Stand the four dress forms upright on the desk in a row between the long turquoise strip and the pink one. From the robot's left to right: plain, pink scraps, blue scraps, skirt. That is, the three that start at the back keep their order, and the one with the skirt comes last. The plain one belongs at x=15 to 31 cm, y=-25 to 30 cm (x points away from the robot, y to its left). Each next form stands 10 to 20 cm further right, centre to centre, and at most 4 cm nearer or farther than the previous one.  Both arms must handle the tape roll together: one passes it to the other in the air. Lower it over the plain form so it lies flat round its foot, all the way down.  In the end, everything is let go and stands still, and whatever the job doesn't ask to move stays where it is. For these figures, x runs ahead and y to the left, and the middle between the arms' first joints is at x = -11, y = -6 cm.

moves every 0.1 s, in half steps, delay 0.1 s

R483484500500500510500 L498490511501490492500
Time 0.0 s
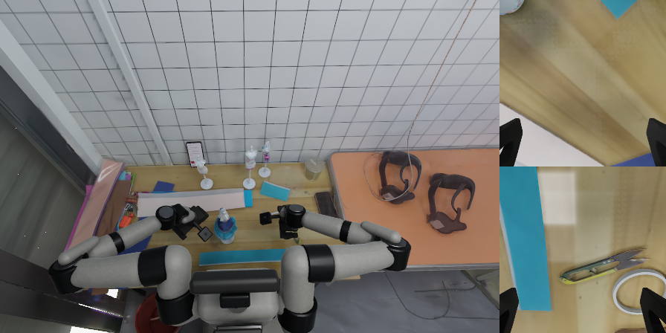C555 R536768357500600497497503600089e592679307 L441768357497600501433499426089e388678294

R465468503500500520500 L495484521499482486500
R435438506501498542491 L489464550503464473495
R410418502498498558491e505454469 L485448568504448462495
R404406504499500563488e499450471 L481440579506442458493
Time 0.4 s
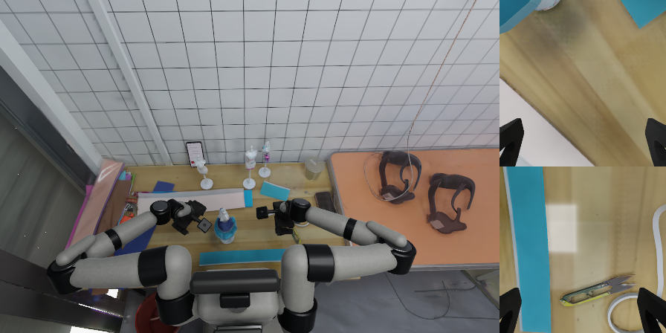C555 R524759358477597495495504600082e593676304 L442763363514599502448509415086e388676293

R407402511499502563493 L480442577505442456495
R410398519500502562489 L482442577504442455493
R406402514499502563493 L482442577504442455495
R423422509499502553492 L482440577505442456493
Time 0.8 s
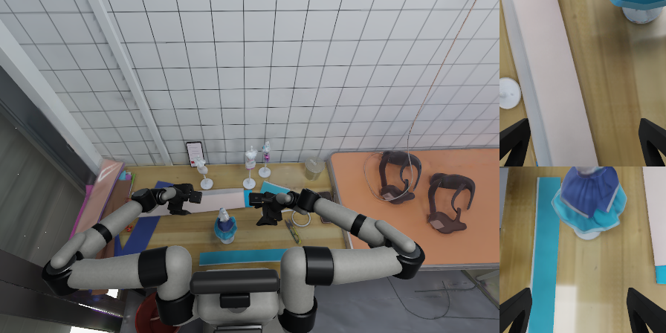C555 R503738359435575493493503600067e593671301 L439751379542589517493522403076e388673292

R438442506498502541495 L484442576504442455495
R465468506498500524500e491494509 L483440579504442455493
R485486503500500510500e491486504 L483442579504442455495
R498492504 L488442575505446456493
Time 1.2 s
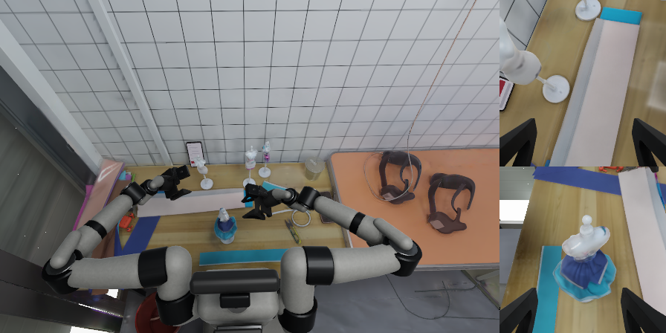C555 R492729359418556491493504600060e592672303 L436738396557571542541519411067e388673293

R496488505 L487444574504446458500
R498496504 L492460553502462469500
R498496501 L496474532501476482500
R498496501 L496490515500488490500
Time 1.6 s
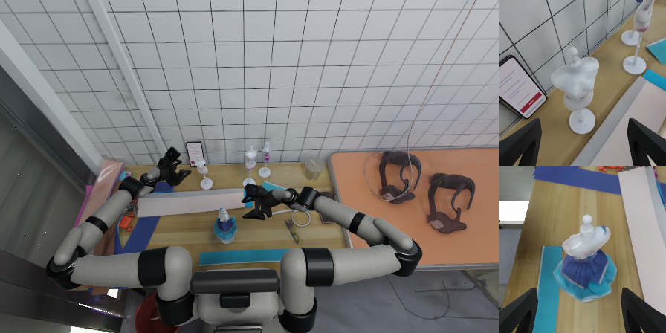C555 R492728359418556492493504600060e592671303 L434728408557554562571507429061e388675296

Re494488499 L496496505
Re494490499
hold
hold
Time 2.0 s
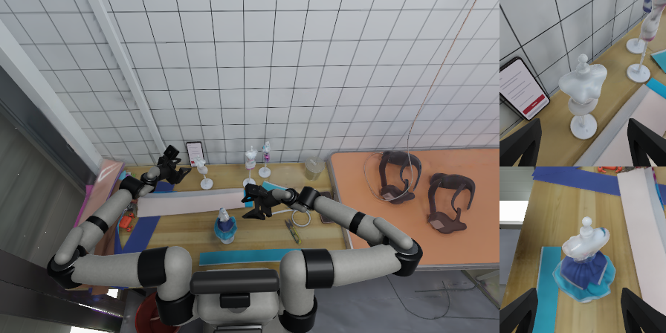C555 R492727360418556493493503600060e591670302 L434727410556553564573506432061e388675296

hold
hold
R483506500 L509506513
R467512499 L521510525
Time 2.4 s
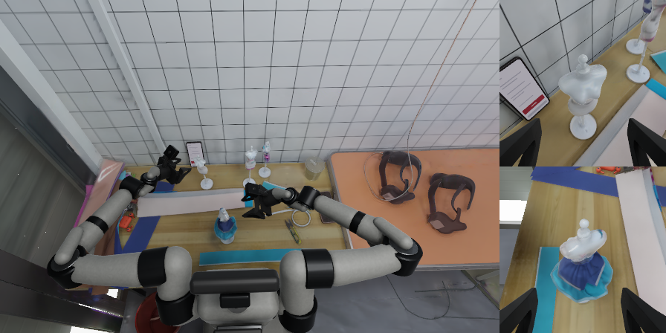C555 R491727360418556493493502600060e591670304 L434727410556553564573505432061e388676297

R439520498500498500490 L545518544500502500488
R420526496500498500490 L555524559500500503488
R422522492498498501485 L555518554501500502485
R437518492497498500490e469518550 L551514542501502502491
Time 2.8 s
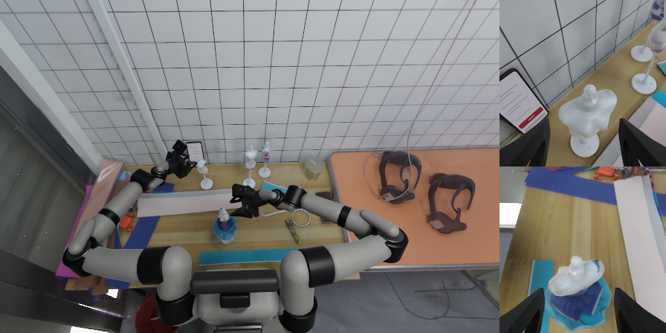C555 R479730360417556494493501600048e588675313 L441731419556553564573504432046e390684306

R460512497499500498491e476502532 L528504529501502502492
R474502499 L514500519
R490496503503500500462 L504498509501500502462
R500502503500500500464 L500500503501500502464
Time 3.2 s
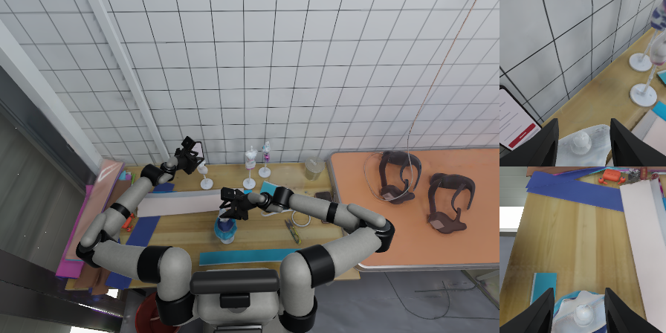C555 R471732359417556492493503600028e584678319 L447732424557553563573504432028e393688312

R502502503500500500480 L501500502501500502480
R504502505500500497488 L500500500501500502488
R504502505500500497488 L500500500501500502488
R502502503500500500488 L500500500501500502488
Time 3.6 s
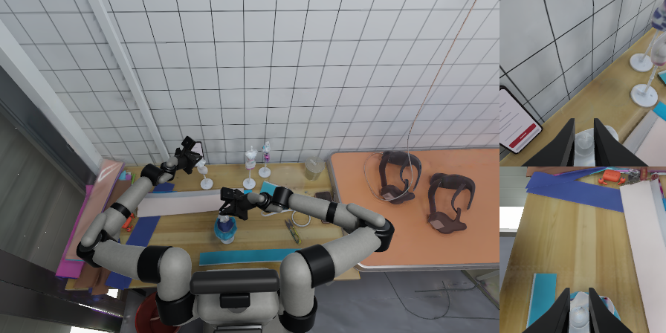C555 R471732359417556492493503600013e584678319 L447732424557553563573504432013e393688312

R504484502 L500482500
R504464502 L498462501
R500452500 L501448502
R499452498 L506446501
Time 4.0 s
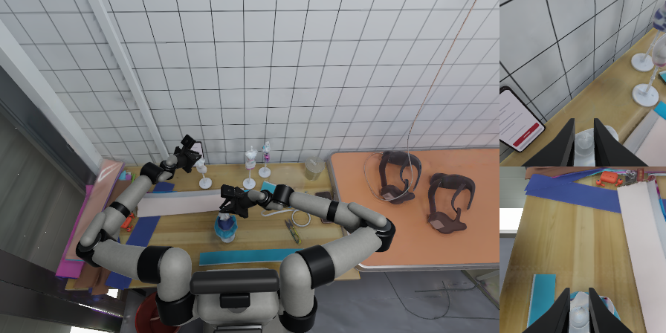C555 R471729360417556493494503600013e584676319 L446729425555553564573505432013e393687312

R497470490 L506470498
R498486494e496482495 L506490495
R500496493e498488497 L505500494
R498496494 L506500495
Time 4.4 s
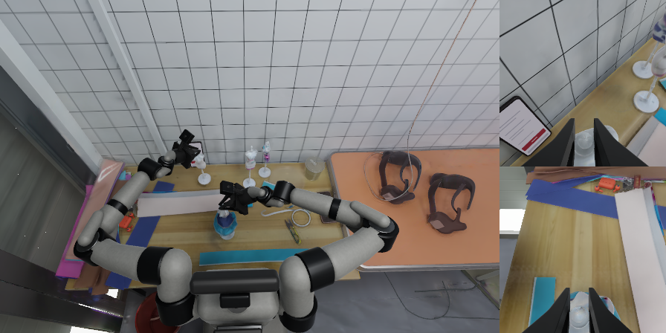C555 R471724360417556493493502600013e584673318 L446724425555553565574506433013e393685312

L506500495
L506500495
L505500496
hold
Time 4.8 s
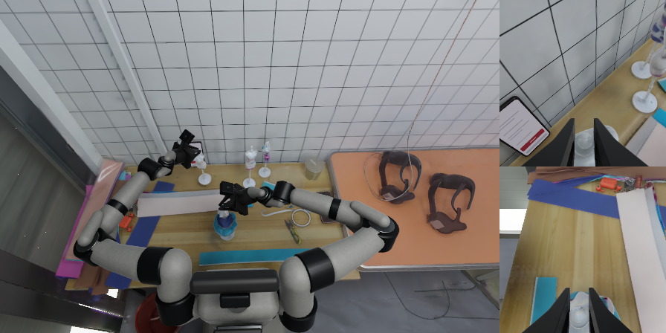C555 R471724360417556493493503600013e584672317 L446724425555553564573505432013e393685311

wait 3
R523500501500504500490 L493500478
R544502503500510500490 L486500458
R591506503500522497490 L462502421
R622506500500528497490 L448512389
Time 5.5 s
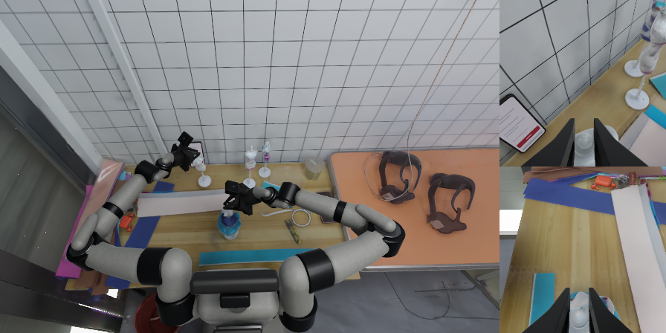C555 R477724360417555497498503600013e586670311 L446721418558552563572505431013e391680305

R642510508500532497490 L432514374498494504490
R643512509500530497490 L426508376499492506490
R620524501499520498490 L432504374501494504490
R597534501499514498490 L435502371
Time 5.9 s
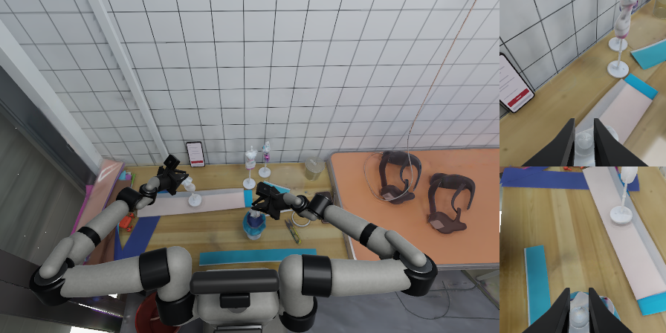C555 R503725361418556513517502599013e591662289 L436724393556553564573505432013e390664283

R560540501499508498490 L438502372
R536540501 L438498374
R512526499 L448510389
R504518499 L456522406
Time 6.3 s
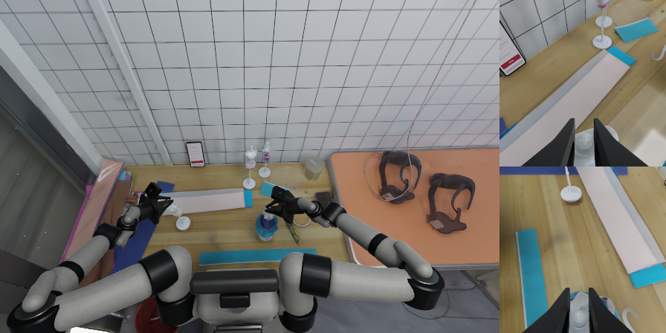C555 R514730361419556516521502598013e591660283 L425726366556553564574504433013e400649264

R502512499 L473528440e515500469
R503510500 L480534465e498514487
R503508500 L491520491
R503508500 L498512501
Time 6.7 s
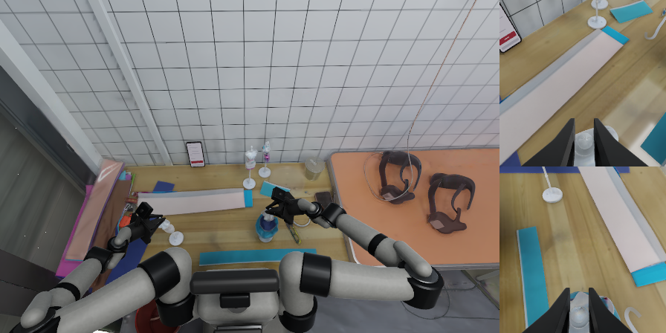C555 R514731360419556516520502598013e591661284 L420732354555554564574504433013e404647258

R503506500 L497508502
R501504502 L492504503
L493502500
L493504500
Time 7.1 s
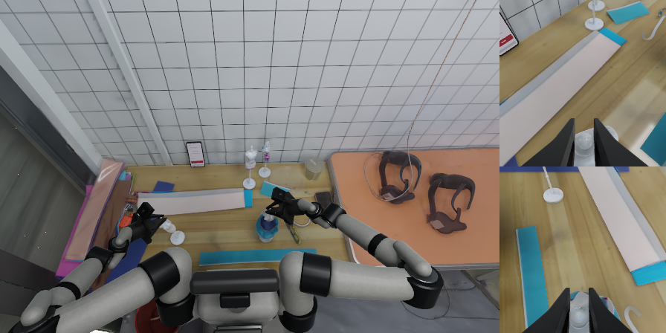C555 R514732361419556516521502598013e592661284 L421732354556553563573504432013e403647259

L494502502
L492502503
L494502502
L496504501
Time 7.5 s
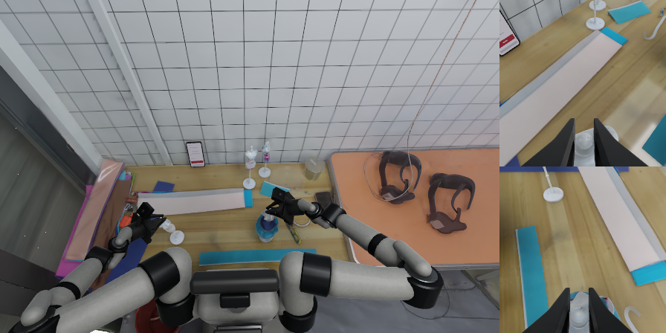C555 R514732361419556516521502598013e592661284 L421732354556553564573505432013e403647259

L497502500
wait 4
R500500500500500500528 L499502498500500500528
R500500500500500500528 L497500500500500500528
R500498500500500500522 L500498500500500500522
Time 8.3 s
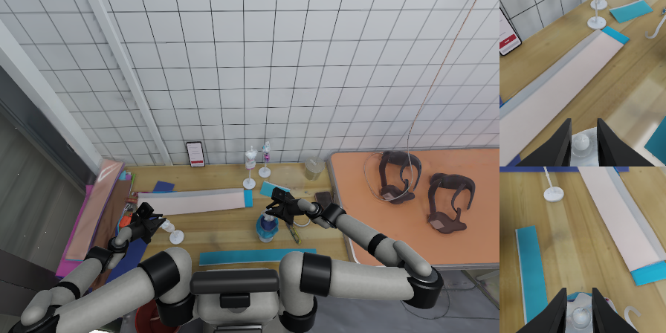C555 R514732361419556516521502598027e592661284 L420732354555553564573506432027e403647259

R500496500 L506494501
R500482500500498500506 L506480501502502499506
R500468500500498500506 L506466501502502499506
R503448510501502502512 L517446510499502498512
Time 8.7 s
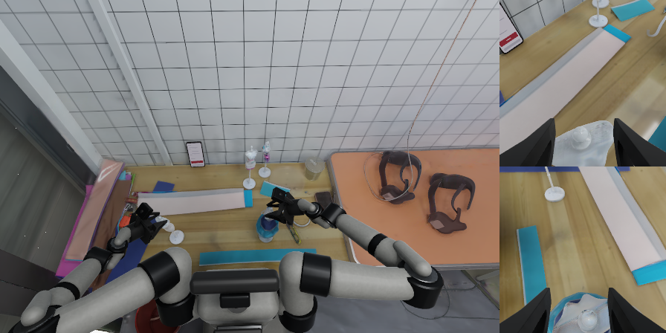C555 R514731360419557515521503598042e591660284 L419732354554554564574506433042e404647258

R507432527503504500510 L528430522499504498510e516500461
R517452560503508500508 L555448549499506498508e486516491
R526480590503512500500 L579470571498508497500
R533502612503516500500 L608490587496512495500
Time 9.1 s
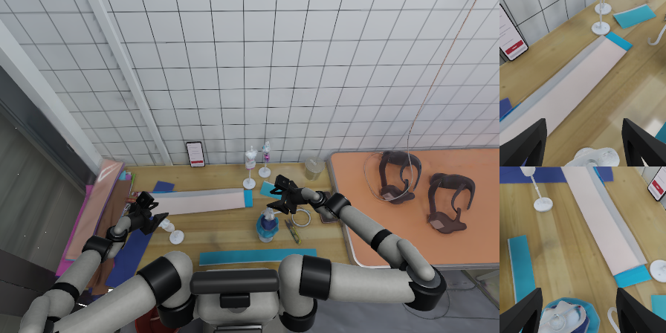C555 R517721370420556521526501597054e591659285 L424722361554557563573506432054e404648256

R528512616502516503500 L608502590495510496500
R527514619502516503500 L609510588492510496500
R527514619502518503500e488532578 L609510588492510496500
R527512619502518503500e484534576 L602510589492508496500
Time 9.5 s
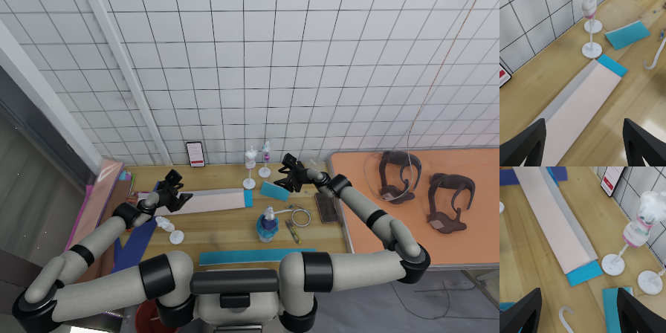C555 R526724395423555533538498592054e591666299 L443723380557559558569504428055e393658275

R525508618504516502500 L605510586492510496500
R521502621505514504505 L608506587494512495500
R524512614502514503505 L609504588494510495500e531560631
R516520580498510501500 L609504588493510498500e551550627
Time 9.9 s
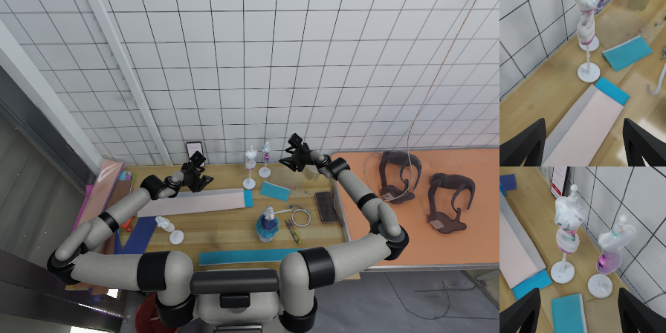C555 R533724421428552545551495586057e587673314 L461726399559562552566500425055e392673301

R503514552498506501500 L613498586494512499500
R498500524 L609490584496510498505
R498498507 L601496577496510498505
L581496550496510498500
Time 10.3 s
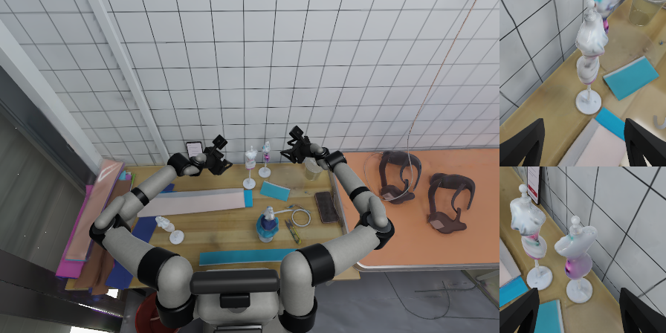C555 R535727431430552549555496584058e584678321 L478728418560565547564497423057e403682323

L558492529498508497500
L530488510498506497500
L510490503
L506492498
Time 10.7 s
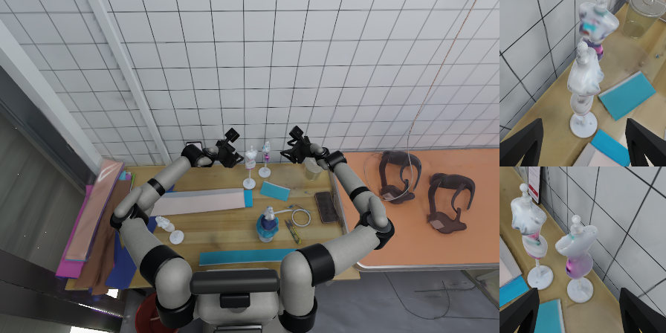C555 R535727430430552548555496584058e584678321 L488728423562565544561495421059e412685331

L503492498
L503492498
L506494498
L505496496
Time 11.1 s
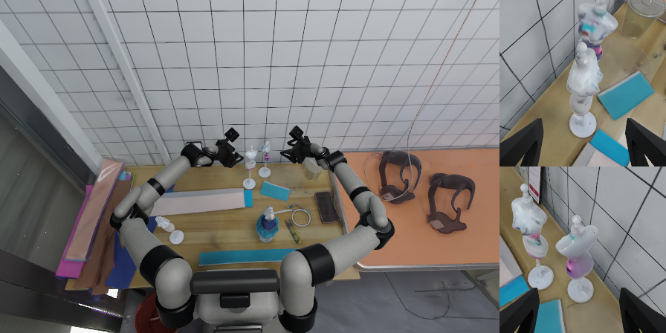C555 R535727430430552548554496584058e584678321 L488728423563565543561494421059e412685332

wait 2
R484506509 L515506511
R467510519 L531512522
R436518534502500499492 L554520540500500503489
R419524545500500497492 L570524548498502501489
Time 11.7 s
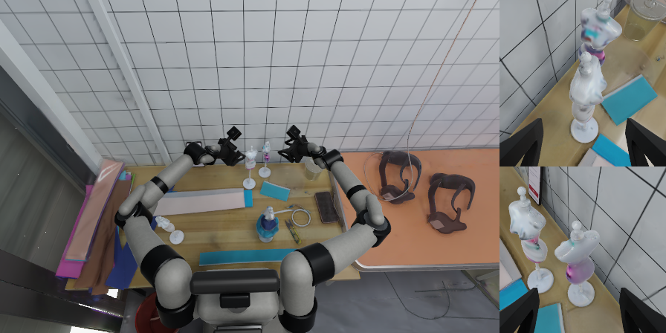C555 R531728433430553548554496584057e581680324 L491729427562565544561495421056e416686334

R419520542500498500485 L570518541500502500484
R430512536500498500490 L558510529500502500491
R459506525502502499491 L534502520500502500494
R475502516 L517500510
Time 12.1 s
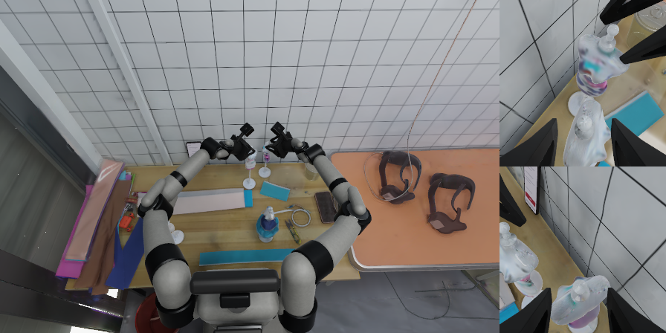C555 R518732441430554547554496584039e573685333 L502733434562566542560494421038e428689341

R489498508502500499462 L506500505502500499462
R499498506502502499464 L498502504500498500463
R501496502501502502480 L495502504500498500479
R501496502501500502488 L495502504501498502488
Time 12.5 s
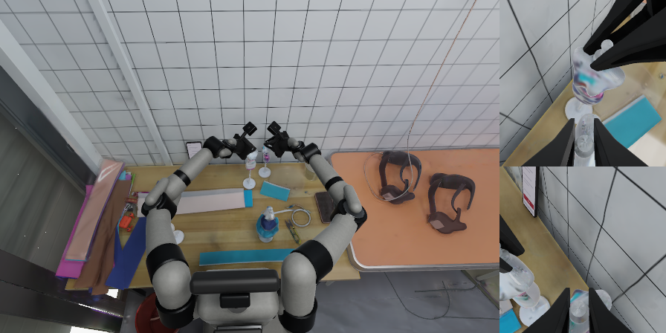C555 R515733442430554547554496584013e571686335 L504733435563566542560494420013e430688342

R500496503500500500488 L497502502501498502488
R501496502502502499488 L497504502500500500488
R500478500 L498484501
R500462500 L497466502
R497452500 L501450502
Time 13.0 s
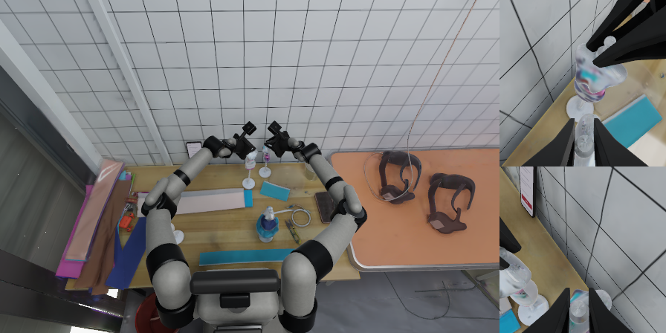C555 R516732442431554548555496583013e572685335 L503732435562566542560494420013e430688342

R497446500 L503448500
R494464499 L505470496
R497482500 L502490496
R496494498 L502498496
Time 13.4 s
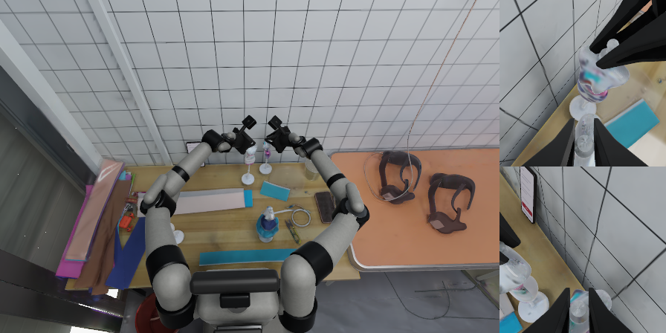C555 R516726443432554549556495583013e572682334 L503724436562566543560495420013e431684342

R498494497 L502500496
R498494497 L504500495
R496494498 L505498496
R496494498
R497496500 L503498498
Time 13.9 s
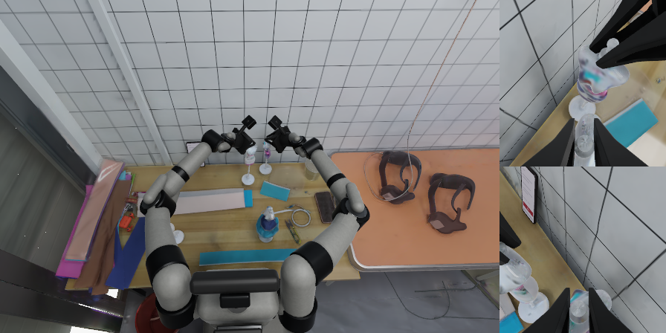C555 R516725442431554549555495583013e572682334 L503724436562566542560495420013e431684342

L503498498
hold
hold
R494498482500498500490 L491500484
R488500464500496500490 L481500467500502500490
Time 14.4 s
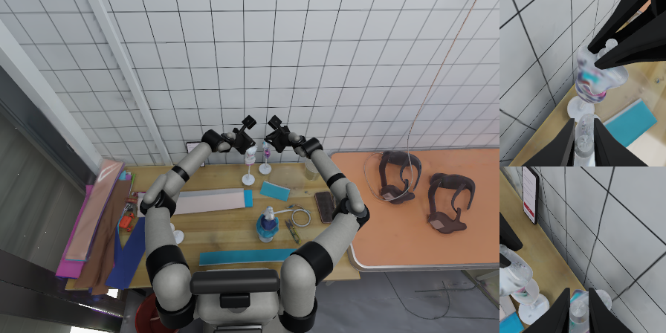C555 R515725442431554548554496584013e573681333 L504724435563565542560494420013e429684341

R481502427500492500490 L454504437501504502490
R478508399499492498490 L431514412501506504490
R476504386502490499490 L415518401500506503490
R476498386503492500490 L411512402501506502490
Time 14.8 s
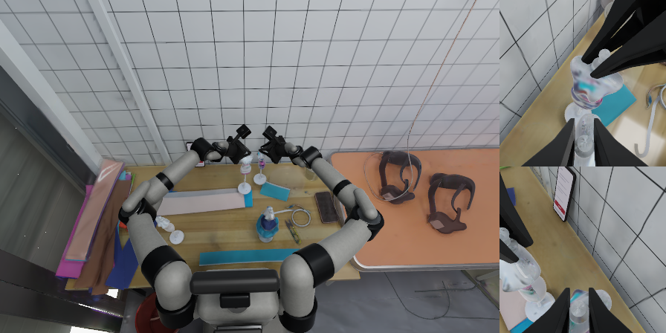C555 R508725424427554542548497588013e580678325 L497723419566565537554493416013e415682333

R477500383502492499490 L416510398501506502490
R474502383502490499490 L420510395501508502490
R472498384502490499490 L422508391500510500490
R471498382502490499490 L421508389498510501490
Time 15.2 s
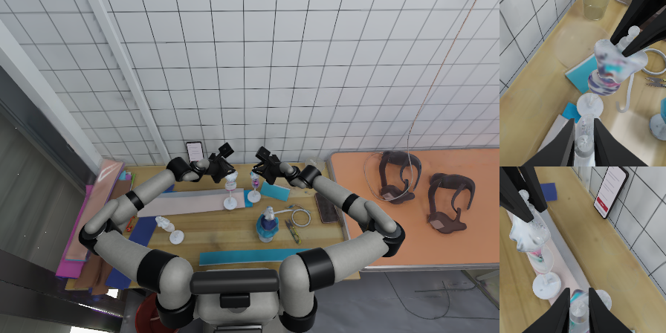C555 R501725399424554535540496592013e586671313 L482723398568565533548495412013e398676314

R467498383503490500490 L421510392500508503490
R466500386503490500490 L422510393501508502490
R458504395502488499490 L428518402501506502490
R451506402502486499490 L432528411500504503490
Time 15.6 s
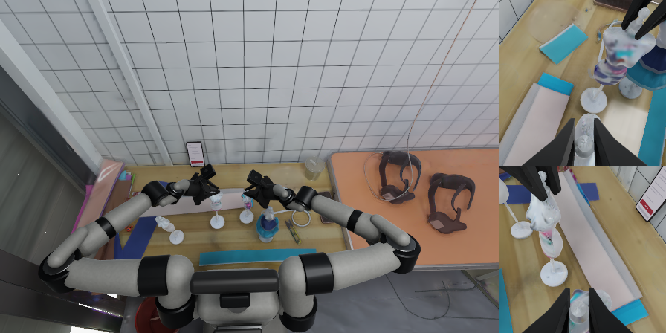C555 R493725373420554528531497595013e589667303 L468724375571565528541495409013e391665290

R455518419502490499490 L454536437
R466532433502494499490 L472538458
R482534461 L490530480
R491532477e491500511 L500522490
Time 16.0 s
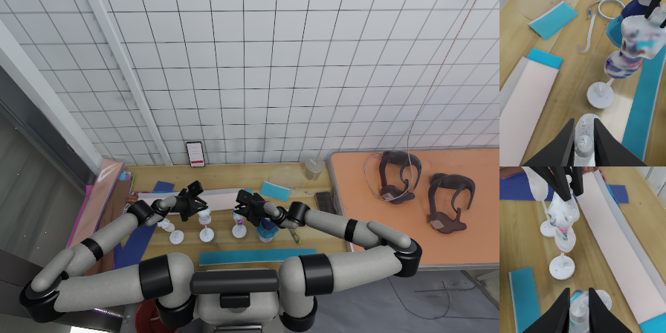C555 R485728358419554523524495597013e589666301 L459731364570566527540494409013e392659277

R496524491e490492510 L500512497
R500512507 L499508498
R502504513 L500506500
R502502506 L500506500
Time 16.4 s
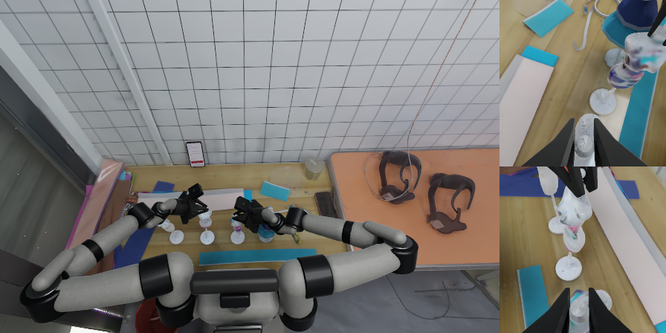C555 R483733355419554522524496597013e588667303 L459732363571566526539494408013e392660277

R501504504 L500506500
R502502506 L500504500
R502502506 L500504500
R502502503 L498504501
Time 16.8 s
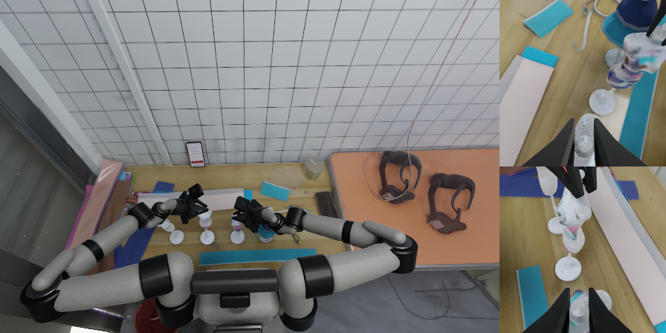C555 R483733355419554522524496597013e588667303 L459732363571565526539494408013e392660277

L497504500
L497504500
hold
hold
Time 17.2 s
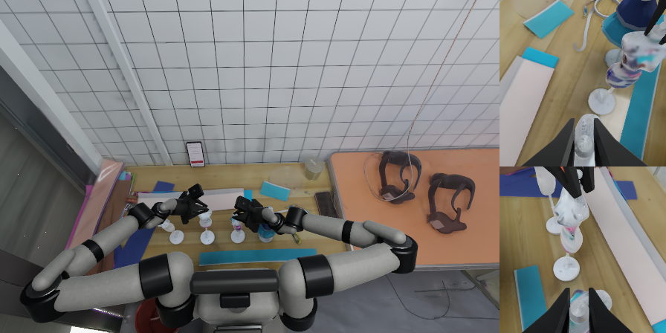C555 R484733355419554523524495597013e588667303 L459732363571565526539495408013e392660277

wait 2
R500500500500500500528 L500502500500500500528
R500500500500500500528 L500500500500500500528
R500498500500500500522 L502496499500500500522
L501490502
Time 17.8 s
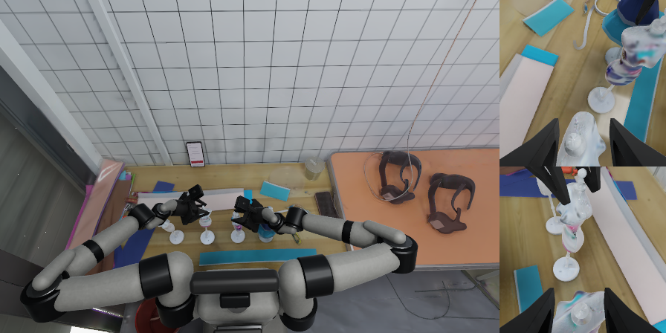C555 R484733356419554523524495597037e588666303 L459733363571566526539494408037e392660277

R500482500500500500506e490474490 L502476503502500499506
R500466500500500500506e487464482 L502460503502500499506
R511442509503492498512 L504438499500502497512
R527430513504486495510 L506424501502502499510
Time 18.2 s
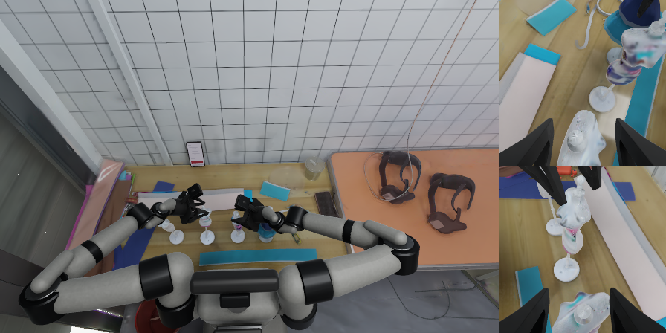C555 R484729355419554522523496597045e587662300 L459730363570566527540494409046e392659276

R571444532508474484507 L506442501502502499507
R600464546511462477500 L508466497
R623478559513458473500 L506484495
R621482553513452473500 L508488497
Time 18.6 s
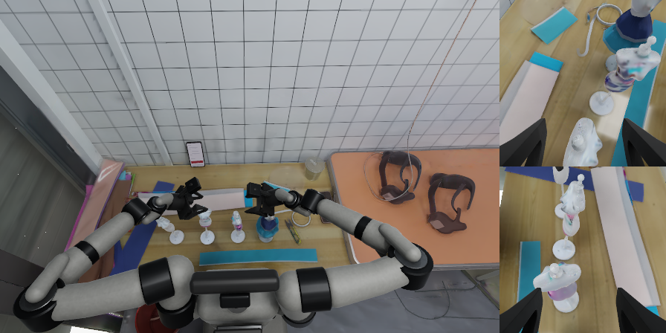C555 R498719362422563506499489599053e587657293 L458722363570566527540495409054e393656273

R609514547513452473500 L508488497
R595544542513452473500 L508488497
R573590526507448472494 L508488497
R566612526507450472494 L509488499
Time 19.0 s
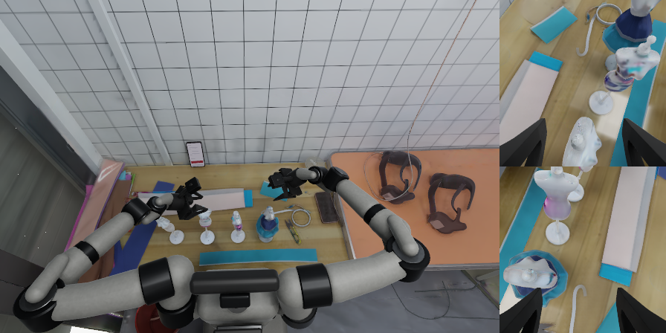C555 R521722373437577490461480590052e587659299 L458722363570566527540495409054e394656273

R558618525507450475491 L504490499
R558618525507450475495 L504494499e511500495
R558620525508450474493
R558620525508450474495 L499496506
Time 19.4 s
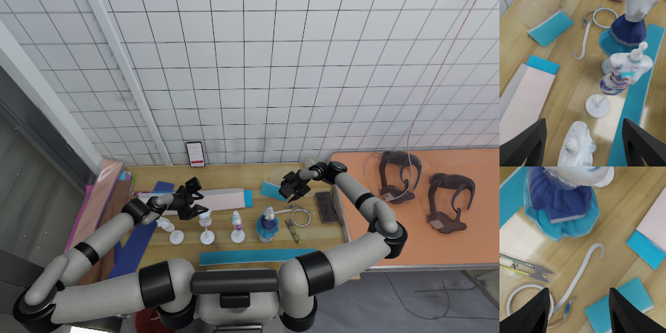C555 R535745380460589479429485568042e585670314 L459721362571565526540494408054e394656272

R556618526508450474492 L498498504
R555618524508452474495 L498508497
R539610513506462481495 L499506496
R522604503503472488500
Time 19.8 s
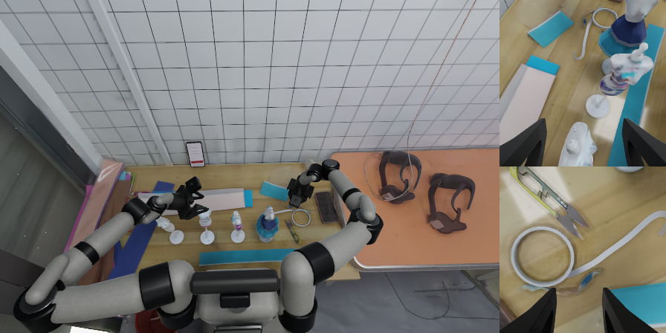C555 R549769386487596477408497538032e579684326 L459721362571565526540494408054e394656272

R508572497501486494500
R496546491
R495520496
R497504502 Le509496499
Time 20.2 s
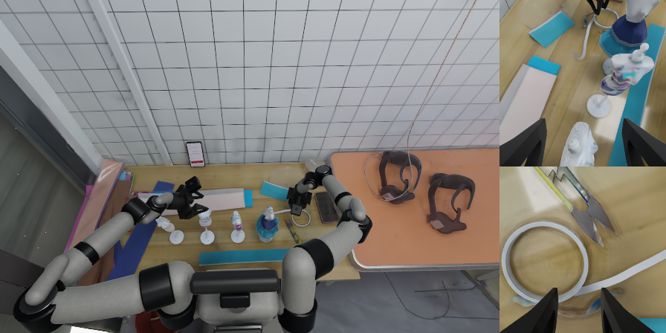C555 R551782385494597476404501529031e577692330 L459720363571565527540495408054e394656272

R498500504 Le509496499
L502490506
L506488505
hold
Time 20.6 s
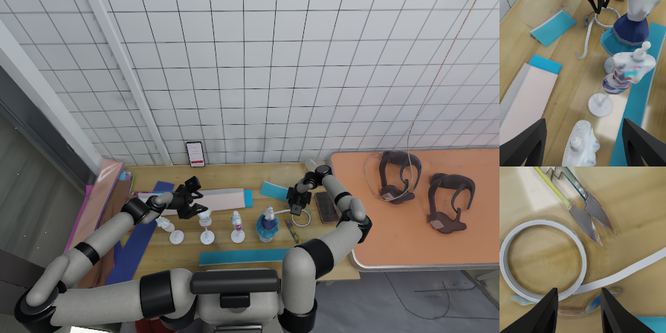C555 R550782385493597477404501529031e577693330 L459720363570566527540495408054e395656271

L502504499
hold
hold
hold
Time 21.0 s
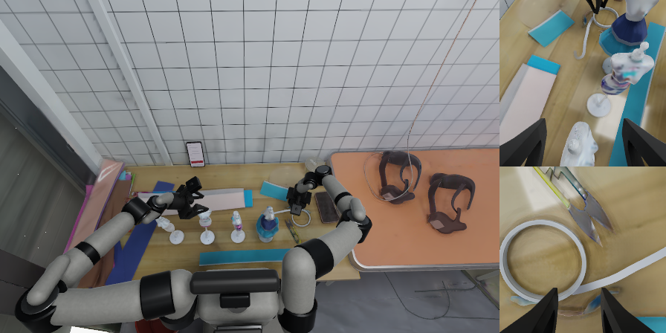C555 R550782385493597477404500529031e577693330 L459721363570566527539495408054e395656272

hold
hold
hold
R498514497
R495530496
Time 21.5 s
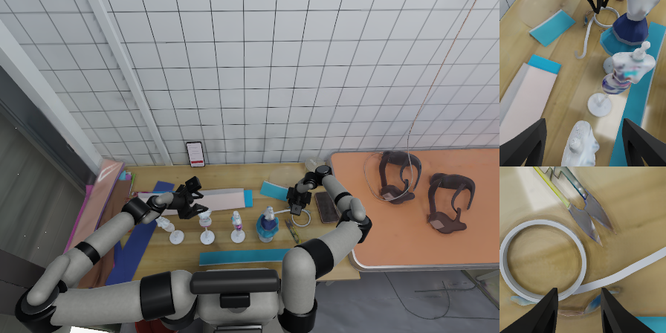C555 R550782385493597477404501530031e577693330 L459721363570566527539495408054e395656272

R490548493498498501494
R487558489498498501494
R489548488
R492534489
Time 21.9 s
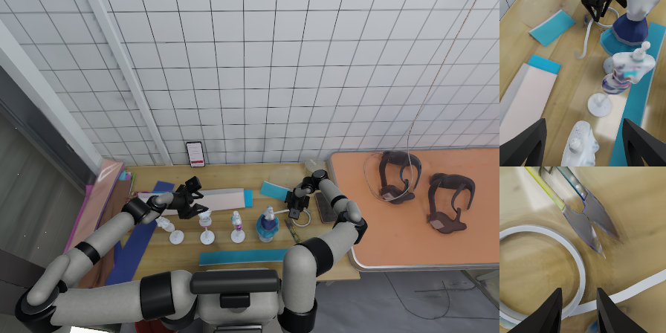C555 R549792384494597477404501529025e575698331 L459721363570566527540495408054e395656272

R496516498
R497510500
R497506500
R497504500
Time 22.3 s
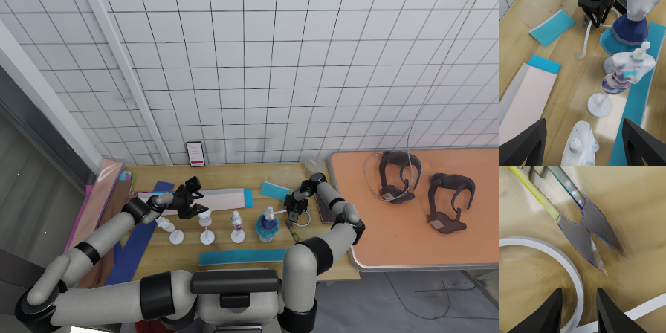C555 R549795383494597477404501529025e575701331 L459721363570566527540495408054e395656272

R497502500501500502476
R498502497501500502476
R499502496500500500490
R499502496
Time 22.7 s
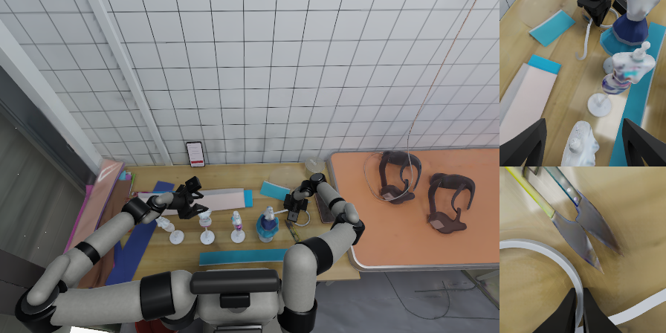C555 R548795384493597477404500530005e575701331 L459721363570566527540495408054e395656272

hold
hold
R499474498
R499448498
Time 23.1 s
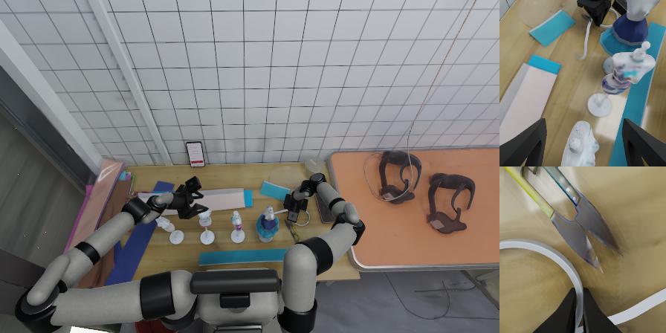C555 R548795383492597477405499530005e575700331 L459721363570566527540495408054e395656272

R505434504
R508426514
R507454510
R504484502
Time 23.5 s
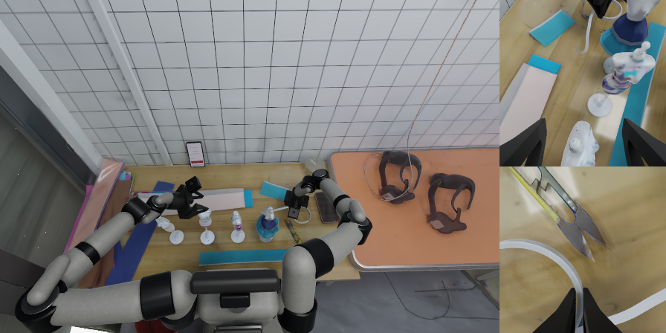C555 R548784383492597477405499530005e577694329 L459721363570566527540495408054e395656272

R503496500
hold
hold
hold
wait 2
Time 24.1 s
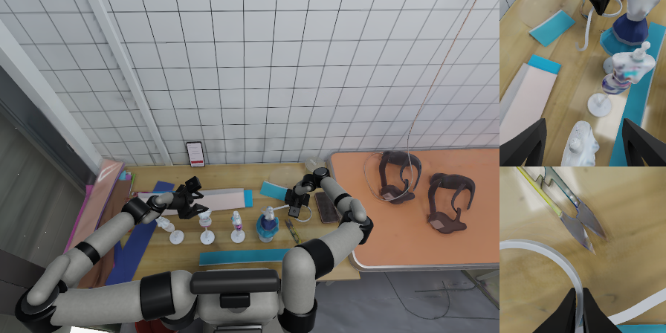C555 R548783384492597478405499530005e578692329 L459721363570566527540495408054e395656272

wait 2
R486486505498510501496
R474472512498520501496
R446438527500540500496
R425410540503556500496 L500498500
R417394546503562500496 L500494507505494496506
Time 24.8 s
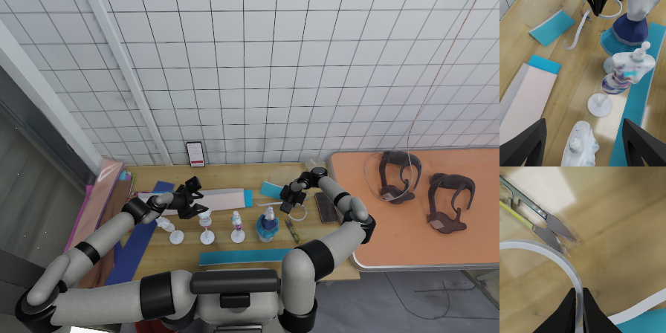C555 R540777386486596477414500551005e578688328 L459721363570566527540495408054e395656272

R417394546503564500496 L499490516510488493506
R417398543503564500496 L499486523513482491511
R414398541501562502496 L499484526513478488509
R407398539501562502496 L501482524514478485512
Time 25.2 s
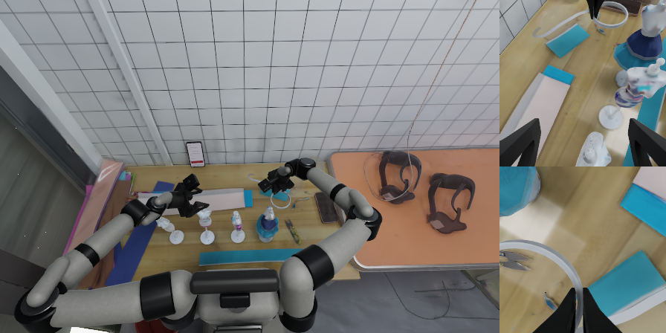C555 R524756394477596485449501586005e576676327 L459718367571559538547499412064e395656271

R393398534504560502496 L499484523515476487508
R386402517504554502496e457472526 L499484526515476487512
R386402507504550502496e451478531 L503484525514478485509
R383406496504548502496 L504486526513480488511
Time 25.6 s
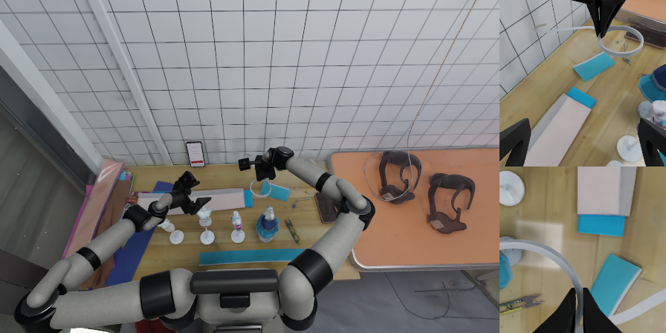C555 R505738399473596496492502600005e569669331 L459713373569546556561504421079e395656270

R382410492504550502496 L509488526513482488508
R382410492504546502496 L521492529509488491506
R387416491503544500496 L531500529504494495500
R419442495503534500496 L529502523
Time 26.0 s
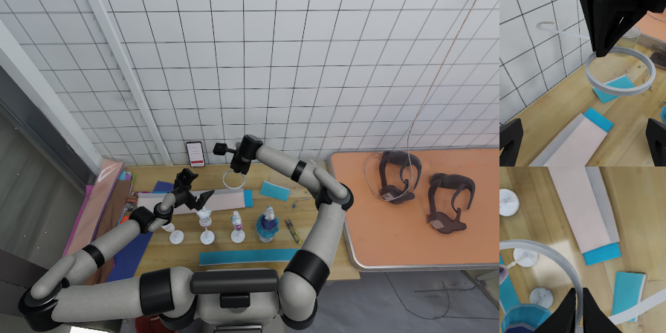C555 R483719397473596507530501596005e555667339 L461711379565537567570505429088e394658274

R441466494501520502496 L520500520e507496530
R478500497497510500496e472492503 L507500512e509492516
R498498507 L505490506
R499490506 L504486505
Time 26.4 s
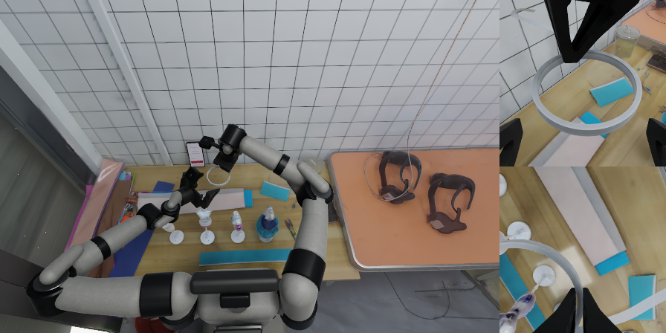C555 R473713396473596510541502591005e544669344 L464713381565537566571503429089e395658280

R502494506 L501494502
R502496506 L501494502
R502496506 L501494502
R501498504 L500496503
hold
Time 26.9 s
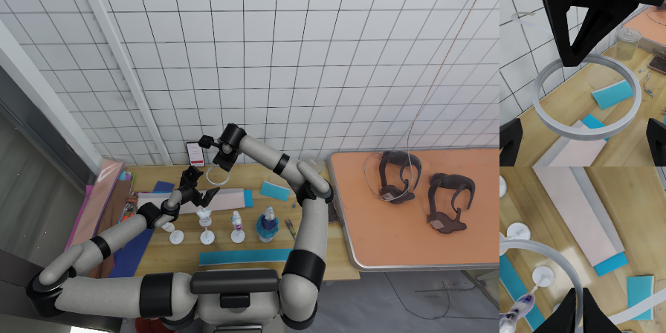C555 R473712396473596511542502591005e544668343 L464712382565536567571504429089e395658280

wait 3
L506498505498500501500
L515498511497500502500
L525498517498500504500
L525502521498500504500
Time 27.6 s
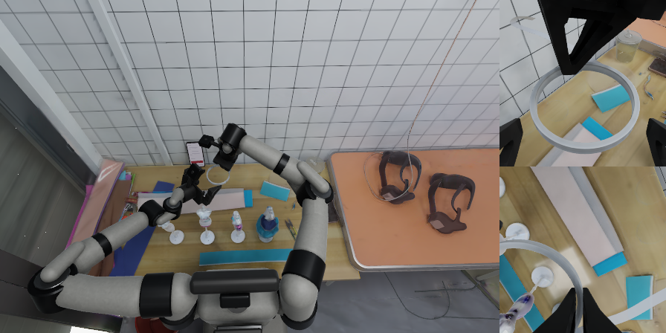C555 R473712396473596511542501591005e544668343 L466711383564537567571504430089e395658282

L522504523
L521506525
L517508517
L511508512
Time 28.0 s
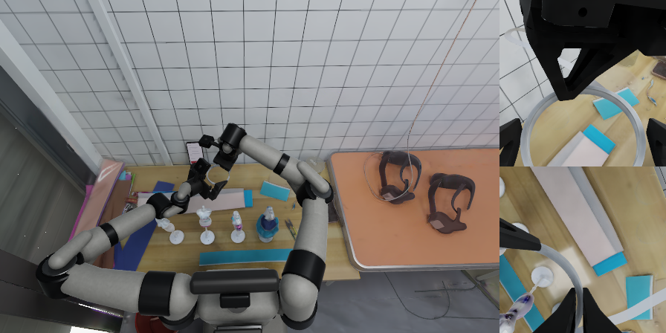C555 R473712396473596511542501591005e544668343 L471710388564537567571506430089e396658289

L504508505497500502487
L501508502498500501487
L502506499497500500491
L500506497497500500492
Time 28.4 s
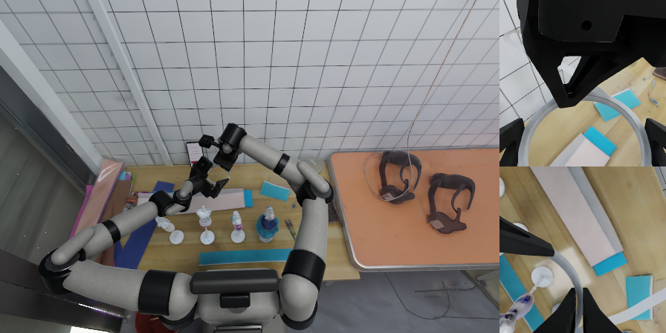C555 R473712396473596511542501591005e544668343 L472710389563538567571506430085e396659291

L500506497497502500492
L500506497
L500506497
L499506498
L500506500
L500504500
L500506500
L499504498
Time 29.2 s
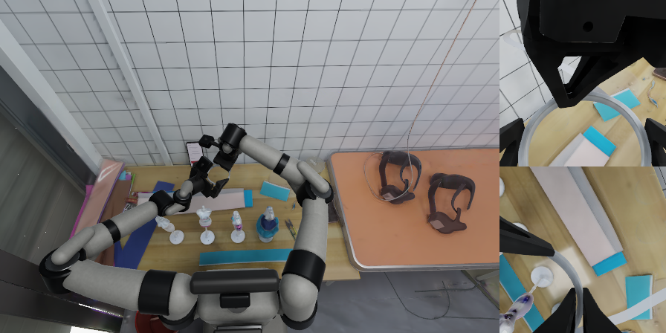C555 R473712396473596511542501591005e544668343 L472710389564538567571505430085e396659291

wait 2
R500500500500500500520
R500500500500500500520
R500500500500500500515
L501494502
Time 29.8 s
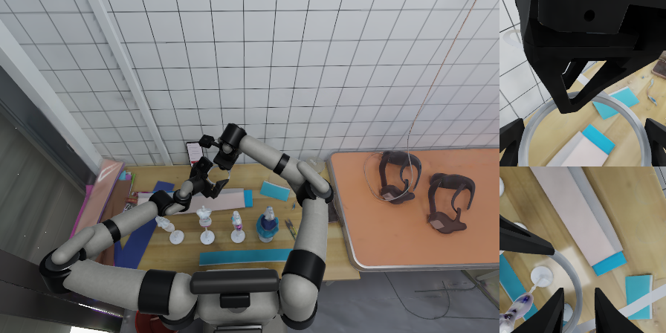C555 R473713396474596511542501591022e544668343 L472711389564539567571505429085e396659291

L501494502
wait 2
R503488498
R506476495
R529460496 L495500496
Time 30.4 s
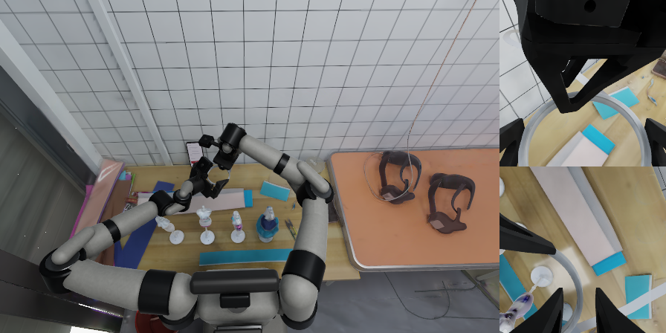C555 R473711396473596511542501591023e545666342 L472711389564539567571505429085e396659291

R549454496e529428454 L490502493500502500490
R582468504502502499511e550428443 L459506471500512497490
R602478507500502500511 L426508450502520496490
R621490510502504499514 L390512437502524496490
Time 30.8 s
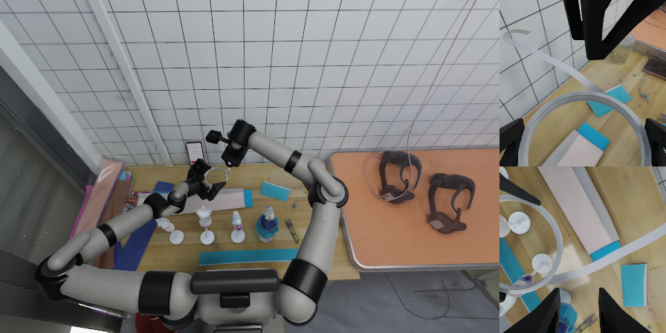C555 R484704395473596511541501591030e551655335 L468711385569537562565503424085e395658285

R618500505500502500510 L377514434502526493490
R608502502500502500512 L369518430501526494490
R601496506502502499508e545480447 L376520425501528494490
R566498502502502499506e526484464 L377518424501530494490
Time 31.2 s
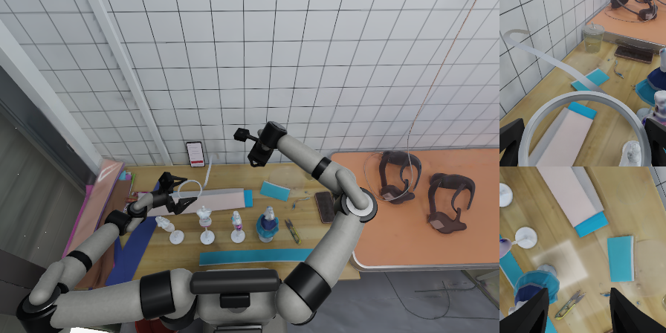C555 R506704397473596511542501591045e564652325 L444713371583532546548502412085e395657270

R537496500 L379522423498528494490
R514498499 L385518428500526493490
L392518430500528493490
L424512454499520496490
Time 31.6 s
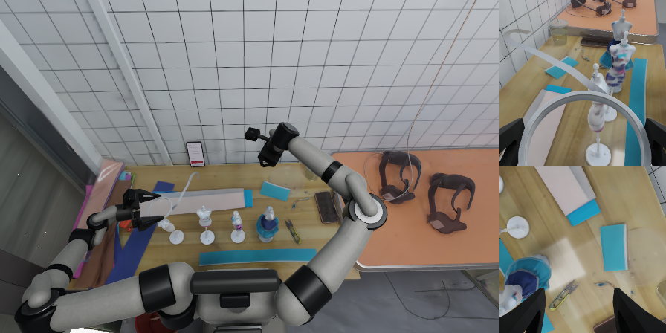C555 R513704397473596512543500590049e567650320 L419716355592528527528500404085e395658268

L453510473500512497490
L491502487502510499490
L496502498
hold
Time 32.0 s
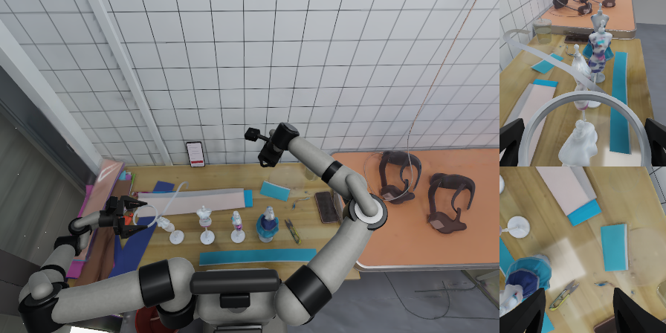C555 R513704397473596512543501590049e567650320 L410718350594526520521500402085e394659271

hold
L513502508
L526506516
L543520521502500499490
L552528524
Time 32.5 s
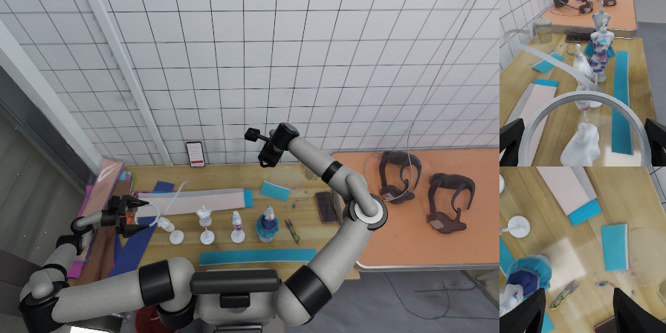C555 R513704397473596512543501590049e567650320 L413719352594527521522500402085e393660272

L537546513
L520560503
L506572498
L499572498
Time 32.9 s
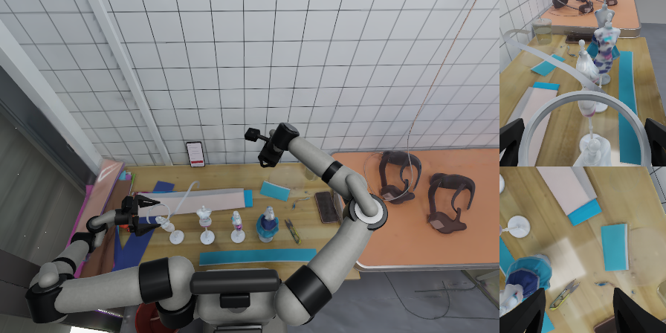C555 R513704397473596512543501590049e567650320 L419727355595525520521501402085e392663278

L503570498
L505570496
L504574499
L503578500
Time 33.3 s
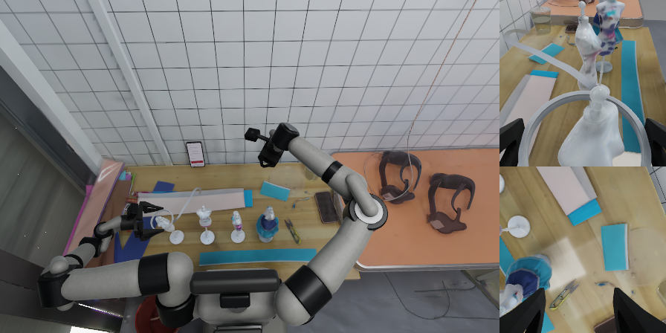C555 R513704397473596512543501590049e567650320 L418740355594526521521501402085e390670285

L505584504
L506588508
L505590511
L507592510
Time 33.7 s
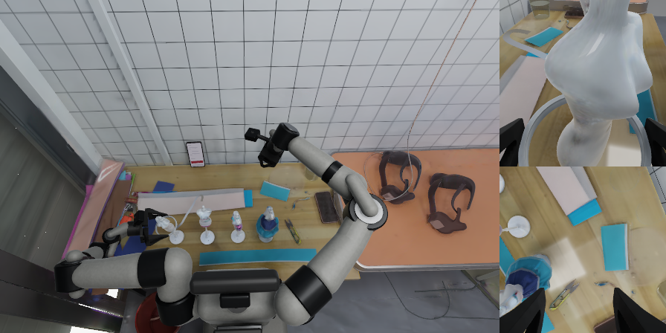C555 R513704397473596512543501590049e567650320 L418756356594526520521501402085e389681294

L504592509498500507490
L503588510495500514490
L501578509498500511490
L503570508
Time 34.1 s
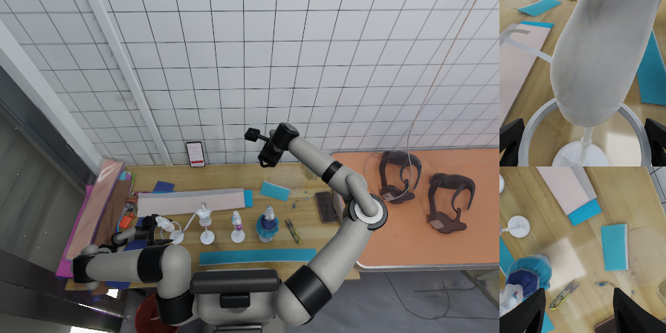C555 R513704397473596512543501590049e567650320 L418774358593532520521500402085e391694301

L506558498e505552506
L507544492e503538500
L504524492
L502512493
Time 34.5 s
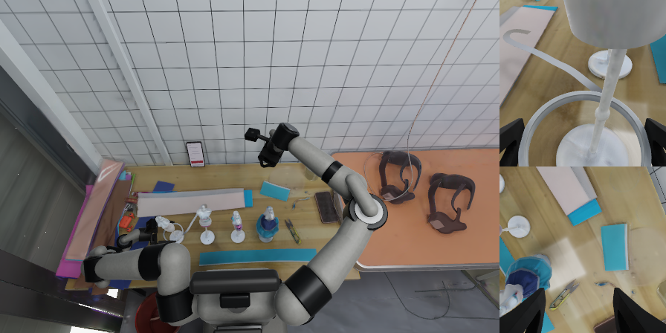C555 R513704397473596512543501590049e567650320 L418783359592533521522501402085e392703303

L504504495
L502504496
L502502496
L502504496
L502502496
L502502496
hold
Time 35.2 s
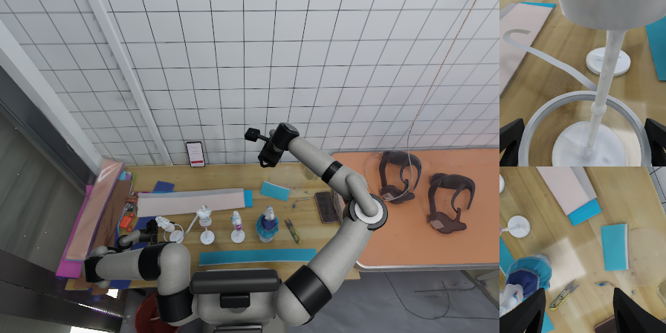C555 R513704397473596512543501590049e567650320 L418784359592533521522501402085e392704303

hold
L505506496
L511510495
L509524499
L503536500
L503538500
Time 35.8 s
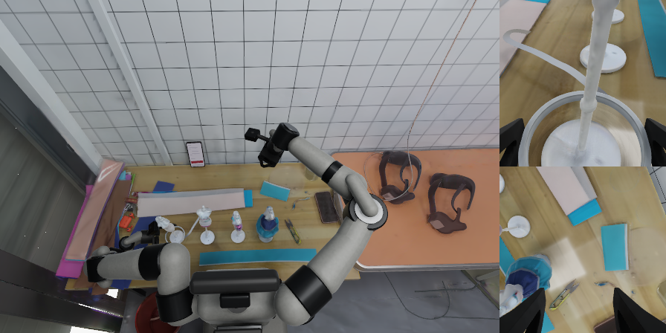C555 R513704397473596512543501590049e567650320 L419788357592533520521500402085e393706303

L506530501
L503514500
hold
hold
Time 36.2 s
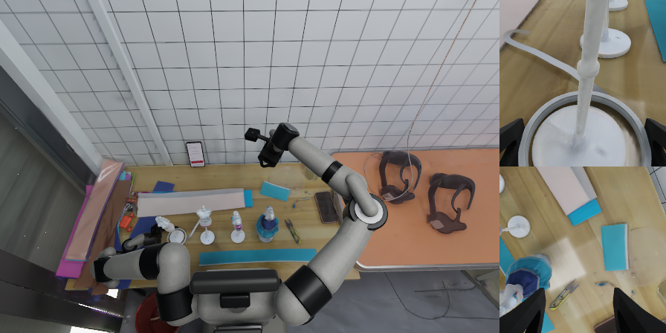C555 R513704397473596512543501590049e567650320 L420793357592533520521500402085e395711304

hold
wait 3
L500500503501500502514
L498500501500500500506
L498500501500500500505
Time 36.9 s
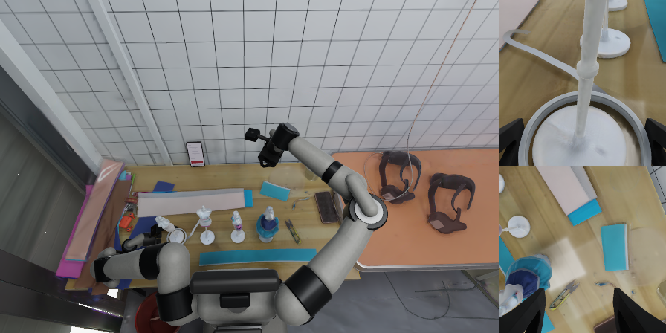C555 R513704397473596512543501590049e567650320 L420793357592533520521500402087e395711304

hold
hold
hold
L492494499
L482490496
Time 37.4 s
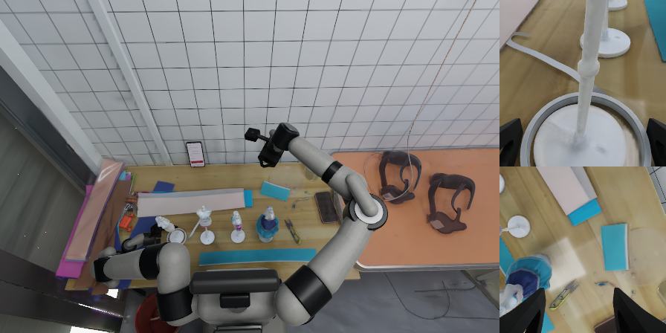C555 R513704397473596512543501590049e567650320 L419792357592533520521500402089e395711304

L461474494
L442462488
L429446485
L431436484
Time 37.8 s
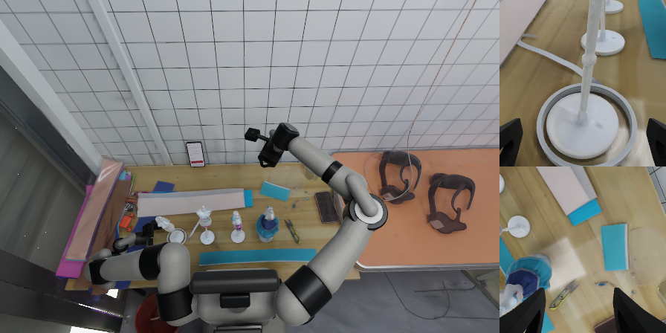C555 R513704397473596512543501590049e567650320 L411787356592533519520501402089e393708302

L449450488
L464466492
L489484495
L502494499
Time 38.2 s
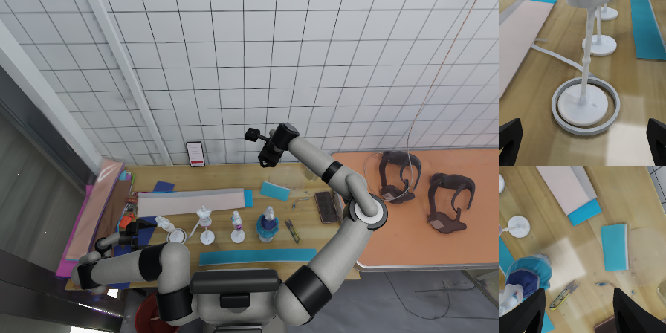C555 R513704397473596512543501590049e567650320 L401778353592534520521501402089e390702299

L503498500
hold
L504500502
hold
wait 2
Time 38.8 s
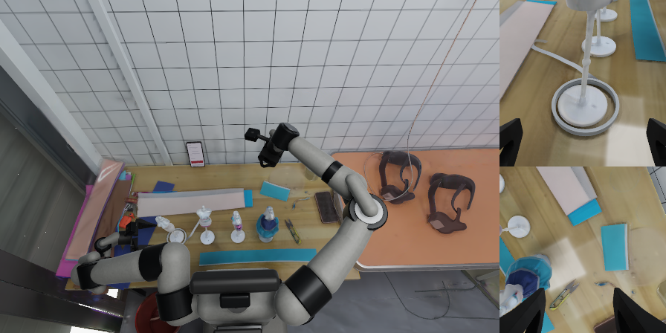C555 R513704397473596512543501590049e568650320 L401778353592534520521501402089e390702299

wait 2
R512518503499492498500
R524536505499484498500
R551572505499472496500
R568600508499460496500
R584622506496458495505
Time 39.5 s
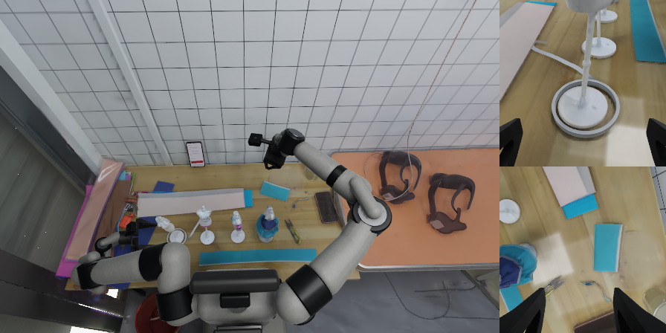C555 R519712399474596509525497597049e571652319 L401778353592534520521501402089e390702299

R583622509496458495505
R581618510498456494505
R586620509498456494500
R585624507496458495500
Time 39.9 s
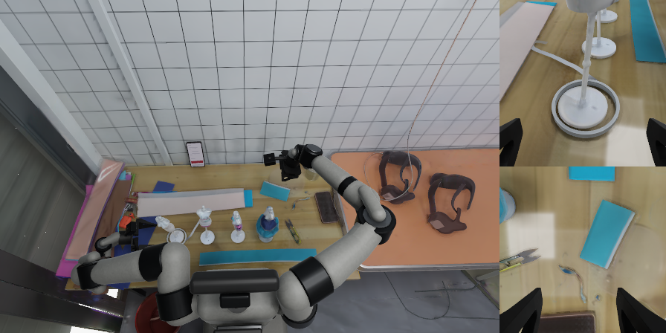C555 R534736401477597501490496599054e577662319 L401778353592533520521501402089e390702299

R585626507496458495500
R579626507496456495500
R569620509499456496505
R548616505498464497505
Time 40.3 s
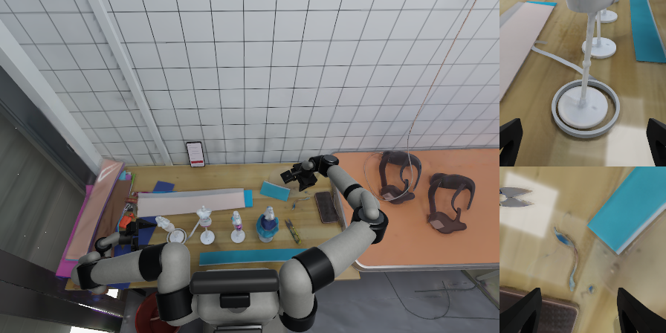C555 R553760403483598494458499591055e579675324 L401778353592533520521501402089e390702299

R531612502497474500500e485584533
R503580500498486501500e490562520
R489554495
R492526499
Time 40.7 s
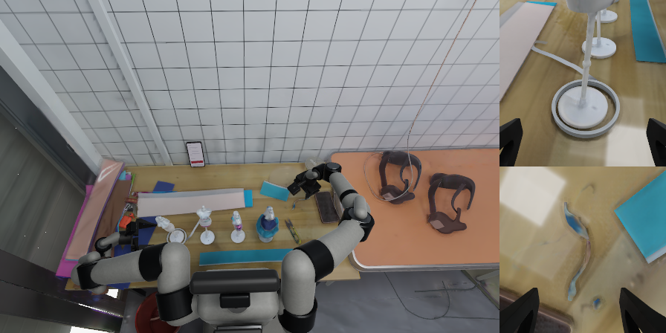C555 R559779402486598489444501583058e577689330 L401778353592533520521501402089e390702299

R498508504
R501502504
R499500506
R499500506
R499500506
R501500504
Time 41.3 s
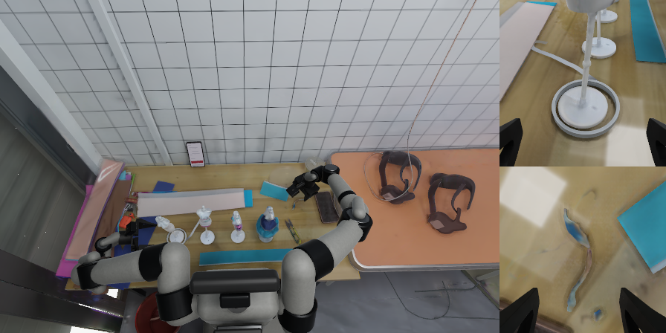C555 R558781402486598489443501582058e576690330 L401778353592533520521501402089e390702299

R500500503
hold
hold
R497518502
R495534504
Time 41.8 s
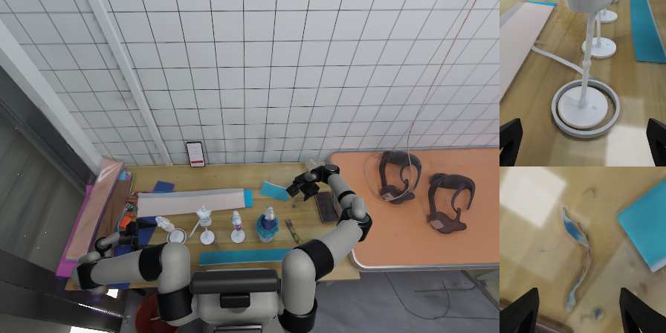C555 R559781403486598489444501583058e576691331 L401778353592533520521501402089e390702299

R490554503501500502492
R487568499498500501492
R489558495498498501495
R486540495
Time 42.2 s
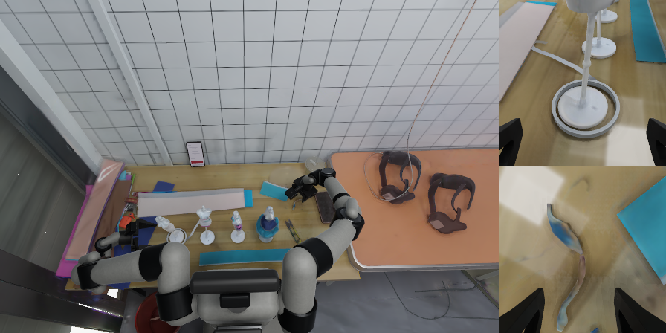C555 R558791404487599490444501583050e573696333 L401778353592533520521501402089e390702299

R490520497
R496510498
R499506498
R499506498
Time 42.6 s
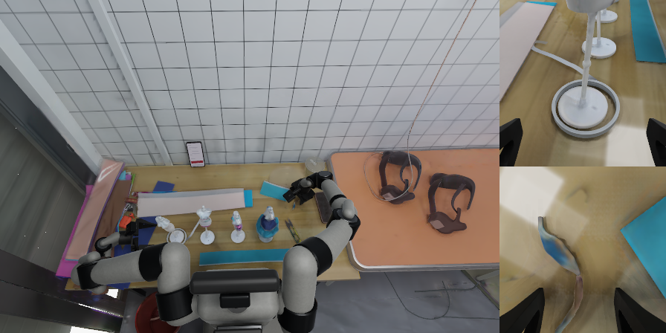C555 R557795404486599490444500583050e571699334 L401778353592533520521501402089e390702299

R499504498498500501460
R497502500498500501460
R498502497498500501465
R499502496500500500485
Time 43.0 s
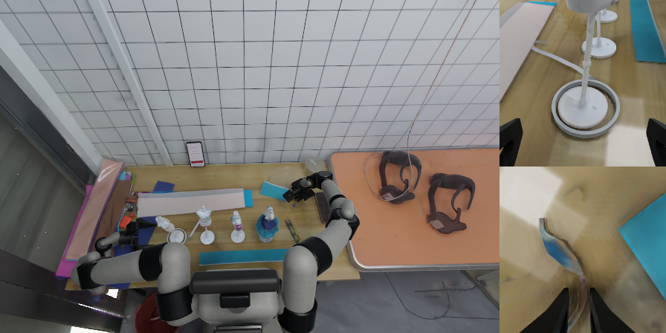C555 R557795404486599491444500583012e571700334 L401778353592533520521501402089e390702299

R499502496500500500491
R499500498498500501493
R502502499500500500494
R500502497500500500494
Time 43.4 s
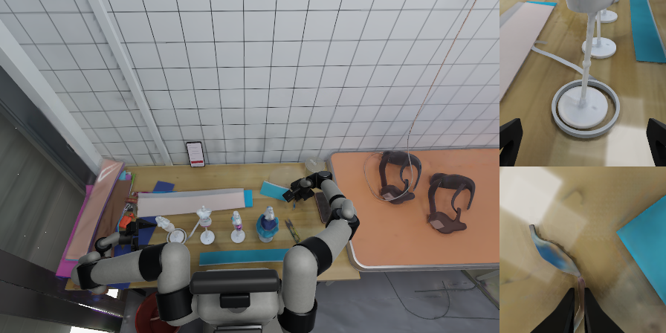C555 R556795404485598491444500583007e571700334 L401778353592533520521501402089e390702299

R502492499
R502482499
R501478502
R502478503
R502480506
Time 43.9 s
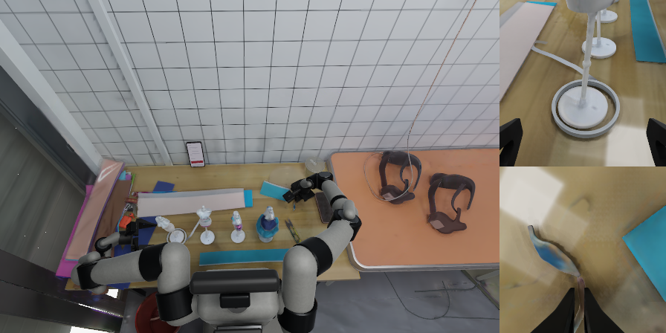C555 R556794403484598490444500583006e572699333 L401778353592533520521501402089e390702299

R502488503
R502494503
R501494504
R501494504
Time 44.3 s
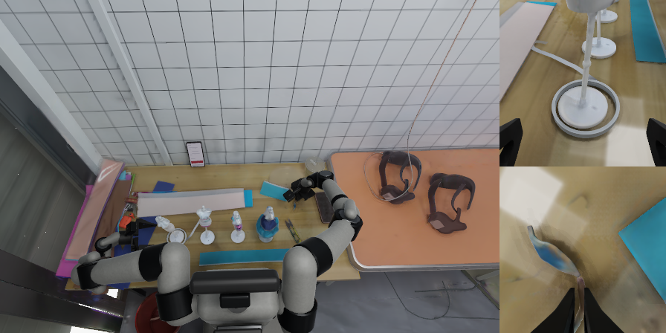C555 R556793403485598490444500583006e573698333 L401778353592533520521501402089e390702299

R501494504
R500496503
hold
hold
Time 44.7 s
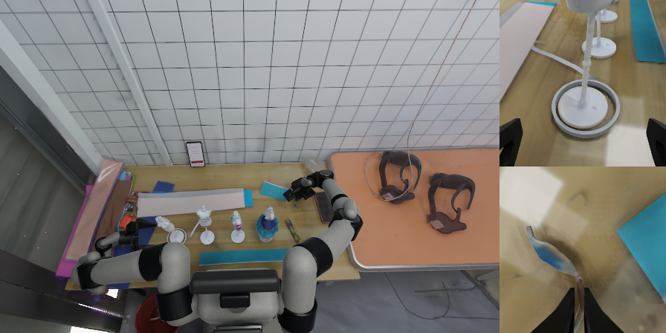C555 R556792403485598490444500583006e573697333 L401778353592533520521501402089e390702299

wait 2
R502500496500516500494
R501500492500532500494
R504500485500548500494
R505498486502562499494
R507498485502568499494
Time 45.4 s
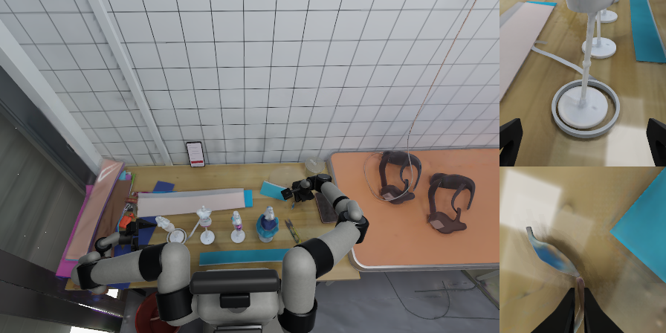C555 R556793401483598493470501595006e576695330 L401778353592533520521501402089e390702299

R504498485503566500494
R505500484503566500494
R505500484502566499494
R504506485500554500494
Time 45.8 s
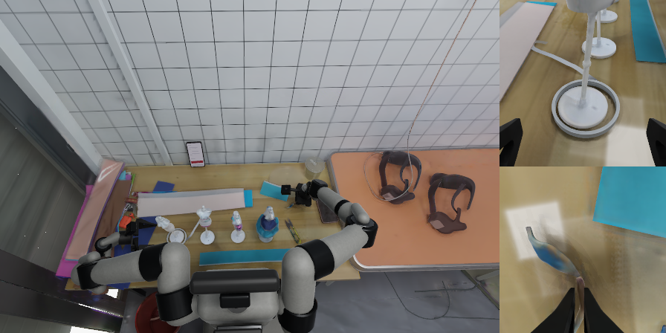C555 R556793398482598503520501598006e580692326 L401778353592533520521501402089e390702299

R501514487500540500494
R502516493502520499494
R499516496
R500510500
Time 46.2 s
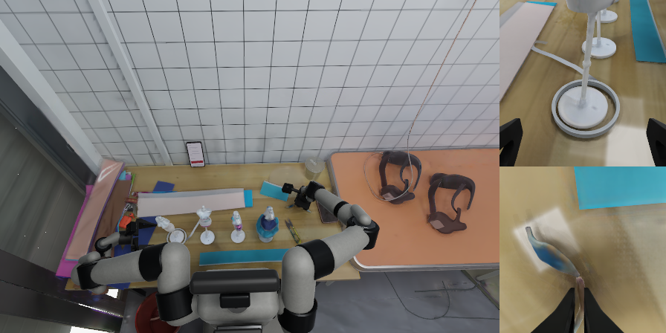C555 R557794396484599506542501591006e581692325 L401778353592533520521501402089e390702299

R500508503
R500504503503500500516
R500504503503500500516
R501504504502500499513
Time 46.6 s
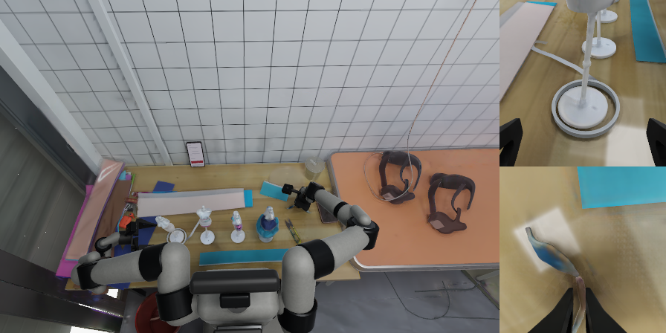C555 R557795396484599506542501591014e581693325 L401778353592533520521501402089e390702299

R500504503
hold
hold
hold
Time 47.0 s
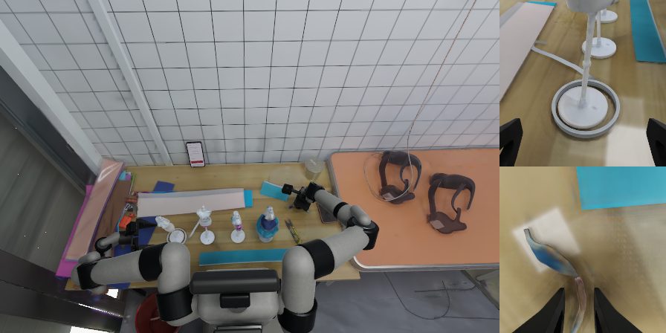C555 R557795396484599507542500591021e581693325 L401778353592533520521501402089e390702299

R501478502
R501456502
R502420499
R507392500
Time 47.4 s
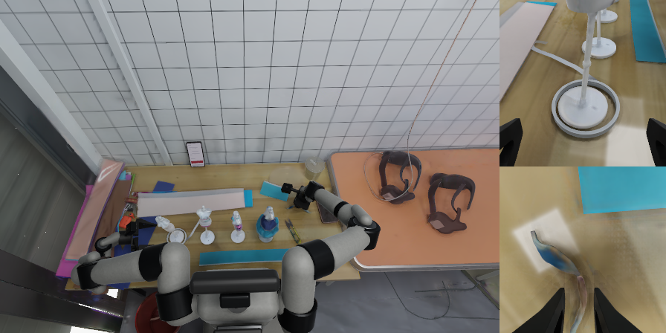C555 R556791396484598507542500591021e582690324 L401778353592533520521501402089e390702299

R510410500
R509438499
R504472492
R501494487e507500492
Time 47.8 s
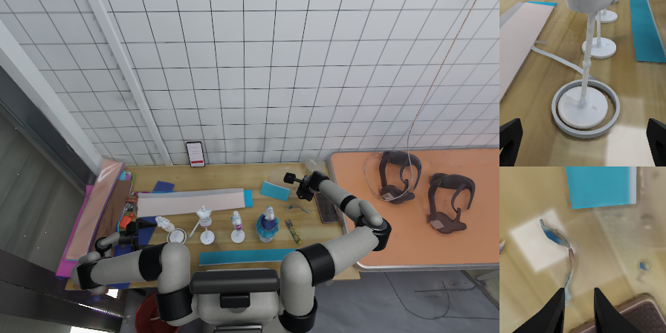C555 R557774398485598510542498591021e583681321 L401778353592533520521501402089e390702299

R500502490e506506495
R501502492
R504502492
R502500493
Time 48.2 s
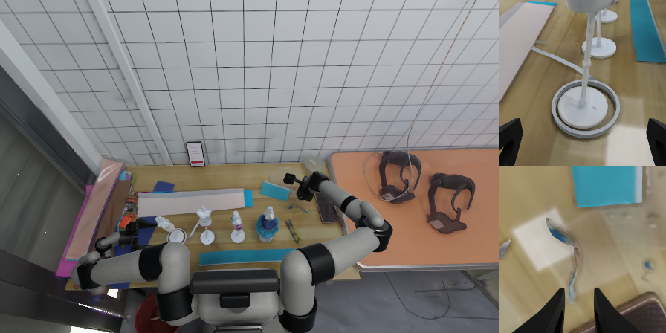C555 R557774397484598508542499591021e584681320 L401778353592533520521501402089e390702299

R502498496
hold
hold
hold
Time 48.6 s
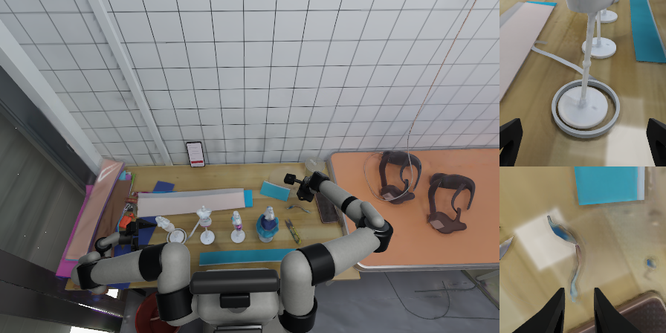C555 R557774396484598508542500591021e584681320 L401778353592533520521501402089e390702299

hold
hold
hold
hold
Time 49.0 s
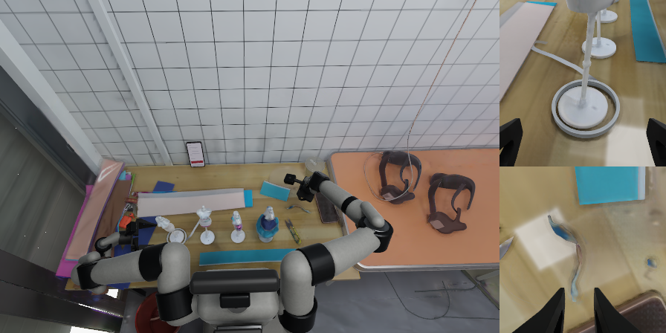C555 R557774396484598508542500591021e584681320 L401778354592533520521501402089e390702299

hold
hold
hold
hold
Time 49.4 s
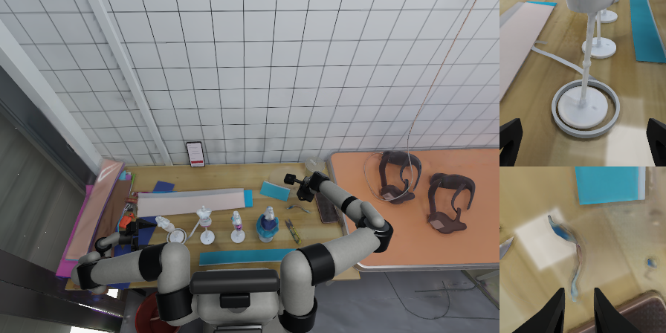C555 R557774396484598507542500591021e584681320 L401778354592533520521501402089e390702299

hold
hold
hold
hold
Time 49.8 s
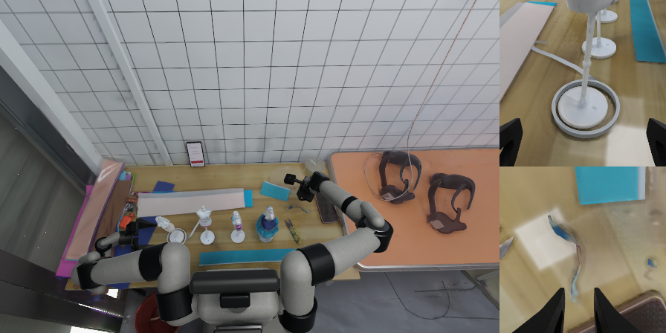C555 R557774396484598507542500591021e584681320 L401778354592533520521501402089e390702299

done
